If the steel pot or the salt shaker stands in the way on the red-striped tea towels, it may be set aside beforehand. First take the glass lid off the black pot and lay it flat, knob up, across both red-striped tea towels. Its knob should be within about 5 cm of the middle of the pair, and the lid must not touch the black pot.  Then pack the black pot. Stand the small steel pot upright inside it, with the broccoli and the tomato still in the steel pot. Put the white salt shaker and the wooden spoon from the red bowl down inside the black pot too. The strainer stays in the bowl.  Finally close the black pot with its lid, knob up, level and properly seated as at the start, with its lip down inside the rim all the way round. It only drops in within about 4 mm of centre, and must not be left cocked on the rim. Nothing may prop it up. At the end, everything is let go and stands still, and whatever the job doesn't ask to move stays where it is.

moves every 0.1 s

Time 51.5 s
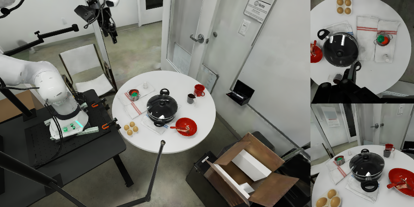C551 R444607441506600504437500578084e347551363

R500514504500497500460
R500529509500493500460
R500529510500493500460
R501536512500491500460
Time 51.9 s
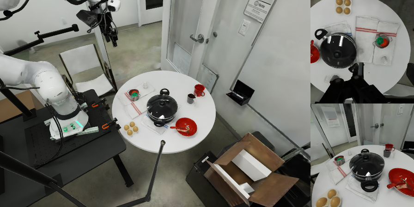C551 R443613443505600504434500575058e348550363

R501539513500490500460
R502544515500489500466
R501533512501491500475
R501534513501491500484
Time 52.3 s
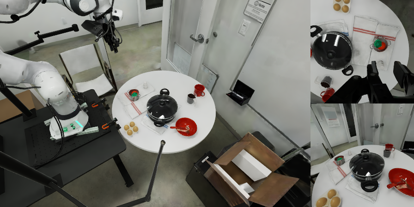C551 R443625446503600503427500569024e351549364

R501536514501490500493
R501541516501489500500
R500533513501491500500
R501535513501491500500
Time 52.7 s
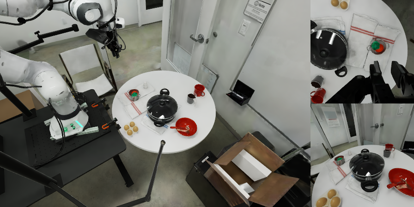C551 R443636449503600503422501562020e355547366

R501536515501490500500
R501542517501489500500
R500533513501491500500
R500535514501491500500
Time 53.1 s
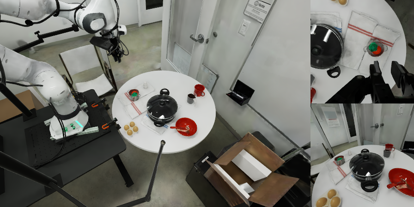C551 R443646453503600503416501555020e360545370

R501537515501490500500
R501542517501489500500
R500533513501491501500
R501535514501491501500
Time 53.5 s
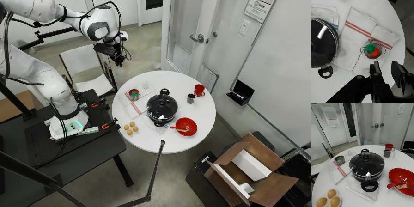C551 R443657456502600502412501547020e367543375

R501537515501490500500
R501542518501489500500
R500533514501492501500
R501536514501491501500
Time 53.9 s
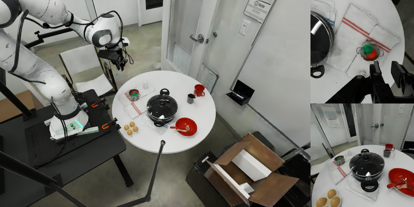C551 R443668459502600502408501539020e374542382

R502538516501490500500
R501543518501489500500
R501534514501492501500
R501536514500491501500
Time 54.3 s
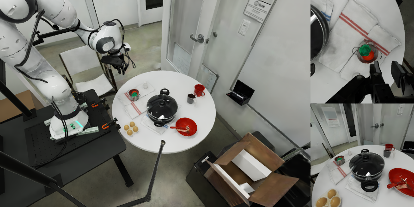C551 R443679462501600502405500531020e382542391

R502538516501490500500
R503542520501489500500
R503533517501492500500
R503536518500491500500
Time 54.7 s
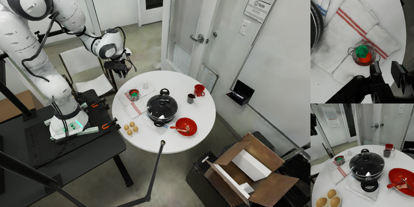C551 R443690465500600502403500523020e390544399

R504538520500490500500
R505543521500489500500
R505534518500491500500
R505537518500490500500
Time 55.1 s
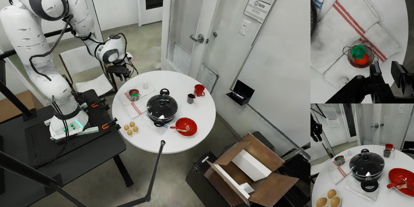C551 R442700468499600501401499515020e398548409

R506539518500489499500
R505544520500488499500
R505535517500491499500
R505538517500490499500
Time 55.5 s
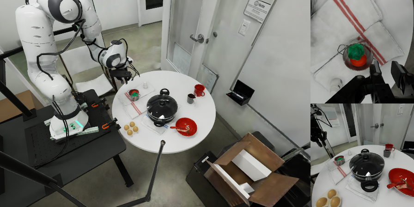C551 R442711472499600500400499506020e406554418

R506540518501489499500
R507544519501488499500
R507535515500491499500
R507537516500491499500
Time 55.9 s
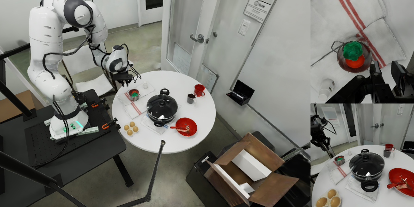C551 R442722475499600500400499497020e412562425

R508535516500491499500
R508534515501491498500
R508532514501491498500
R508527511501492498500
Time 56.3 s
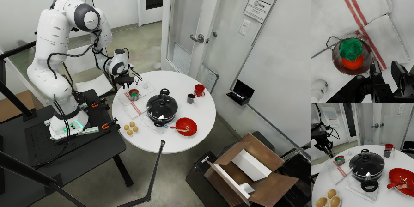C551 R442731478498600500401498490020e416569432

R508522510500493498500
R508517509500494498500
R508514509501495498500
R508512508501495498500
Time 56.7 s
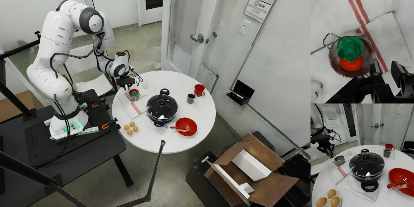C551 R442736480498600499401498486020e418573435

R508511507501496498500
R507511506501496498500
R507510506501496498500
R506508505501496498500
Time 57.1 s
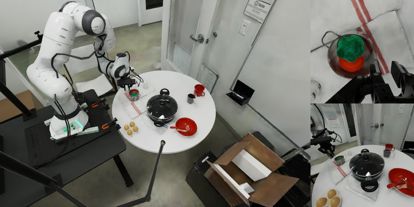C551 R442739481498600499401498484020e419576437

R507505504501497498500
R507502504501497498500
R507501503
R506500503
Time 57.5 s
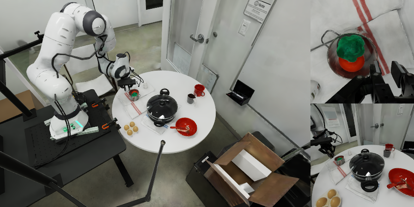C551 R442740481499600500401499483020e419577437

R506500503
R505500502
R503501502
hold
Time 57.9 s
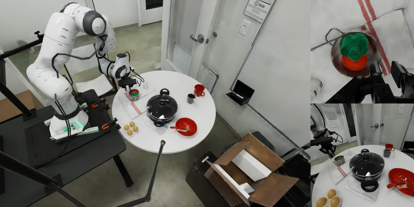C551 R444740482500600500402500481020e419577437

hold
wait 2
R500502499
R500505499500501500500
R500508499
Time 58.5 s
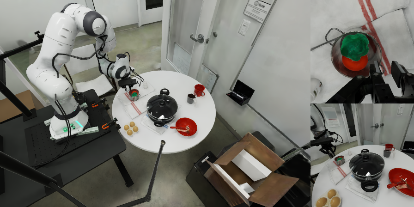C551 R444741482500600500402500481020e419578438

R500510500
R499511500500502501500
R499509501
R500509501
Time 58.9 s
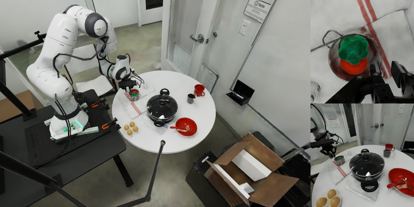C551 R443744482500600500402500481020e420580439

R500509501
R500509501
R500510500500503500500
R500509500
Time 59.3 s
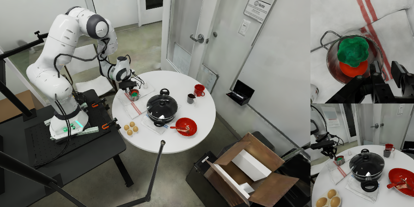C551 R444746482500600500402500481020e421582440

R500506501
R499503501
R499501502
R499500502
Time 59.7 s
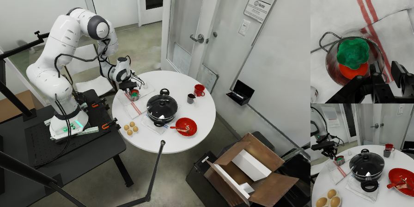C551 R444747482500600500402500481020e421583441

hold
hold
R499503500
R499506499
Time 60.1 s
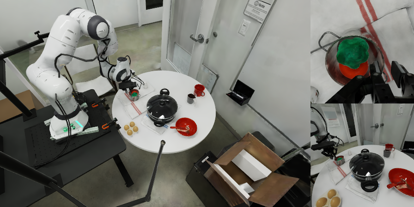C551 R443747482500600500401500483020e421584441

R499506499
R500508500
R500509501
R501507501
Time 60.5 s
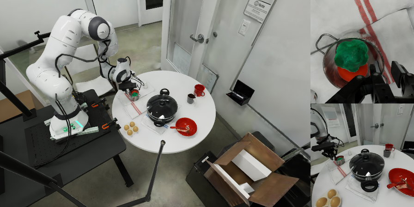C551 R443749482500600500401500483020e421585442

R501508501
R500509501
R500507501
R500508501
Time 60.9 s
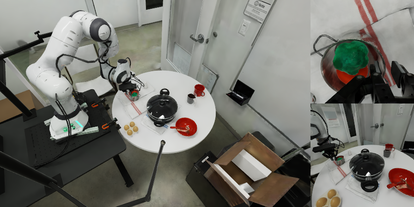C551 R443752482500600500401500483020e422587443

R500509501
R501508501
R501505500
R501503500
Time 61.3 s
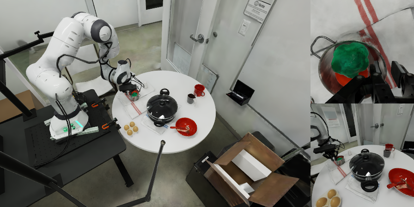C551 R443754482500600500401500483020e422589443

R500501501500500500480
R500500501500500500480
R500500501500500500483
R500500500500500500492
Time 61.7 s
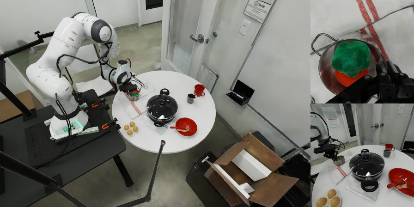C551 R444754482500600500401500483004e422589444

hold
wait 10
R499491499
R499482499
R499469499
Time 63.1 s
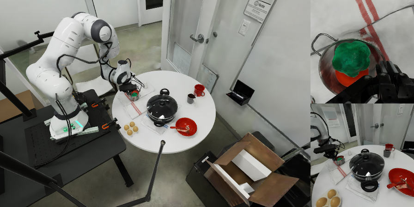C551 R444753482500600500401500484004e422588443

R499456499
R505437502
R510423503499498501496
R520430508499496501496
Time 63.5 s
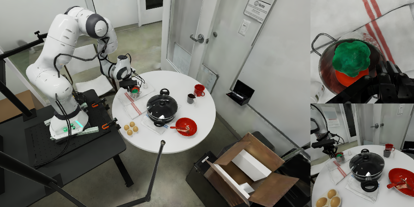C551 R446742484501600500401501483004e420581439

R529443511499494501496
R535458513500493501496
R527474510500495502496
R530483514500495502496
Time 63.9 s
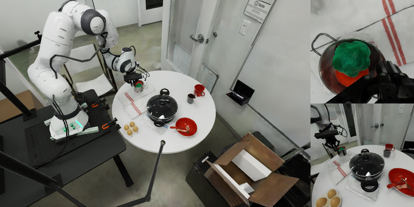C551 R455731487501600500402501478004e420574433

R534487518499495501496
R540488523500494501496
R533492521500495501496
R535495522500495501496
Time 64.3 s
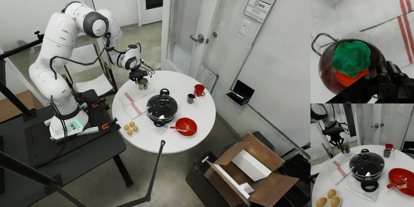C551 R464729492501600500403501474004e424576432

R538498522500496501496
R544498525500495501496
R536498521500496501496
R539498522500496501496
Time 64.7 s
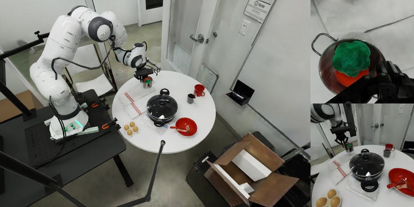C551 R474729497500600500404500471004e428580432

R541499523500496501496
R546499526500495501496
R538499522500496500496
R539501522500496500496
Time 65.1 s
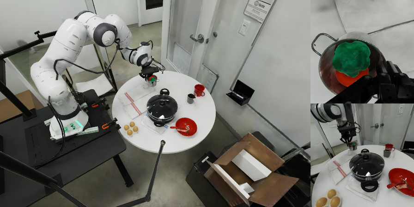C551 R484730502500600500405500468004e431587434

R541503523500495500496
R546504525499494500496
R539502520500495500496
R539510519500495500496
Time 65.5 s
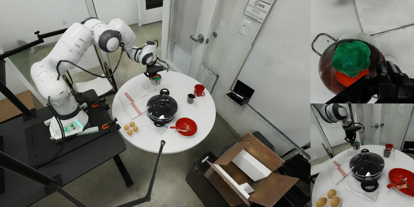C551 R494732507500600500407500464004e435595435

R539518519500494500496
R536520517500494500496
R529529513500496500496
R521533509
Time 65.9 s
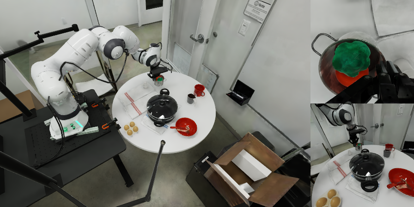C551 R500739511499600500409500460004e437606437

R516530506
R513526504
R513520504
R513514505
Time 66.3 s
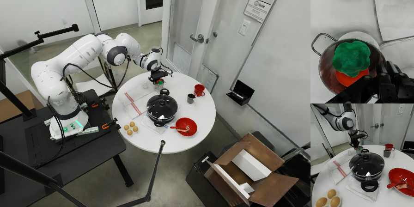C551 R500749511498600500409499459004e439615438

R512506505
R512500505
R511495504
R511493503
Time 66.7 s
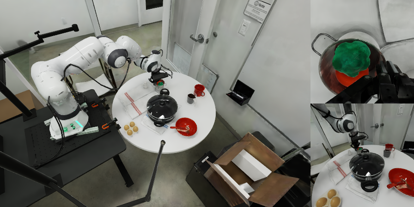C551 R501752511499600500409499459004e439619438

R510492503
R509493502
R507494501
R505500500
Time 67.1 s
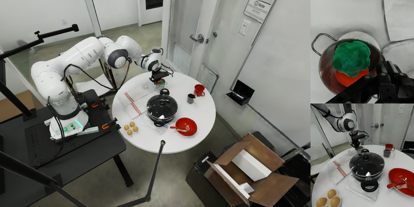C551 R503750512500600500409500458004e439619438

R503506499
R501510499
R499512500
R498512500
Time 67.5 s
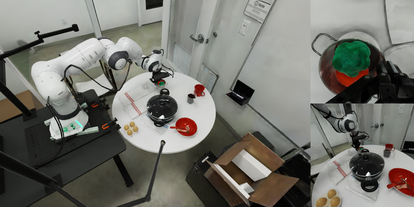C551 R504752512500600500409500458004e439621438

R499512501
R500509501
R500506502
R499503501
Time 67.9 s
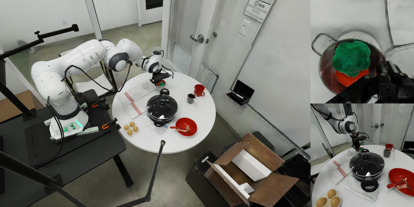C551 R504754512500600500409500458004e439624438

R498503500
R498503500
R498503500
R498503500
R498503500
R498503500
R498503500500500500517
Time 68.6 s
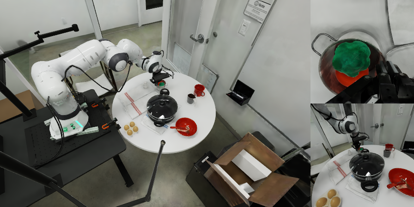C551 R504754512500600500409500459005e439624438

R498503500500500500517
R498503500500500500515
R500500500500500500507
R502496502
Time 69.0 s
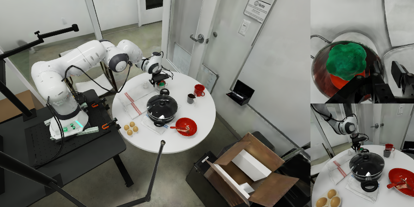C551 R503756511499600500409499459021e439625438

R503495502
R502496501
R501497500
hold
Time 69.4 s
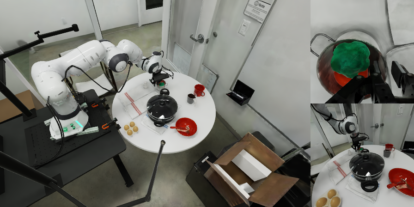C551 R504755512500600500409500459021e439624438

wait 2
R499482499
R499466499
R499451496499503500540
R496442491499506501540
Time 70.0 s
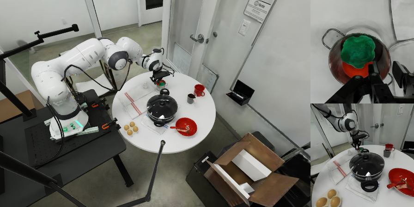C551 R506748514501600501408502460028e439620437

R494450481498514502540
R493461472498521502540
R494472461498526503540
R496478454499528503535
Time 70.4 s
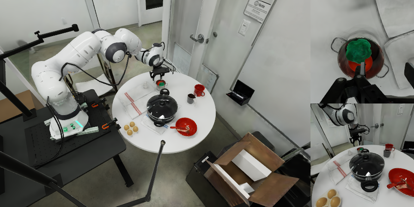C551 R506737510501600500403501478062e439608436

R498478449500528502527
R500477447501528501518
R499479456501521500510
R498479456501520500500
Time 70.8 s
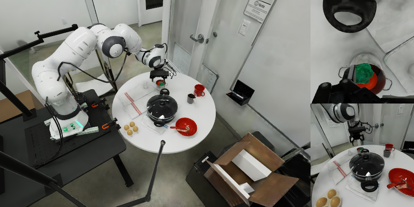C551 R508732497500600498400500502084e439598432

R498478455501519500500
R498478454502520500500
R500478450502521500500
R500477448502522500500
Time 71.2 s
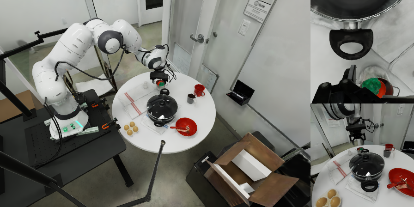C551 R510728486499600498402500521084e439590428

R499479454502520500500
R499479454502521499500
R499479454502522499500
R499481458502520499500
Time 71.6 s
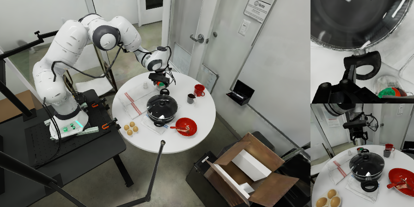C551 R512723473499600498408500540084e437583423

R500480456502519499500
R501480454502520499500
R501480454502520499500
R501480451502522499500
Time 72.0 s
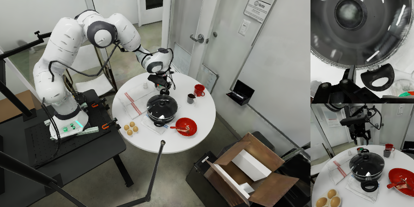C551 R513719461499600498417500556084e436578419

R501481453502523499500
R500484461502520499500
R499487467502520499500
R499489472502519498500
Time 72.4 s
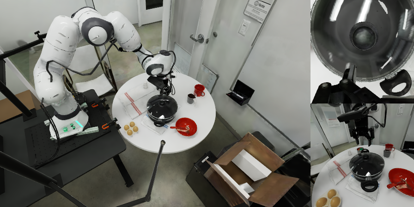C551 R515716450498600498430500571084e435574415

R499491475502519498500
R498492481502514498500
R498493483502515498500
R498494485502515498500
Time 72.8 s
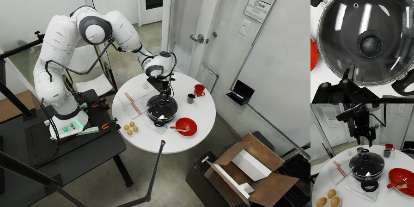C551 R515715445499600498441501581084e434572414

R499495485502515498500
R499495485502515499500
R499497487502514499500
R499499489502513498500
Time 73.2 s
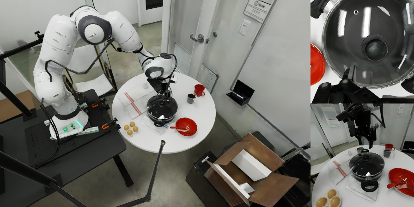C551 R516715441498600499452500588084e434572414

R499501490501510498500
R498500493501507498500
R499499495501505498500
R499498496501504498500
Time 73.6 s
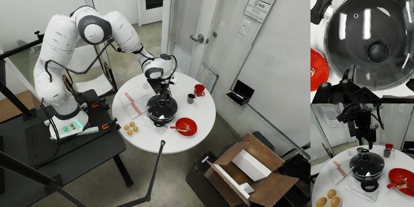C551 R515716440498600499457500590084e434572413

R499498497501503498500
R499498496501502498500
R499498496501502498500
R499498496
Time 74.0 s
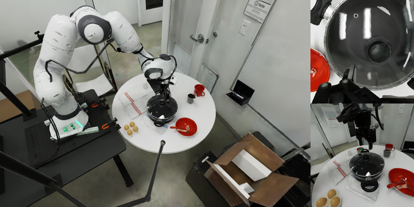C551 R516716440499600499458501591084e434572414

R499497498
R499497499
R499497500
hold
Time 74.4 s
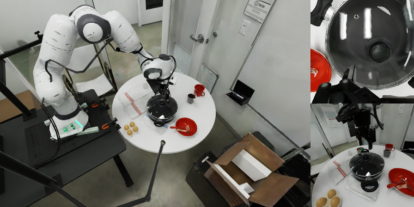C551 R515715439500600499459501591084e433571414

hold
hold
hold
R500512500
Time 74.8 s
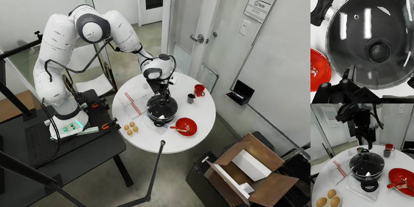C551 R515715439500600500459500591084e433571414

R500523500
R501523500
R502529501
R503531502
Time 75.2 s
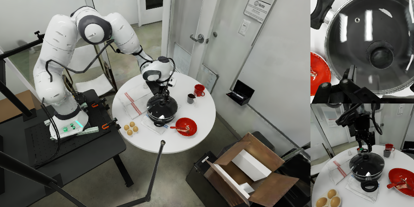C551 R514719438500600499459501591084e434573414

R504531504
R505529505
R506526506
R508522506
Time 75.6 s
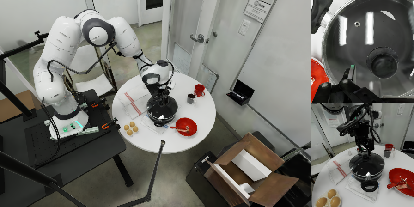C551 R513725438500600498459502591084e436576416

R508517507
R508516507
R508517507
R508518506
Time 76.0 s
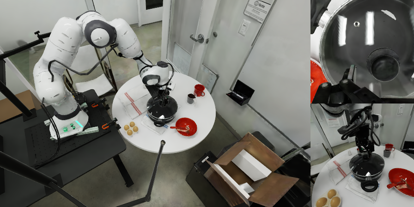C551 R513727438500600498459502591084e437578416

R507519506
R507517506
R507514506
R508511506
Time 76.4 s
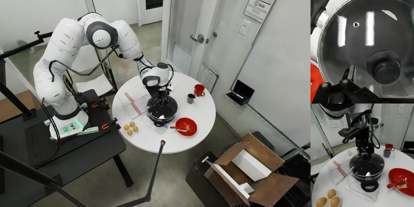C551 R513730438500600498458502591084e438580417

R508510506
R507509504502500501460
R504507502501500501460
R502504501501500500460
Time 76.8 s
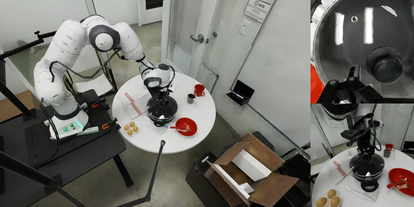C551 R515732439500600500459500591067e440582416

R500501501500500500460
R499499501500500500460
R498498501500500500460
R498498499500500500460
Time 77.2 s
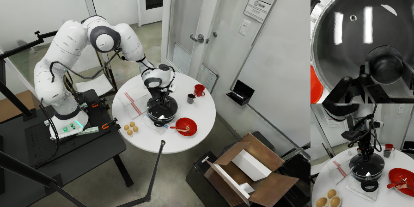C551 R515732439500600500459500591046e441582416

R498498499500500500460
R498498499500500500460
R498498499
R498498499
R498498499
R498498499
R498498499
R498498499
R498498499
R498498499
R498498499
R499498499
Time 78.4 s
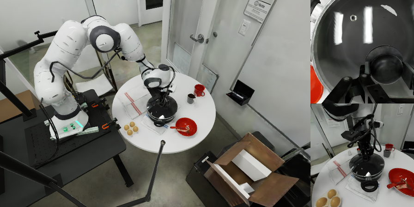C551 R515732439500600500459500591046e441582416

R499498500
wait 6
R500493500
R500489500
R500485500
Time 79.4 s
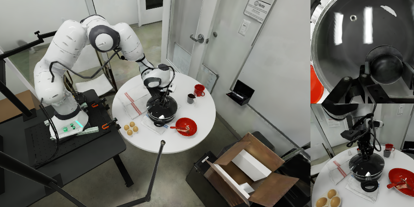C551 R515731439500600500459500591046e440581416

R500482500
R501473500
R501466500
R495465503499505501490
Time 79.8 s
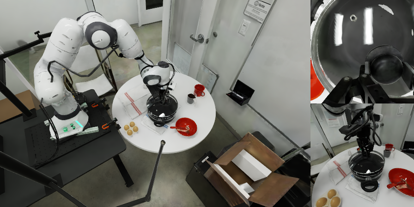C551 R515725440501600501459499591046e438577415

R490467506498511501490
R478476514498517502490
R468484522498520502490
R466491523499518502490
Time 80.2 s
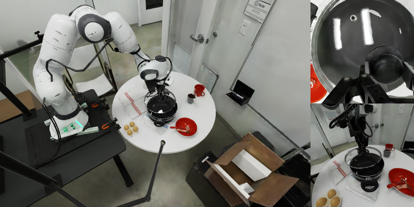C551 R509719444500600501472499596046e432572416

R465494524499517501490
R466495524499516500490
R468495525499515499490
R479495518499511498490
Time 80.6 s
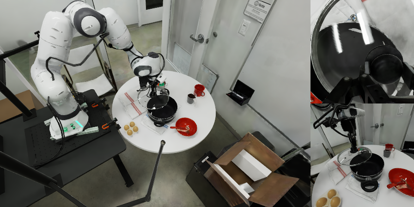C551 R497719452498600500485499599046e426569421

R479495519499511498490
R478495520499511498490
R474495524499512498490
R482495520500509498490
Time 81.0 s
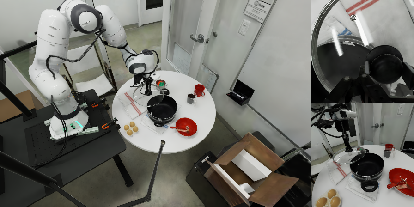C551 R487719459498600500494500600046e421567424

R480496522500509497490
R479496523500510497490
R475497526500512497490
R482496521500510498490
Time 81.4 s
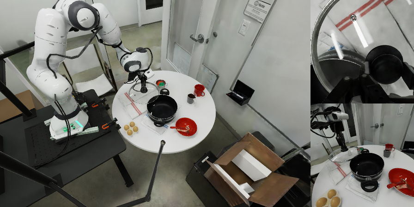C551 R478720465498600500502500600046e417566428

R480497523500511498490
R480497524500513498490
R476498527500515498490
R483497522500512497490
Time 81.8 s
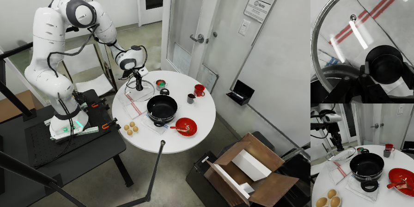C551 R469720472498600499512501599046e412566431

R482499523500516497490
R481501524500521497490
R487509520500520498490
R493518516500516498490
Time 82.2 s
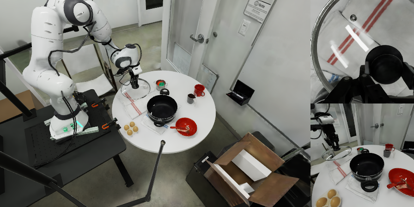C551 R461721477497600500528501596046e407566434

R503527510500510497490
R510535506500506497490
R512529506500504497490
R512522509501503498490
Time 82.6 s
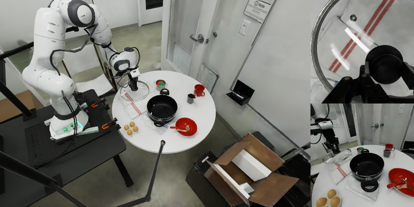C551 R459728476499600499533502594046e408570438

R513513512501503499490
R513507513502502499490
R513504513
R511504512
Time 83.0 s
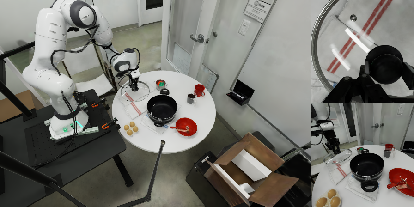C551 R460729477499600499534501594046e409571439

R510516510
R506526506
R503536503
R502540501
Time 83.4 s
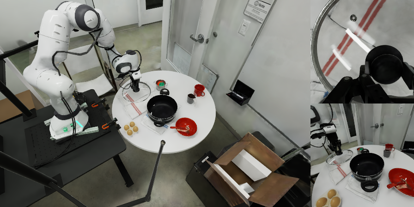C551 R462735479499600500535500594046e412576441

R502542500
R502540501
R502529501
R503525502
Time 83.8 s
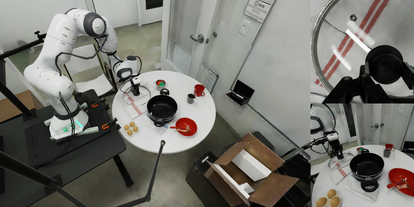C551 R462745479499600500536500593046e416584445

R503522502
R502520502
R502516501
R501514500
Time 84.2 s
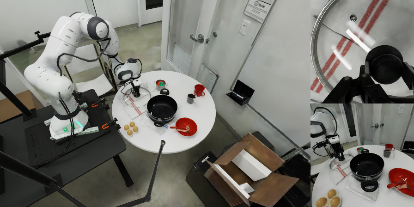C551 R462750480499600500537500593046e418589446

R501513499
R501512499
R500509499
R500509499
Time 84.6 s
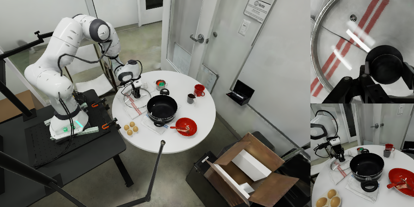C551 R462753480499600500537500593046e419591447

R500509499
R500510499
R500509498
R500507498
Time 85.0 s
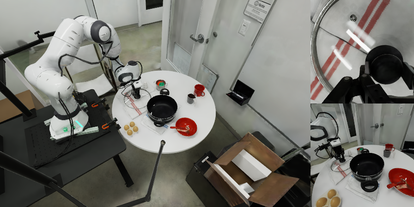C551 R462756480499600500537500593046e420593447

R500504498
R500502498
hold
R500501498
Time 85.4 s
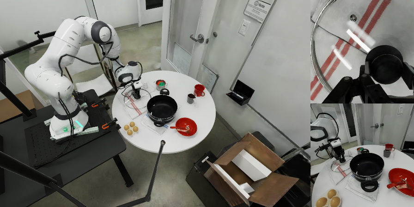C551 R462756480500600500536500593046e420594448

hold
hold
hold
hold
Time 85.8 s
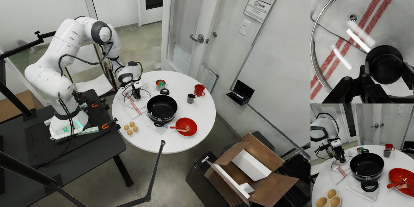C551 R462756480500600500535500594046e420594447

hold
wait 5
R499501499499500500524
R499501499499500500524
R499501499499500500524
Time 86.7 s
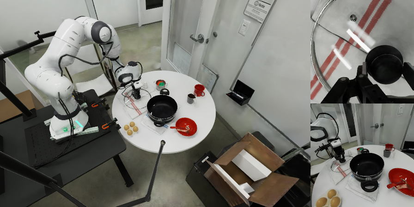C551 R462756480500600500535500594057e420594448

R499501499499500500517
R499501499499500500509
hold
hold
hold
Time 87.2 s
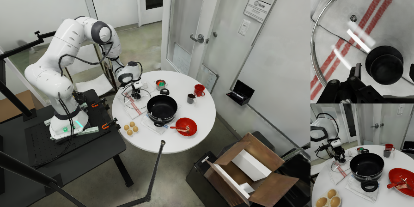C551 R462756480500600500535500594070e420594448

hold
hold
hold
hold
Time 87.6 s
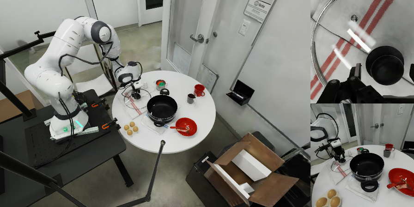C551 R462756479500600500534500594070e419594448

R500484500
R500469500
R499448501
R496429500
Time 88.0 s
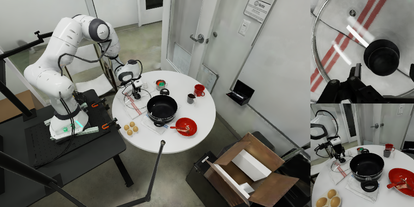C551 R464751480502600499534500594070e417590447

R502429506500506502460
R507437510500512502460
R516455516500518502460
R524472520500521502463
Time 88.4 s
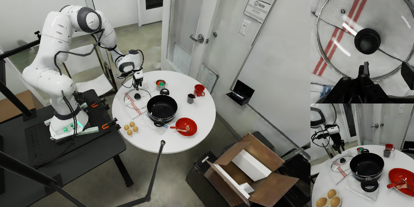C551 R468734484502600500546499589044e411579444

R519486516500516502472
R524495521500515502480
R529501525500516502489
R534505529500517501500
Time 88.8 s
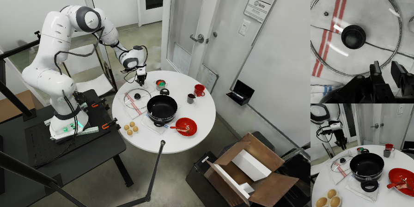C551 R475730489501600500560500580020e411580445

R539508533500516501500
R540511534500515501500
R542513535500515501500
R531512527500511501500
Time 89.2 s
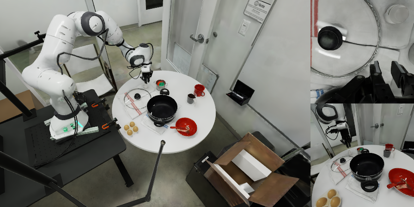C551 R486731497501600500571499570020e413588449

R532514527500512501500
R533515527500513502500
R535514527500514502500
R530512523500512502500
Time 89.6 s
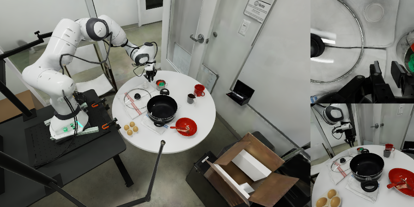C551 R493733504501600499579500561020e416596451

R527513520501512502500
R523514517501512502500
R521513516501512502500
R519512514501511501500
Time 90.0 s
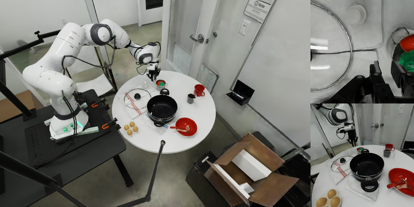C551 R499736508501600499586499552020e418604452

R516510512501510501500
R512508508500507502500
R510509506500505502500
R509509505501505502500
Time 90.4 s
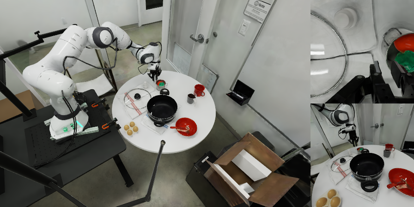C551 R501738511501600499589499546020e419608453

R509511505501505502500
R509512504501506502500
R508510503501505502500
R507507503501503502500
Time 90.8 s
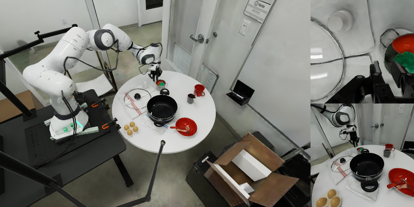C551 R502740511502600499590499543020e420611453

R506504502
R505502501
R504502501
R504502500
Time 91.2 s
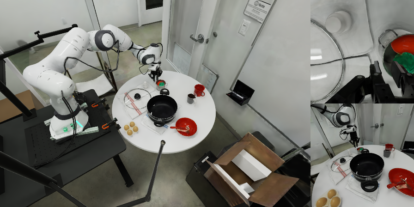C551 R503740512501600499591499542020e421612452

R504502500
R503502500
R501502501
R498501502
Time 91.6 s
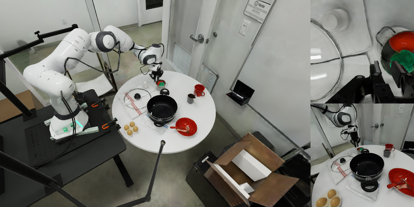C551 R504741511500600500591500541020e422613452

R497501503
R497500502
hold
hold
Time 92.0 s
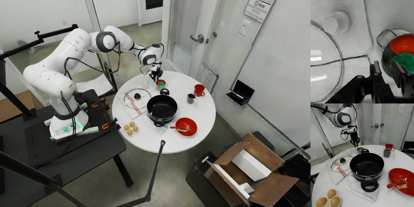C551 R504741512500600500591500541020e422614452

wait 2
R500502500
R499505500500501500500
R499508500
R500510500
R500512501500502499500
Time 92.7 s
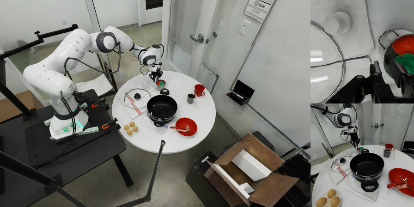C551 R503743512499600500591501541020e422615452

R501510502
R502510503
R503510503
R503511503500502499500
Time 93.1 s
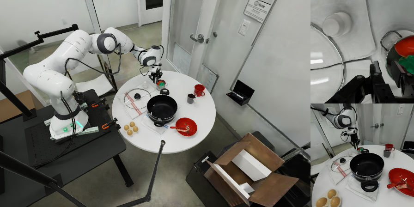C551 R502745512499600499592502540020e423616452

R503512503
R503510503
R503508503
R502505503
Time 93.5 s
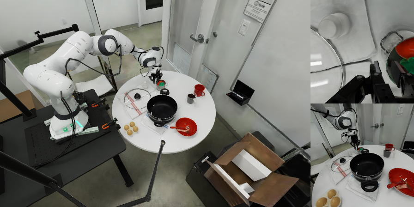C551 R503747512499600499592501538020e423619452

R502503502
R502501502
R502501502
R501501501
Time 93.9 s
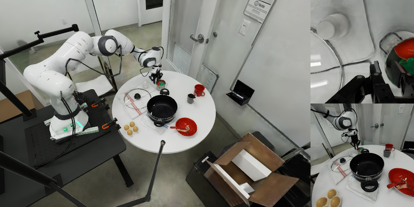C551 R503748512499600499592501538020e423619452

R501505501
R501507500
R501507500
R501508500
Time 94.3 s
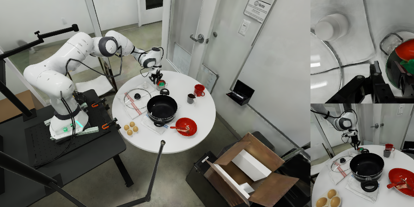C551 R503749512499600499592501538020e423621452

R501508501
R501507501
R501507501
R501508501
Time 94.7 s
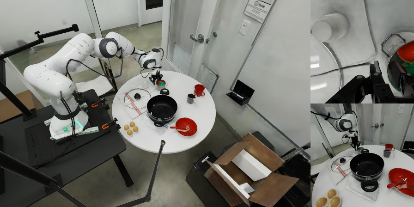C551 R503751512499600499592501538020e424623452

R501507502
R501507502
R501508502
R501507502
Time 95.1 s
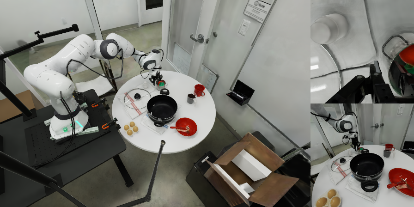C551 R503754512499600499592502538020e424625451

R502505501
R502502501
R502500501501500499480
R502500502501500499480
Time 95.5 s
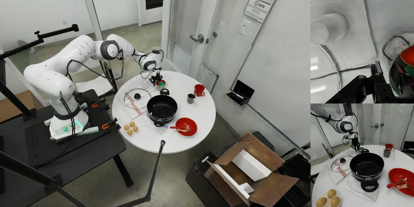C551 R503754512499600499592501538012e424626451

R501500502501500499484
R501500501501500499493
hold
hold
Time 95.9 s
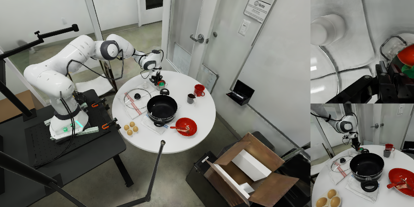C551 R503754512499600500592501538004e424626451

hold
hold
R499501498
R499501498
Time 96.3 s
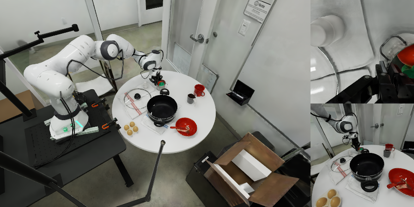C551 R504754513500600500593500538004e424626451

R498501498
R498501498
R498501498
R498500498
R498500498
R498500498
R498500498
R498500498
R498500498
R498490498
R498480498
R498466498
R498451499
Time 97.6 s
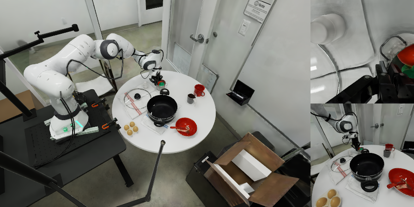C551 R504752512500600500593500537004e424623451

R498430501
R498414500
R496428496
R495427482497497501496
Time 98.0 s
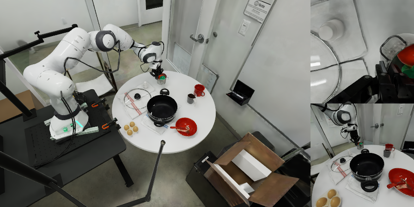C551 R505735515501600503593498537004e422610451

R494428469496496501496
R496432449495488501496
R495446454496489502496
R495450445496483502496
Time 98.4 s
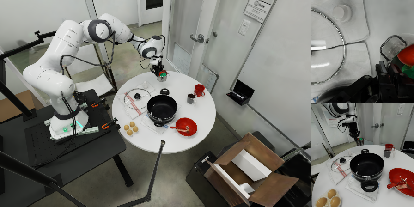C551 R506721506501600502590498544004e420596448

R496459444497483501496
R498464442497482500496
R500467442498484500496
R500471454499487499496
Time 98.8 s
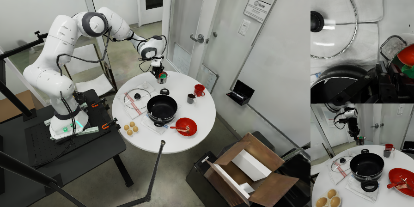C551 R505715492499600500582501557004e419585443

R501473455499488499496
R501474455499488499496
R502475451499487499496
R503477458500489499496
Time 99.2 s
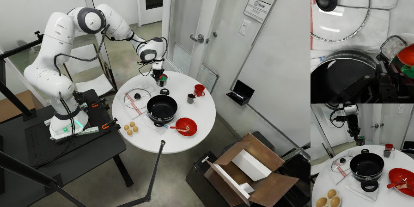C551 R506712480499600500575501566004e419578438

R504478456500489499496
R504478454500488499496
R504479451500487499496
R504480459500489499496
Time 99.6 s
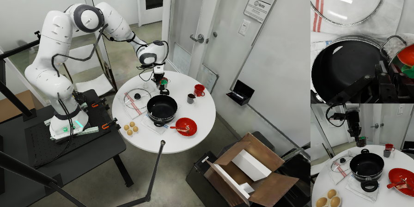C551 R507711467499600500568501573004e420574433

R504483459500487499496
R504486458500485499496
R504489454500483499496
R503489462500486499496
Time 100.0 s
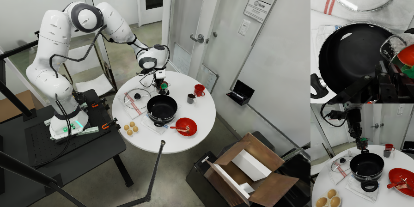C551 R508711454499600499558501581004e422571428

R504496464501486499496
R504503465501486499496
R504506468501487499496
R505516474501491499496
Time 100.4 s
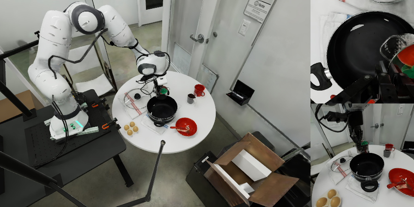C551 R507715444499600500548501588004e425570424

R506525481500494499496
R507529488500497499496
R508536494
R510541498
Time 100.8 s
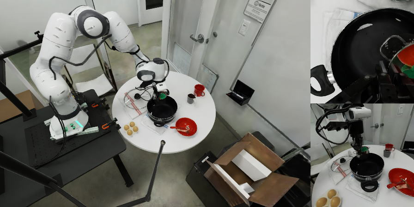C551 R505724440498600499546502589004e430574424

R513539500
R515542501
R517542502
R517540502
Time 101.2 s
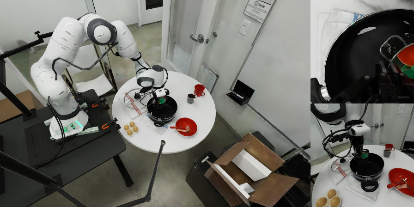C551 R505737439498600499545502589004e435583426

R517527502
R517523503
R517518503
R517517503
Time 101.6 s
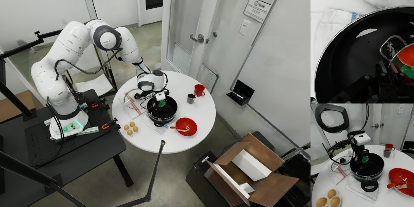C551 R505746439498600499546502589004e438589427

R516513502
R516507502
R515502502
R515498502
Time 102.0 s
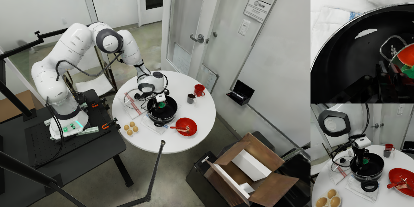C551 R505749439498600499546502589004e440592427

R514497502
R514497501
R511498501
R507503500
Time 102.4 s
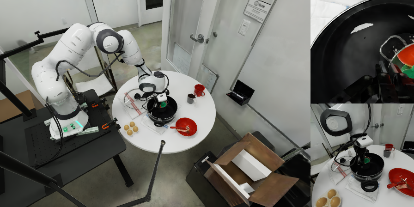C551 R509748440500600500545500589004e440593427

R503508500
R500511500
R499512501
R499511501
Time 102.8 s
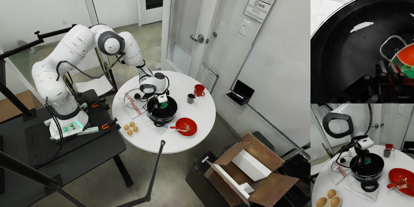C551 R509751439499600500545501589004e441595427

R499511501
R500508501
R500505501
R500503501
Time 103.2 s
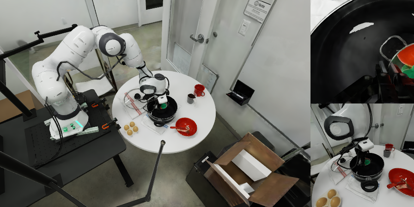C551 R509753440499600500545501589004e442597427

R499503501
R499503501
R499503501
R499503501
R499503501
R499503501
R499503501500500500517
R499503501500500500517
R499502501500500500515
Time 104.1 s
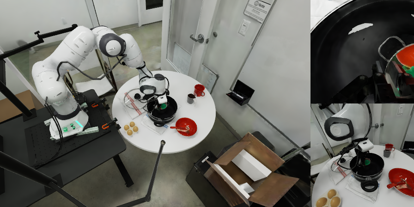C551 R509754440499600500545500589018e442597427

R500500499500500500507
R501497498
R501496498
R501496498
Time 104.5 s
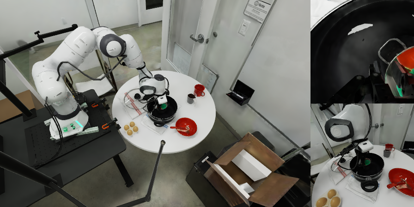C551 R509754440500600500545500589021e442598427

R500496498
R499496499
R499497499
R499497499
R499481499
R499466499
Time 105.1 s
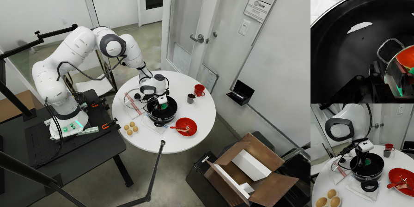C551 R510753440500600500545500589021e442596427

R497447500
R493432500
R482441512499498502540
R474454524498498503540
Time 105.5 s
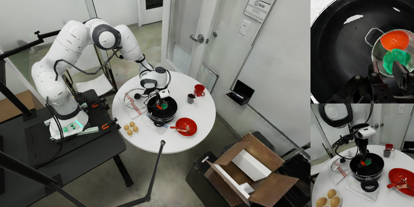C551 R512737443503600502545497589028e437587426

R468470533497497503540
R467485537497498503540
R469494538496499503533
R471498537496499503525
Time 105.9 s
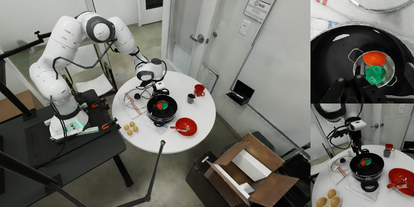C551 R505732457502600503542496591062e431582430

R480499523496500502517
R483499524496500502508
R484500526496500502500
R483501533496500502500
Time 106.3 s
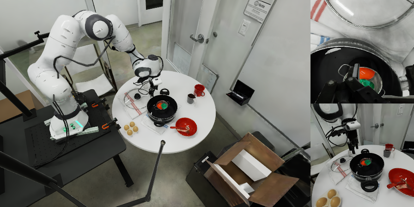C551 R499731466501600503542497591074e427582434

R487502526496500501500
R487504529496500501500
R486507530496499501500
R485509535496499501500
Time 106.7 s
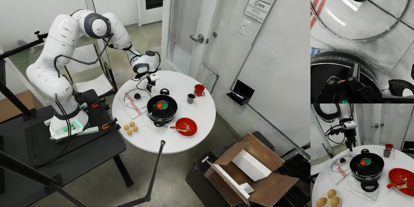C551 R495730477501600504541496591074e424582437

R490510527496499501500
R489511529495500501500
R488512532495500501500
R487512537495500500500
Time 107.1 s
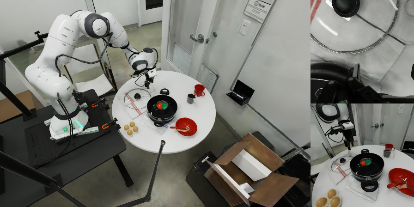C551 R490731487500600504540497592074e421584441

R490511528495500500500
R490512529495500500500
R490513531495499500500
R488513536495499500500
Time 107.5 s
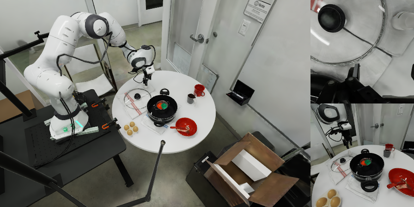C551 R486732497500600504539497592074e418587445

R492512527495500500500
R491514528495500500500
R492515525495500500500
R493515525495499499500
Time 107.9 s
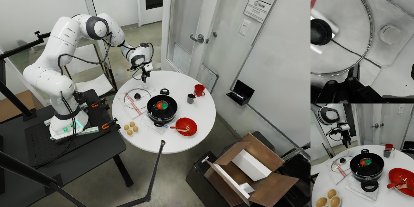C551 R482734507499600504538497592074e416591449

R493515523495499499500
R494515520495499499500
R497513512495500499500
R498513508495500499500
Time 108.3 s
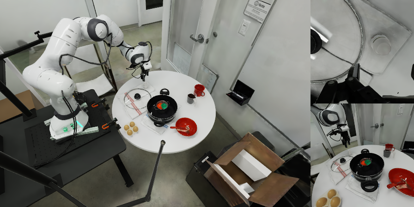C551 R480736514499600504537497593074e415595451

R499514505495500499500
R499514504495500500500
R498514505495500500500
R498514505496500499500
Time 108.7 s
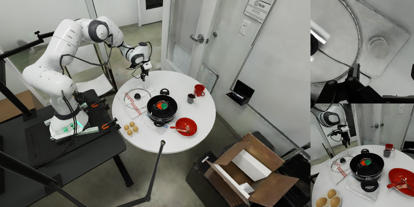C551 R480738515499600504537497593074e415597452

R497514506496500499500
R496514505496500499500
R497512504496500499500
R498510502496500499500
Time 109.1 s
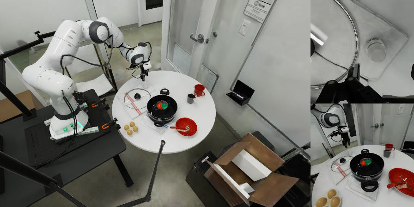C551 R479739517499600504537497593074e415599453

R499509500496500500500
R499508499496500500500
R499508498496500500500
R500507498496501500500
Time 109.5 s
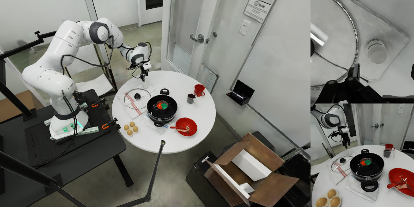C551 R479740517499600502536499593074e415600453

R500505499
R501502500
hold
hold
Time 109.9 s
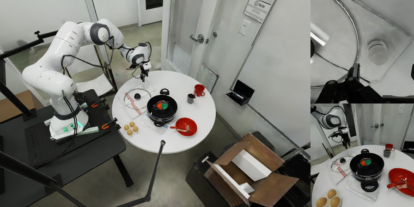C551 R479741517499600500537500593074e415602454

hold
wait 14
R498502499
R498505499
R497508499
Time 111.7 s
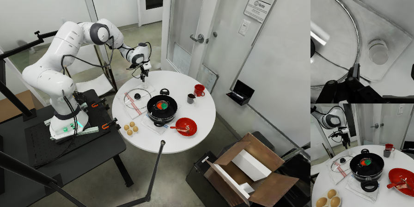C551 R479742517499600499537501593074e414602454

R497510500
R497512501
R498514502
R499513503
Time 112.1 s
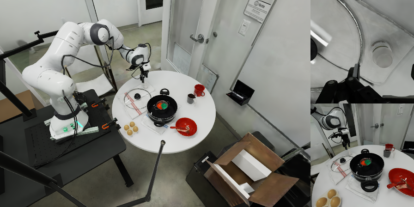C551 R478744516499600498537502593074e414603454

R500513504
R501513506
R502514507503500499500
R502515508503500498500
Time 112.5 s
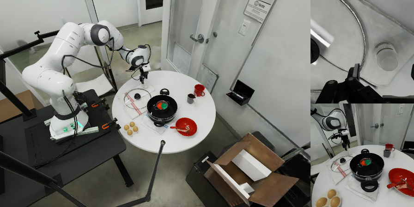C551 R477746514498600497537504593074e414604454

R503516510503500498500
R504515511503500498500
R504516511504500498500
R505516511504500498500
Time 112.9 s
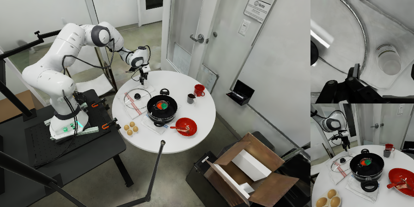C551 R477748514499600496536504593074e414606455

R505517511504500498500
R505517511504501499500
R505517512504501499500
R505516512504501499500
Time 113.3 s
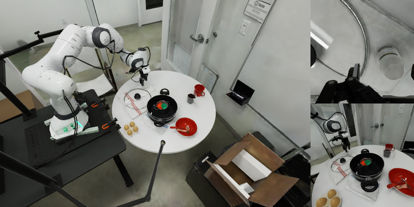C551 R477751514499600496536504593074e415608455

R505516512504501499500
R505516511504501499500
R505517511504501499500
R506517511505501499500
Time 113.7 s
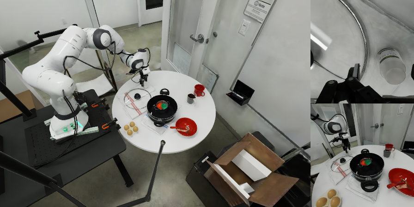C551 R477754514499600496536504593074e415610456

R506516511505501499500
R506513511505501499500
R506511511505501499500
R505508511505501499500
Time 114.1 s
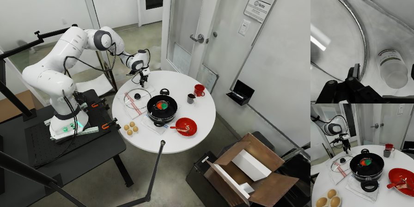C551 R477756514499600496536504593074e415612456

R505507511505501499500
R505507511505501500460
R505507510504501500460
R504506508504501500460
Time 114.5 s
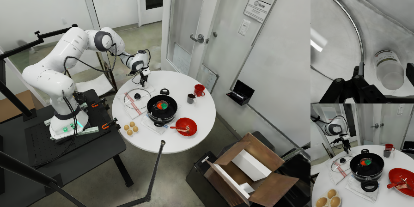C551 R477757516500600498537502593057e416613455

R503505506503501500460
R501503504502500500460
R500501502501500500460
R499500501500499500463
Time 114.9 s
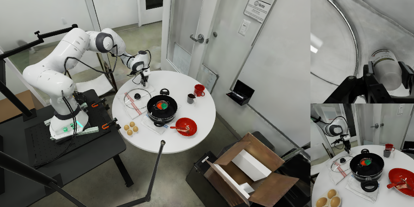C551 R478758517500600500538500593037e417614455

R498500500500499500463
R498500499499499500463
hold
hold
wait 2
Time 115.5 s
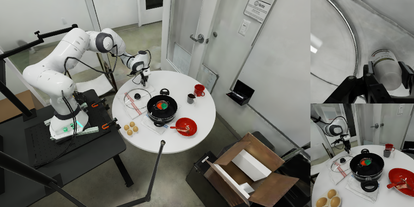C551 R478758517500600500537500593037e417614455

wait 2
R500500498
R500500498
R501500497
R501500497
R501500497
R501500497
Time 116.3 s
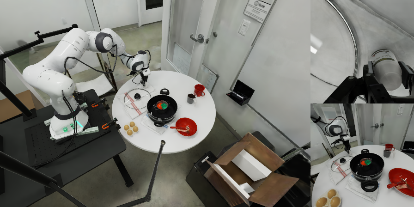C551 R478758517500600500537500593037e416615455

R501500497
R500500498
hold
hold
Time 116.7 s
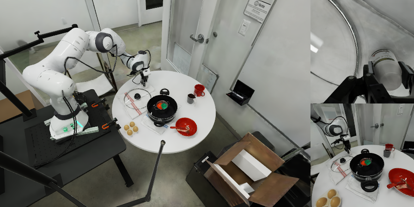C551 R478758517500600499537500593037e416614455

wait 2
R499488500
R499475500
R499455500
R498437500
R499420496
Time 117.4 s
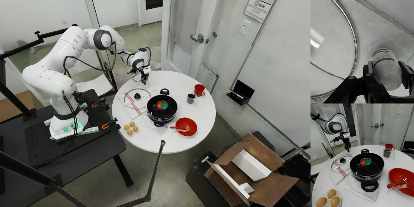C551 R480750518501600499537500593037e415609455

R499410490
R496430487
R500446476
R505461466
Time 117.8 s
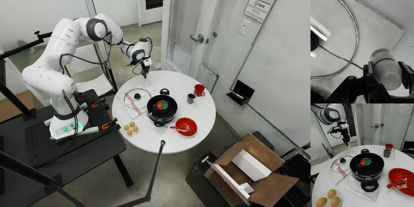C551 R482731516500600500538500592037e413595452

R512468458
R510474465
R513476465
R515479464
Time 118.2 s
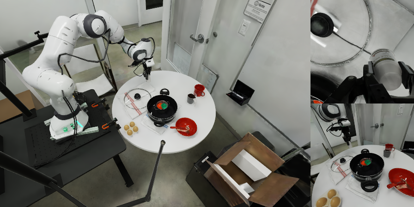C551 R486727506499600498539502592037e415589448

R519480460
R516482467502498499490
R517484466502498499490
R519486466503498498490
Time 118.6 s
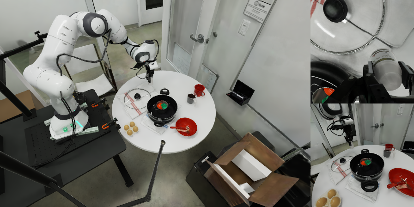C551 R492725495498600497539503592037e418586444

R521487463503498498490
R518488470503498498490
R518488470503498498490
R519488469503497498490
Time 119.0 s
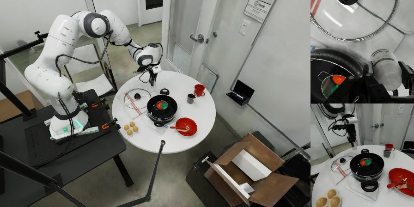C551 R498725484498600497539504592037e422584441

R522489466503497498490
R518489473503498498490
R519489471503498497490
R520489470503498497490
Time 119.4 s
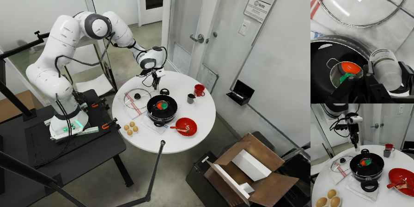C551 R505725473498600497538504592037e425584437

R522490466503498497490
R518489473503498498490
R520489471503498498490
R521489471503498497490
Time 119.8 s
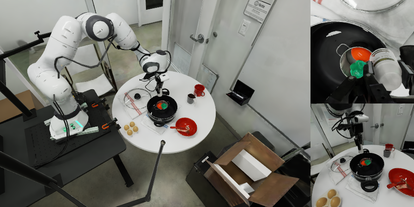C551 R511726463497600497538504592037e429583433

R523490467503498497490
R519490474503498497490
R520492472503498497490
R521493471503498497490
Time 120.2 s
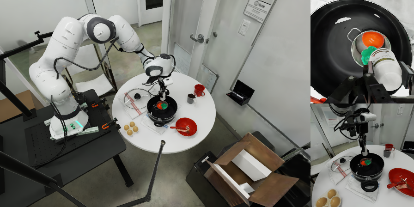C551 R516726452497600497538504592037e433583429

R524494468503498497490
R521494475503498497490
R523498475503498497490
R525501475503498497490
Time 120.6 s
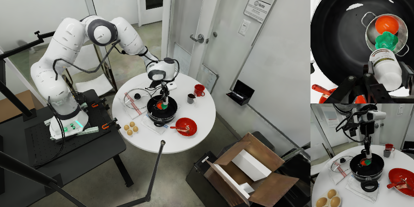C551 R521726442497600497538504592037e436584425

R529504472503498497490
R526505479503498497490
R522518488503498497490
R517531497503498497490
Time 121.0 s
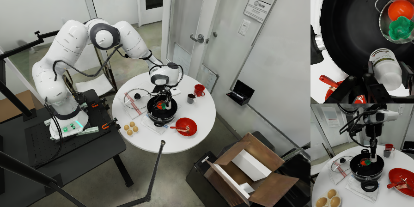C551 R526728433497600497538504592037e440586421

R514530504503498497490
R513532507503499496490
R513531508503499496490
R513521508503499496490
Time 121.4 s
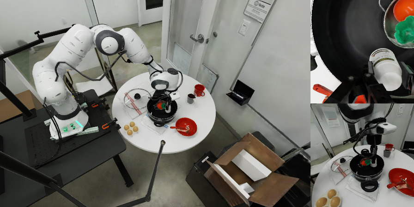C551 R526738432496600497538504593037e443592421

R513512508503499496490
R513503507503499496490
R513498508504499496490
R512496507504499496490
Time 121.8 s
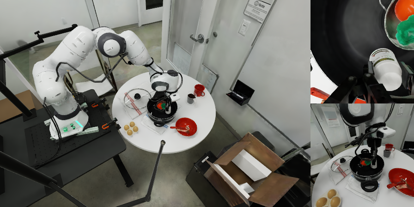C551 R527741433497600497537504593037e445595422

R511497507504499496490
R508510505503499497490
R504522503
R502522502
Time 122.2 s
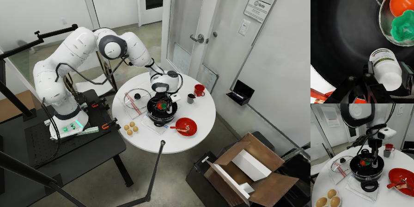C551 R529743434499600500537500593037e446597420

R501527501
R502527502
R503525502
R503519502
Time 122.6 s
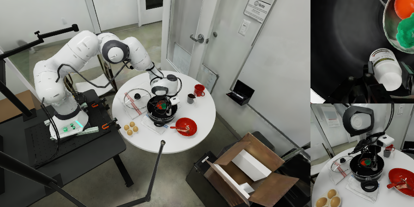C551 R528750434499600500537500593037e448602420

R503517502
R503514502
R503513502
R503509501
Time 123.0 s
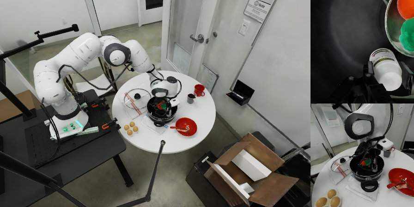C551 R528753434499600500537500593037e449605420

R502509501
R502509501
R502511502
R501511502
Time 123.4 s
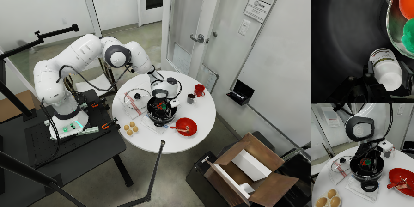C551 R529756434499600500537500593037e449607420

R501508502
R501505501
R502503501
R502502501
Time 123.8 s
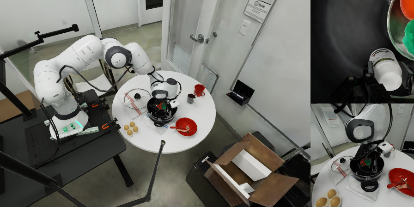C551 R529757434500600500537500593037e449609420

R501502501
R500502501
hold
hold
R500502500500500500515
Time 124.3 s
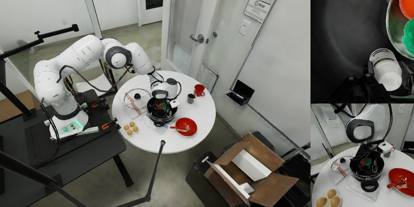C551 R529757434500600500537500593037e449609420

R500502500500500500515
R500502500500500500515
R500501500500500500509
hold
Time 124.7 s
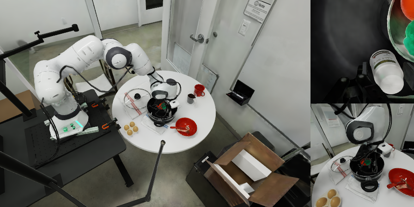C551 R529758434500600500536500593052e450610420

R501497500
R501497500
R500497499
R499497499
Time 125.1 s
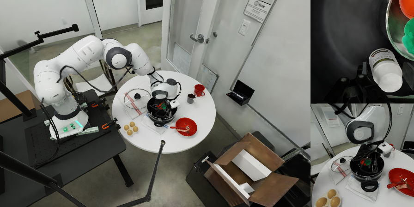C551 R529758434500600500537500593052e449609420

R498498499
R498498500
R498482500
R498466500
R498444499
R494428497
R493420490498499503476
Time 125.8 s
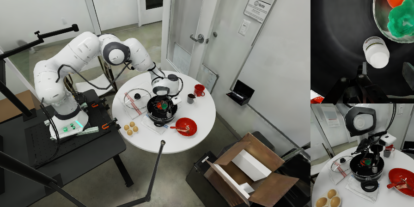C551 R533746435503600502537497593051e448601419

R492419483498498504476
R497441471497492504480
R502465460496486503488
R503485458496484503500
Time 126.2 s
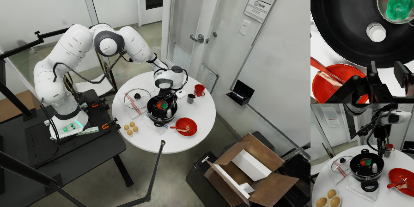C551 R537728430503600502529497596028e445590416

R507502456497484503500
R510510457497485503500
R515514460498486503500
R514514471498489503500
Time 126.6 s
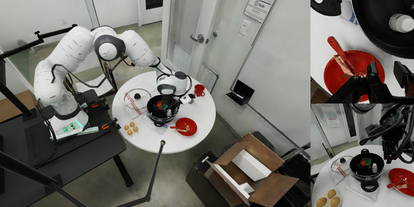C551 R540729416502600501516498599028e448590409

R517517472498490503500
R520520472498490502500
R523523469498489502500
R519520474498491502500
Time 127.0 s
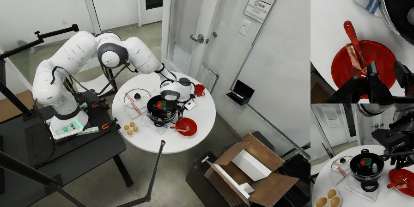C551 R546733407502600501507499600028e452596404

R519522474498490502500
R518521477498489502500
R517521479498489502500
R515520481498490502500
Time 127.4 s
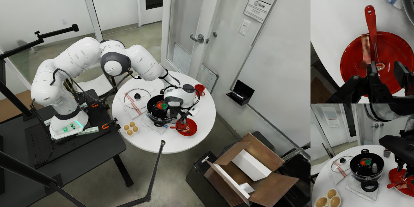C551 R550738400502600501498499600028e455602399

R513518484498491502500
R510514489498493503500
R508513492498494503500
R506512495499495502500
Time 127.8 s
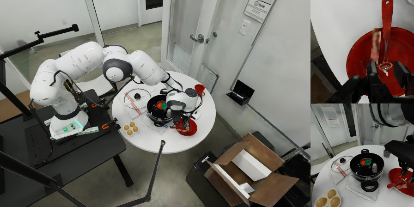C551 R553741396502600501492499600028e457607396

R505513495498495502500
R503513495498495502500
R503513494498495502500
R502513495498495502500
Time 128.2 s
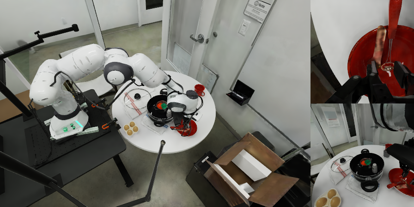C551 R554744395502600501488499599028e457610395

R501510496498496502500
R501508497498498502500
R500505499498498502500
R500504499498499502500
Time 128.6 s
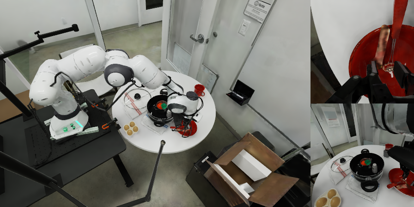C551 R555745394502600502487499599028e458611395

R499504499498499503500
R499504499498499503500
R499504499
R500503499
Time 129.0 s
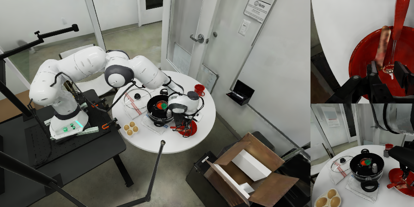C551 R555746394500600500485500599028e458612395

R500502500
hold
hold
hold
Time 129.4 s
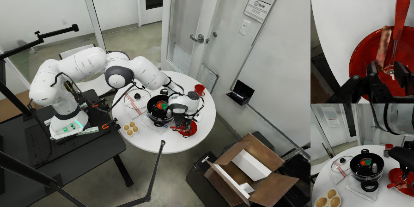C551 R555746394499600500486500599028e458613394

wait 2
R499502500
R498505500
R498508500500501500500
R498510500500502500500
R500511500
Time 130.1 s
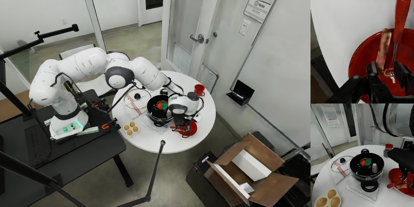C551 R554748394499600500487500599028e458614395

R501510500500502499500
R502510500
R502510500500502498500
R503511500500503498500
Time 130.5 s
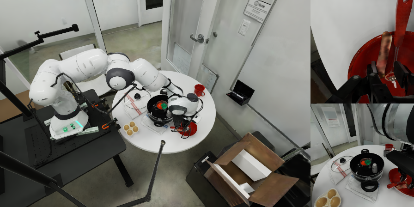C551 R553751394498600500489500599028e458616395

R503511500500503498500
R504511500500502498500
R504508500
R505505500
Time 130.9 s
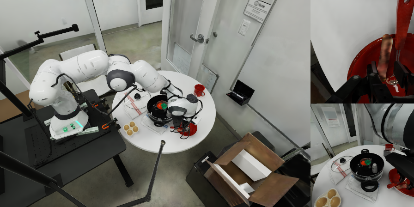C551 R553753394497600499490500600028e459618395

R505503500
R505502500
R504501499
R504501499
R504504499
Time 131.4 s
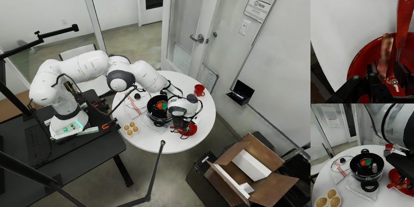C551 R553753394498600499490500600028e459619395

R503507499
R502508500
R502509500
R502509500
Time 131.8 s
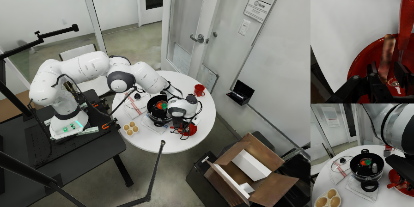C551 R553755394498600499490501600028e459621394

R503507501
R503508501
R503508501
R503507500
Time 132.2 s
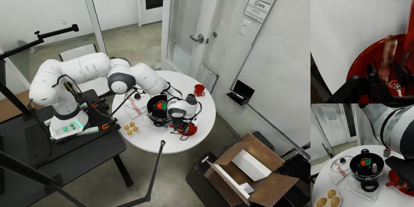C551 R553758394498600499490501600028e459622394

R503505500
R503503500
R503501501501501498472
R502500501501501499472
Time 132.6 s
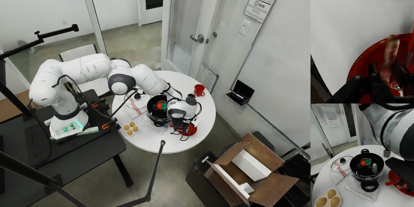C551 R554758394499600499490501600024e459624394

R501500501501501499476
R500500501501501499477
R500500501501500499477
R499500501500500500477
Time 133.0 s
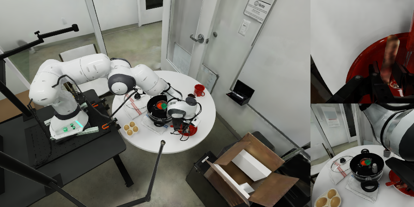C551 R554758394500600500492500600023e459623394

R498501500
R498500500
R498500500
R498500500
R498500500
R498500500
R498500500
R498500500
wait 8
R500500500
hold
hold
hold
R500492500
R500483500
R500475500
R500467499
R500452499
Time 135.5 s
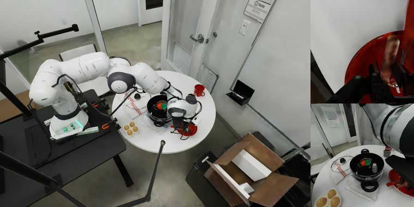C551 R555755395501600500491500600023e459620395

R499440498
R490435504500504501490
R481435509500508501490
R469445517500515502490
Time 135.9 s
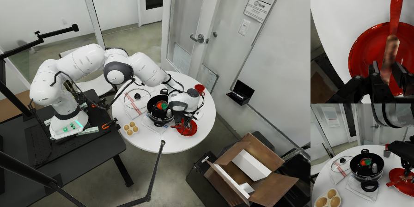C551 R555740396501600500495500600023e457608396

R461455523500521502490
R467469518500518501490
R466475519499518500490
R466478519499518499490
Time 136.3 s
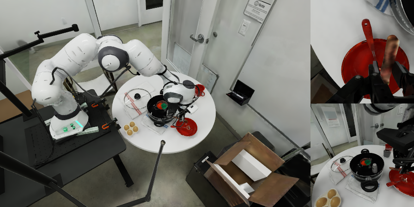C551 R545732403498600500511500599023e452595402

R466479520499518498490
R465478524499518498490
R464478526500518498490
R463478527500517498490
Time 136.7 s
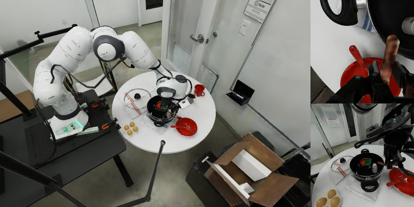C551 R535730411498600500527501596023e447588408

R473481518500513497490
R473483519500514497490
R472484520500516497490
R470485523500517497490
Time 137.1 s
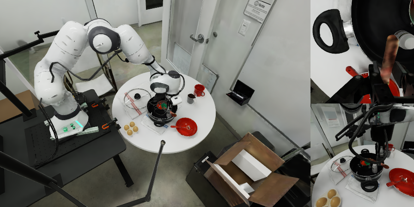C551 R525728418498600500540501592023e442582412

R468488526500520497490
R468490528500524497490
R473500524500523497490
R479509519500520497490
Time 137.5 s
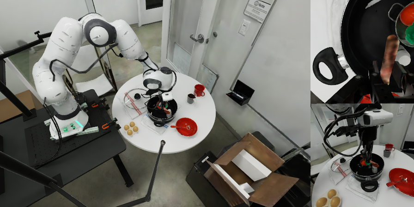C551 R515728426498600500558501582023e438579418

R490523511500513497490
R499533504500508497490
R506530502500505497490
R510532502500503497490
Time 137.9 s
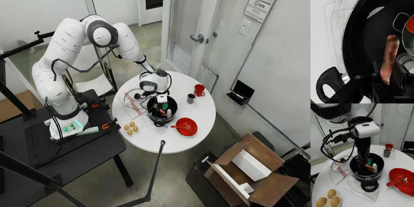C551 R510736426498600499563503577023e438582421

R514531505501503497490
R516522508502502497490
R516514508502502497490
R516507508502502497490
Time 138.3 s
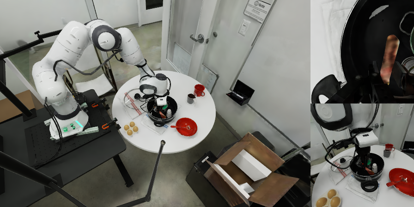C551 R509742425498600498563503577023e440587422

R516502509503502497490
R515501509503502497490
R514501509503502498490
R511512506502502498490
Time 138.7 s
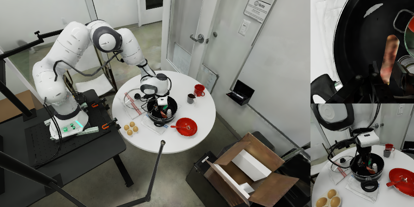C551 R512742427499600499564501577023e441588422

R508521504
R504522501
R502524501
R502522501
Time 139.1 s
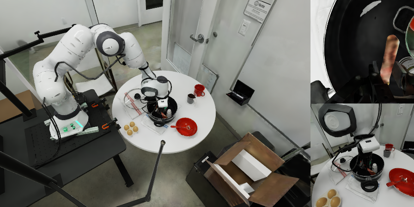C551 R513748427500600500565500576023e444593421

R502518502
R502516502
R502513501
R502511501
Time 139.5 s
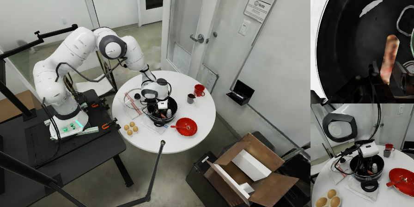C551 R513753427500600500565500576023e445597421

R502511501
R502510501
R502511501
R501508501
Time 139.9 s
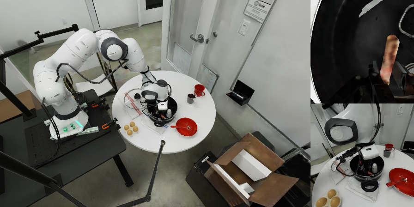C551 R513755427500600500565500576023e446599421

R501505501
R501502501
hold
hold
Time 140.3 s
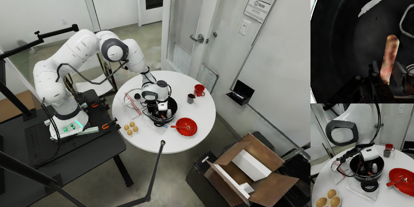C551 R513756428500600500565500576023e446600421

hold
hold
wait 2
R500501500500500500514
R500501500500500500508
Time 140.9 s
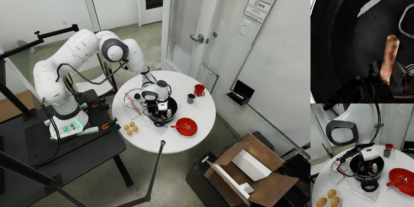C551 R513756428500600500565500576027e446600421

R500500500500500500508
hold
hold
hold
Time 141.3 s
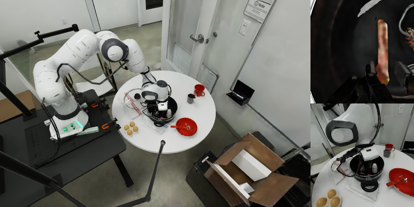C551 R513756428500600500565500576031e446599421

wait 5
R500485500
R500469500
R499448500
R496429499
R480433507499499502540
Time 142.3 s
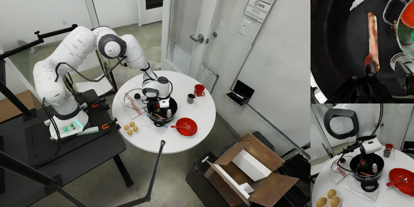C551 R517746429504600501565497576033e444594421

R465444516499499504540
R453457523498499504540
R448472526497500504540
R447480527497501504533
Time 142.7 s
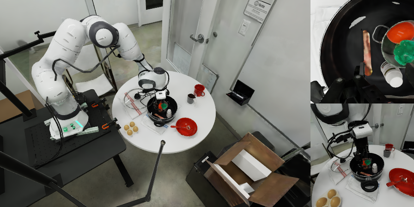C551 R509736438502600502564497577064e436583424

R449484526497501503525
R462487515498501502516
R465488515498501501508
R466488516
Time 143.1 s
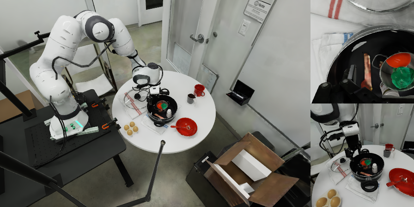C551 R498735447500600501564499577084e431580429

R463489522
R469489517
R467490520
R466491521
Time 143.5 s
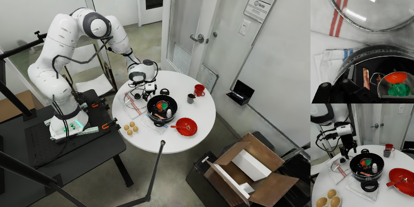C551 R490735454500600501564499577084e426579433

R463491524
R469491518
R468492520
R466492522
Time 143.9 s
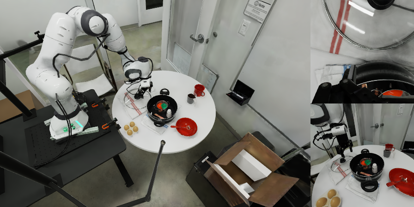C551 R482735462500600500564500577084e421578436

R463493526
R469493520
R469494520
R471495517
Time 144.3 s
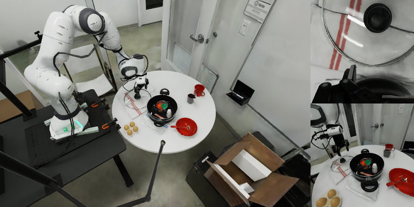C551 R474736471500600500564500577084e416578440

R473496516
R474497515
R478497513
R484497506
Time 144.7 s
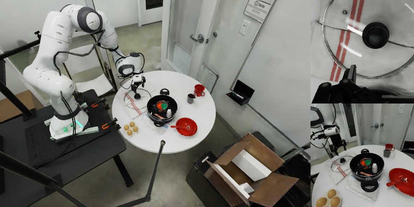C551 R468736477500600500564500577084e413578442

R488500503
R490502501
R490503501
R490504502
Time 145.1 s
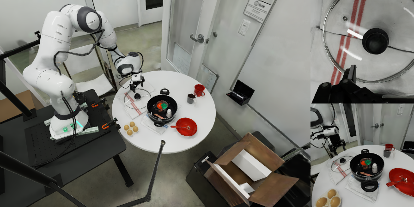C551 R466736478500600501564500577084e412578443

R490505503
R490506504
R491506504
R494504502
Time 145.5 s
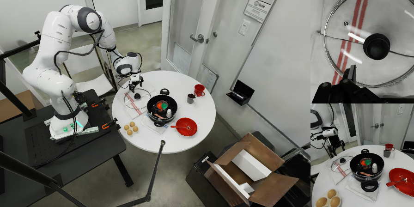C551 R463738479500600500564500577084e411579444

R496503501
R498501500
hold
hold
R498512501
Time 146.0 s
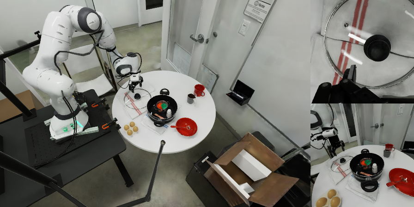C551 R463738479500600500564500577084e411580445

R498523501
R498532501
R499535500
R501532501
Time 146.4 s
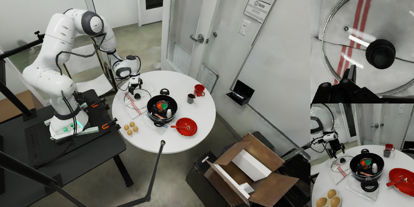C551 R461746479501600499565500576084e412585447

R503522501
R503516502
R503513502
R502511502
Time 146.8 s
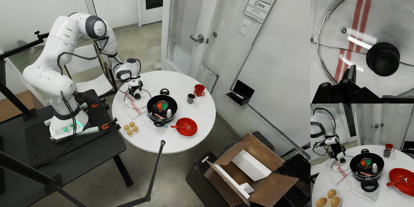C551 R462751479501600499565500576084e414590449

R502509502
R502509501
R502509501
R502510501
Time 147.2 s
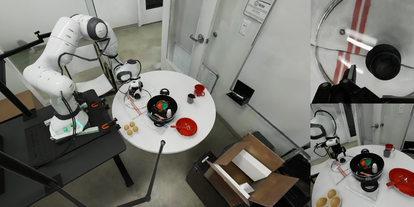C551 R462753480501600499565500576084e415592450

R502511501
R502508501
R502505500
R501503500
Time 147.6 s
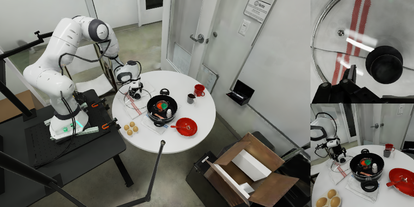C551 R462755480501600499565500576084e416594450

hold
R501500501501500501460
R501500501501500501460
R501500500500499501460
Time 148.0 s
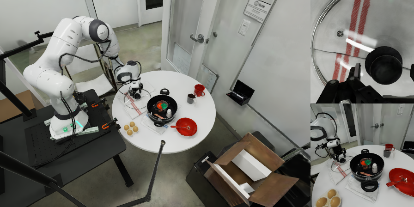C551 R462756480501600500566500575067e416594450

R501500499500499501460
R500500499500499501460
R499500500500499501460
R499500500500499501460
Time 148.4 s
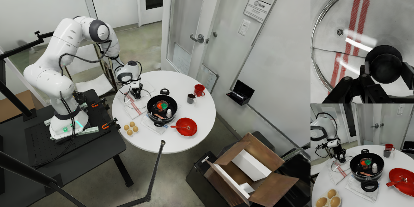C551 R462756480500600500565500576046e417594450

R499500500500500500460
R499500500500500500460
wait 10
R499491500
R499481500
R499470500
R499459500
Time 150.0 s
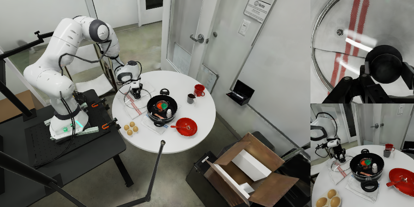C551 R462755480500600500565499576046e416592449

R499438499
R499420497
R498430495
R496422494
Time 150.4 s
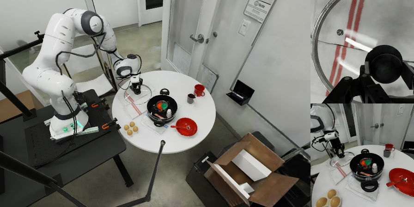C551 R463741482501600501564498577046e411582446

R495418491
R504414483
R503430484
R509429479
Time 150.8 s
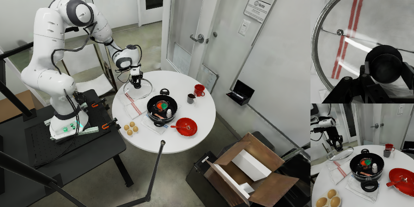C551 R466723481501600501564498577046e405570440

R516443472
R524451468
R529458465
R522468473
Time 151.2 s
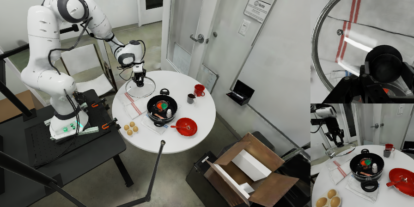C551 R473713474501600500565499576046e404564433

R524475472
R527479471
R533481468
R528482474
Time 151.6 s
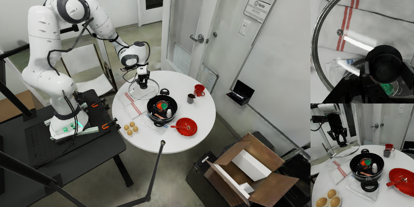C551 R480711466501600500565499576046e408563430

R532483475
R534486475
R539489473
R533490478
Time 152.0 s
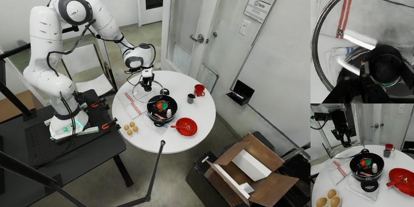C551 R489710458501600501565499576046e412563428

R536494477
R537497477
R541499476
R534498481
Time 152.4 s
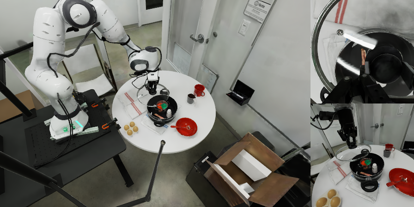C551 R498711450501600500565499576046e417565426

R535500481
R533500484
R532500485
R530499486
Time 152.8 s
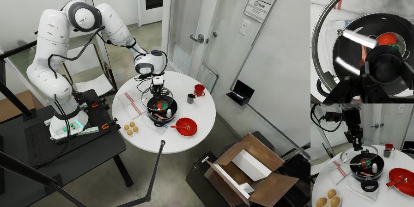C551 R506713444501600499565500576046e422569426

R527498489
R522499492
R518499495
R515499497
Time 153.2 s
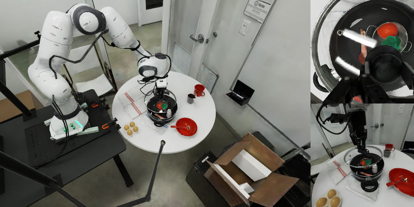C551 R511716441501600499565500576046e426572425

R513498498
R513498498
R513497497
R513497497
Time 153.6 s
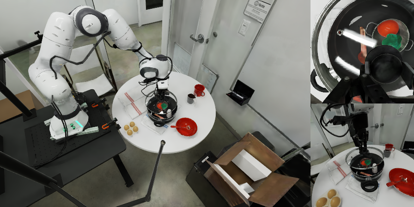C551 R513718440501600499565500576046e428574425

R511495498
R510493499
R508491501
R507490501
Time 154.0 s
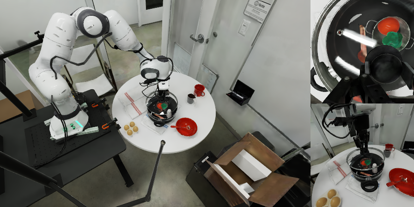C551 R514719439501600499565500576046e429575425

R506490501
R506490501
R505491500
R503492500
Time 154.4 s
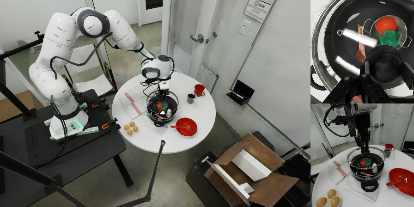C551 R515718439501600500565500576046e429575425

R501494499
R499496499
R498497499
R497497499
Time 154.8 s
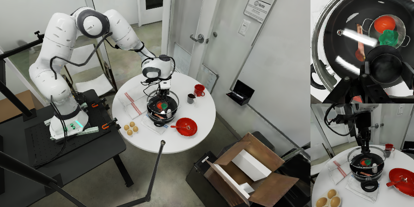C551 R516717440500600500565500576046e429574424

R498497499
R498498498
R498499498
R497500498
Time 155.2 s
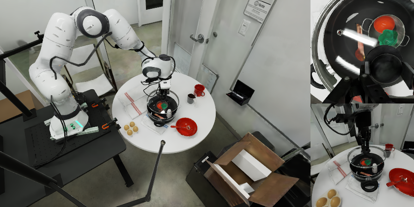C551 R516716439500600501565499576046e429574424

R497508498
R497516499
R499523500
R501529501
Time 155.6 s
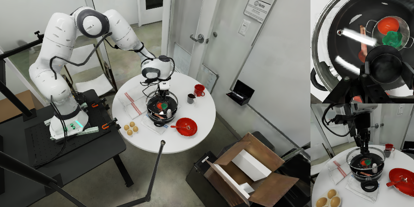C551 R514718438499600500565501576046e429574424

R503533502
R506533502
R509528503
R512521503501499497490
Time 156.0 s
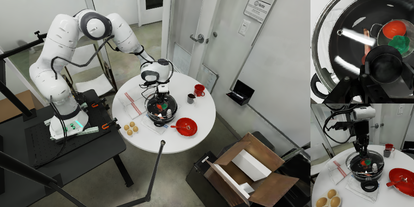C551 R512724438497600499566503575046e431577426

R513515504501499497490
R513512505501499497490
R513511505501499497490
R512511505501499497490
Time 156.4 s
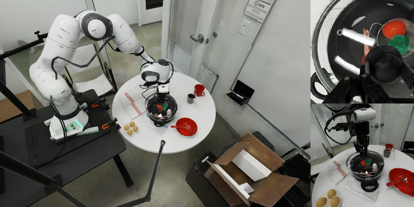C551 R512725438498600499566502575046e432578426

R511511504501499497490
R510511503
R507509502
R504508501
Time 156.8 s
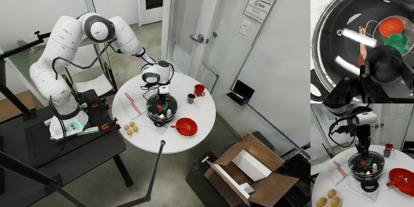C551 R515728439500600499565501576046e433581426

R502507501
R500507501
R499507501
R499504500
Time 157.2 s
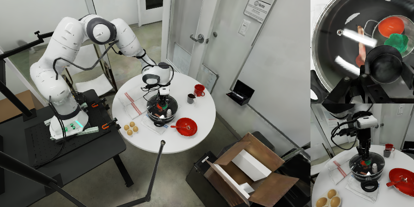C551 R515730439500600499565500576046e434583427

R499505500
R499505500
R499503500
hold
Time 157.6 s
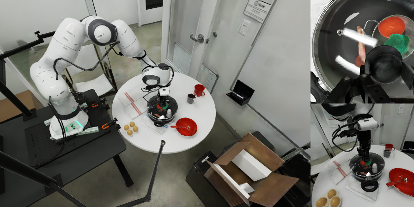C551 R515732439500600500565500576046e435584427

hold
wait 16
R498501500500500501538
R499500500500500501538
R499500500500500501538
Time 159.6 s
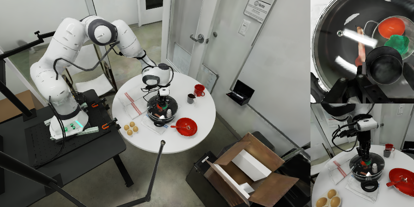C551 R515732439500600500565500576058e435584427

R500500499500500500531
R500500498500500500522
R500500498500500500514
R501499498500500500506
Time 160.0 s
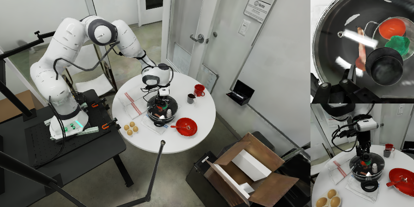C551 R515732439500600500565500576084e435584427

hold
hold
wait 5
R500484501
R500469501
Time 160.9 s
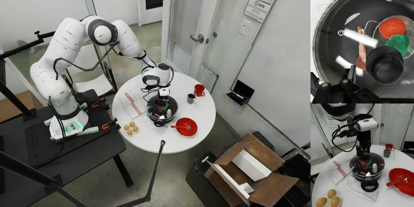C551 R516731439500600500565500576084e435583426

R500452500
R496440498
R491433497
R488431496498500503500
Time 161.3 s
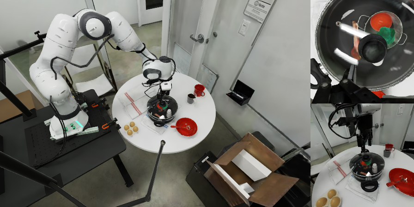C551 R519716440503600502564497577084e430575424

R486439496498501503500
R485448495498502503500
R485467494497502503500
R486482494497502503500
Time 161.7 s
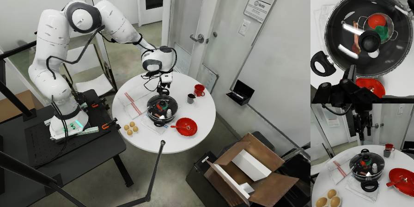C551 R518702440502600503564496577084e424567420

R488493494496501502500
R490498494496501502500
R492499494496501502500
R493498495497502502500
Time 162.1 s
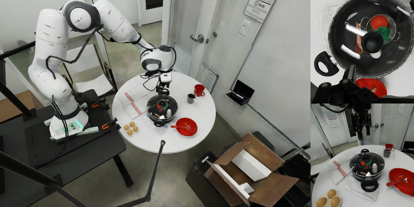C551 R516701440501600502564498577084e423566420

R494497496497501502500
R496497498
R498497499
R499498500
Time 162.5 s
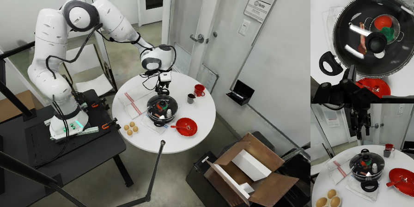C551 R515701439500600499565501576084e422565420

hold
hold
hold
hold
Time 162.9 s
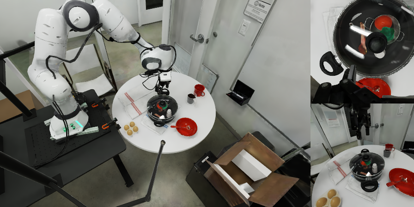C551 R515701439499600499565501576084e422565420

hold
hold
hold
hold
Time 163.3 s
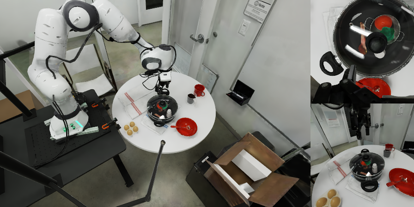C551 R515701439499600499565501576084e422565420

hold
hold
hold
hold
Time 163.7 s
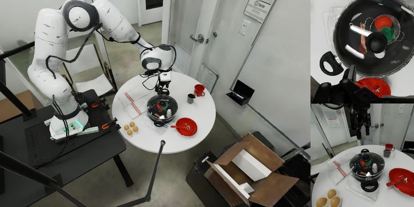C551 R515701439499600499565501576084e422565420

done
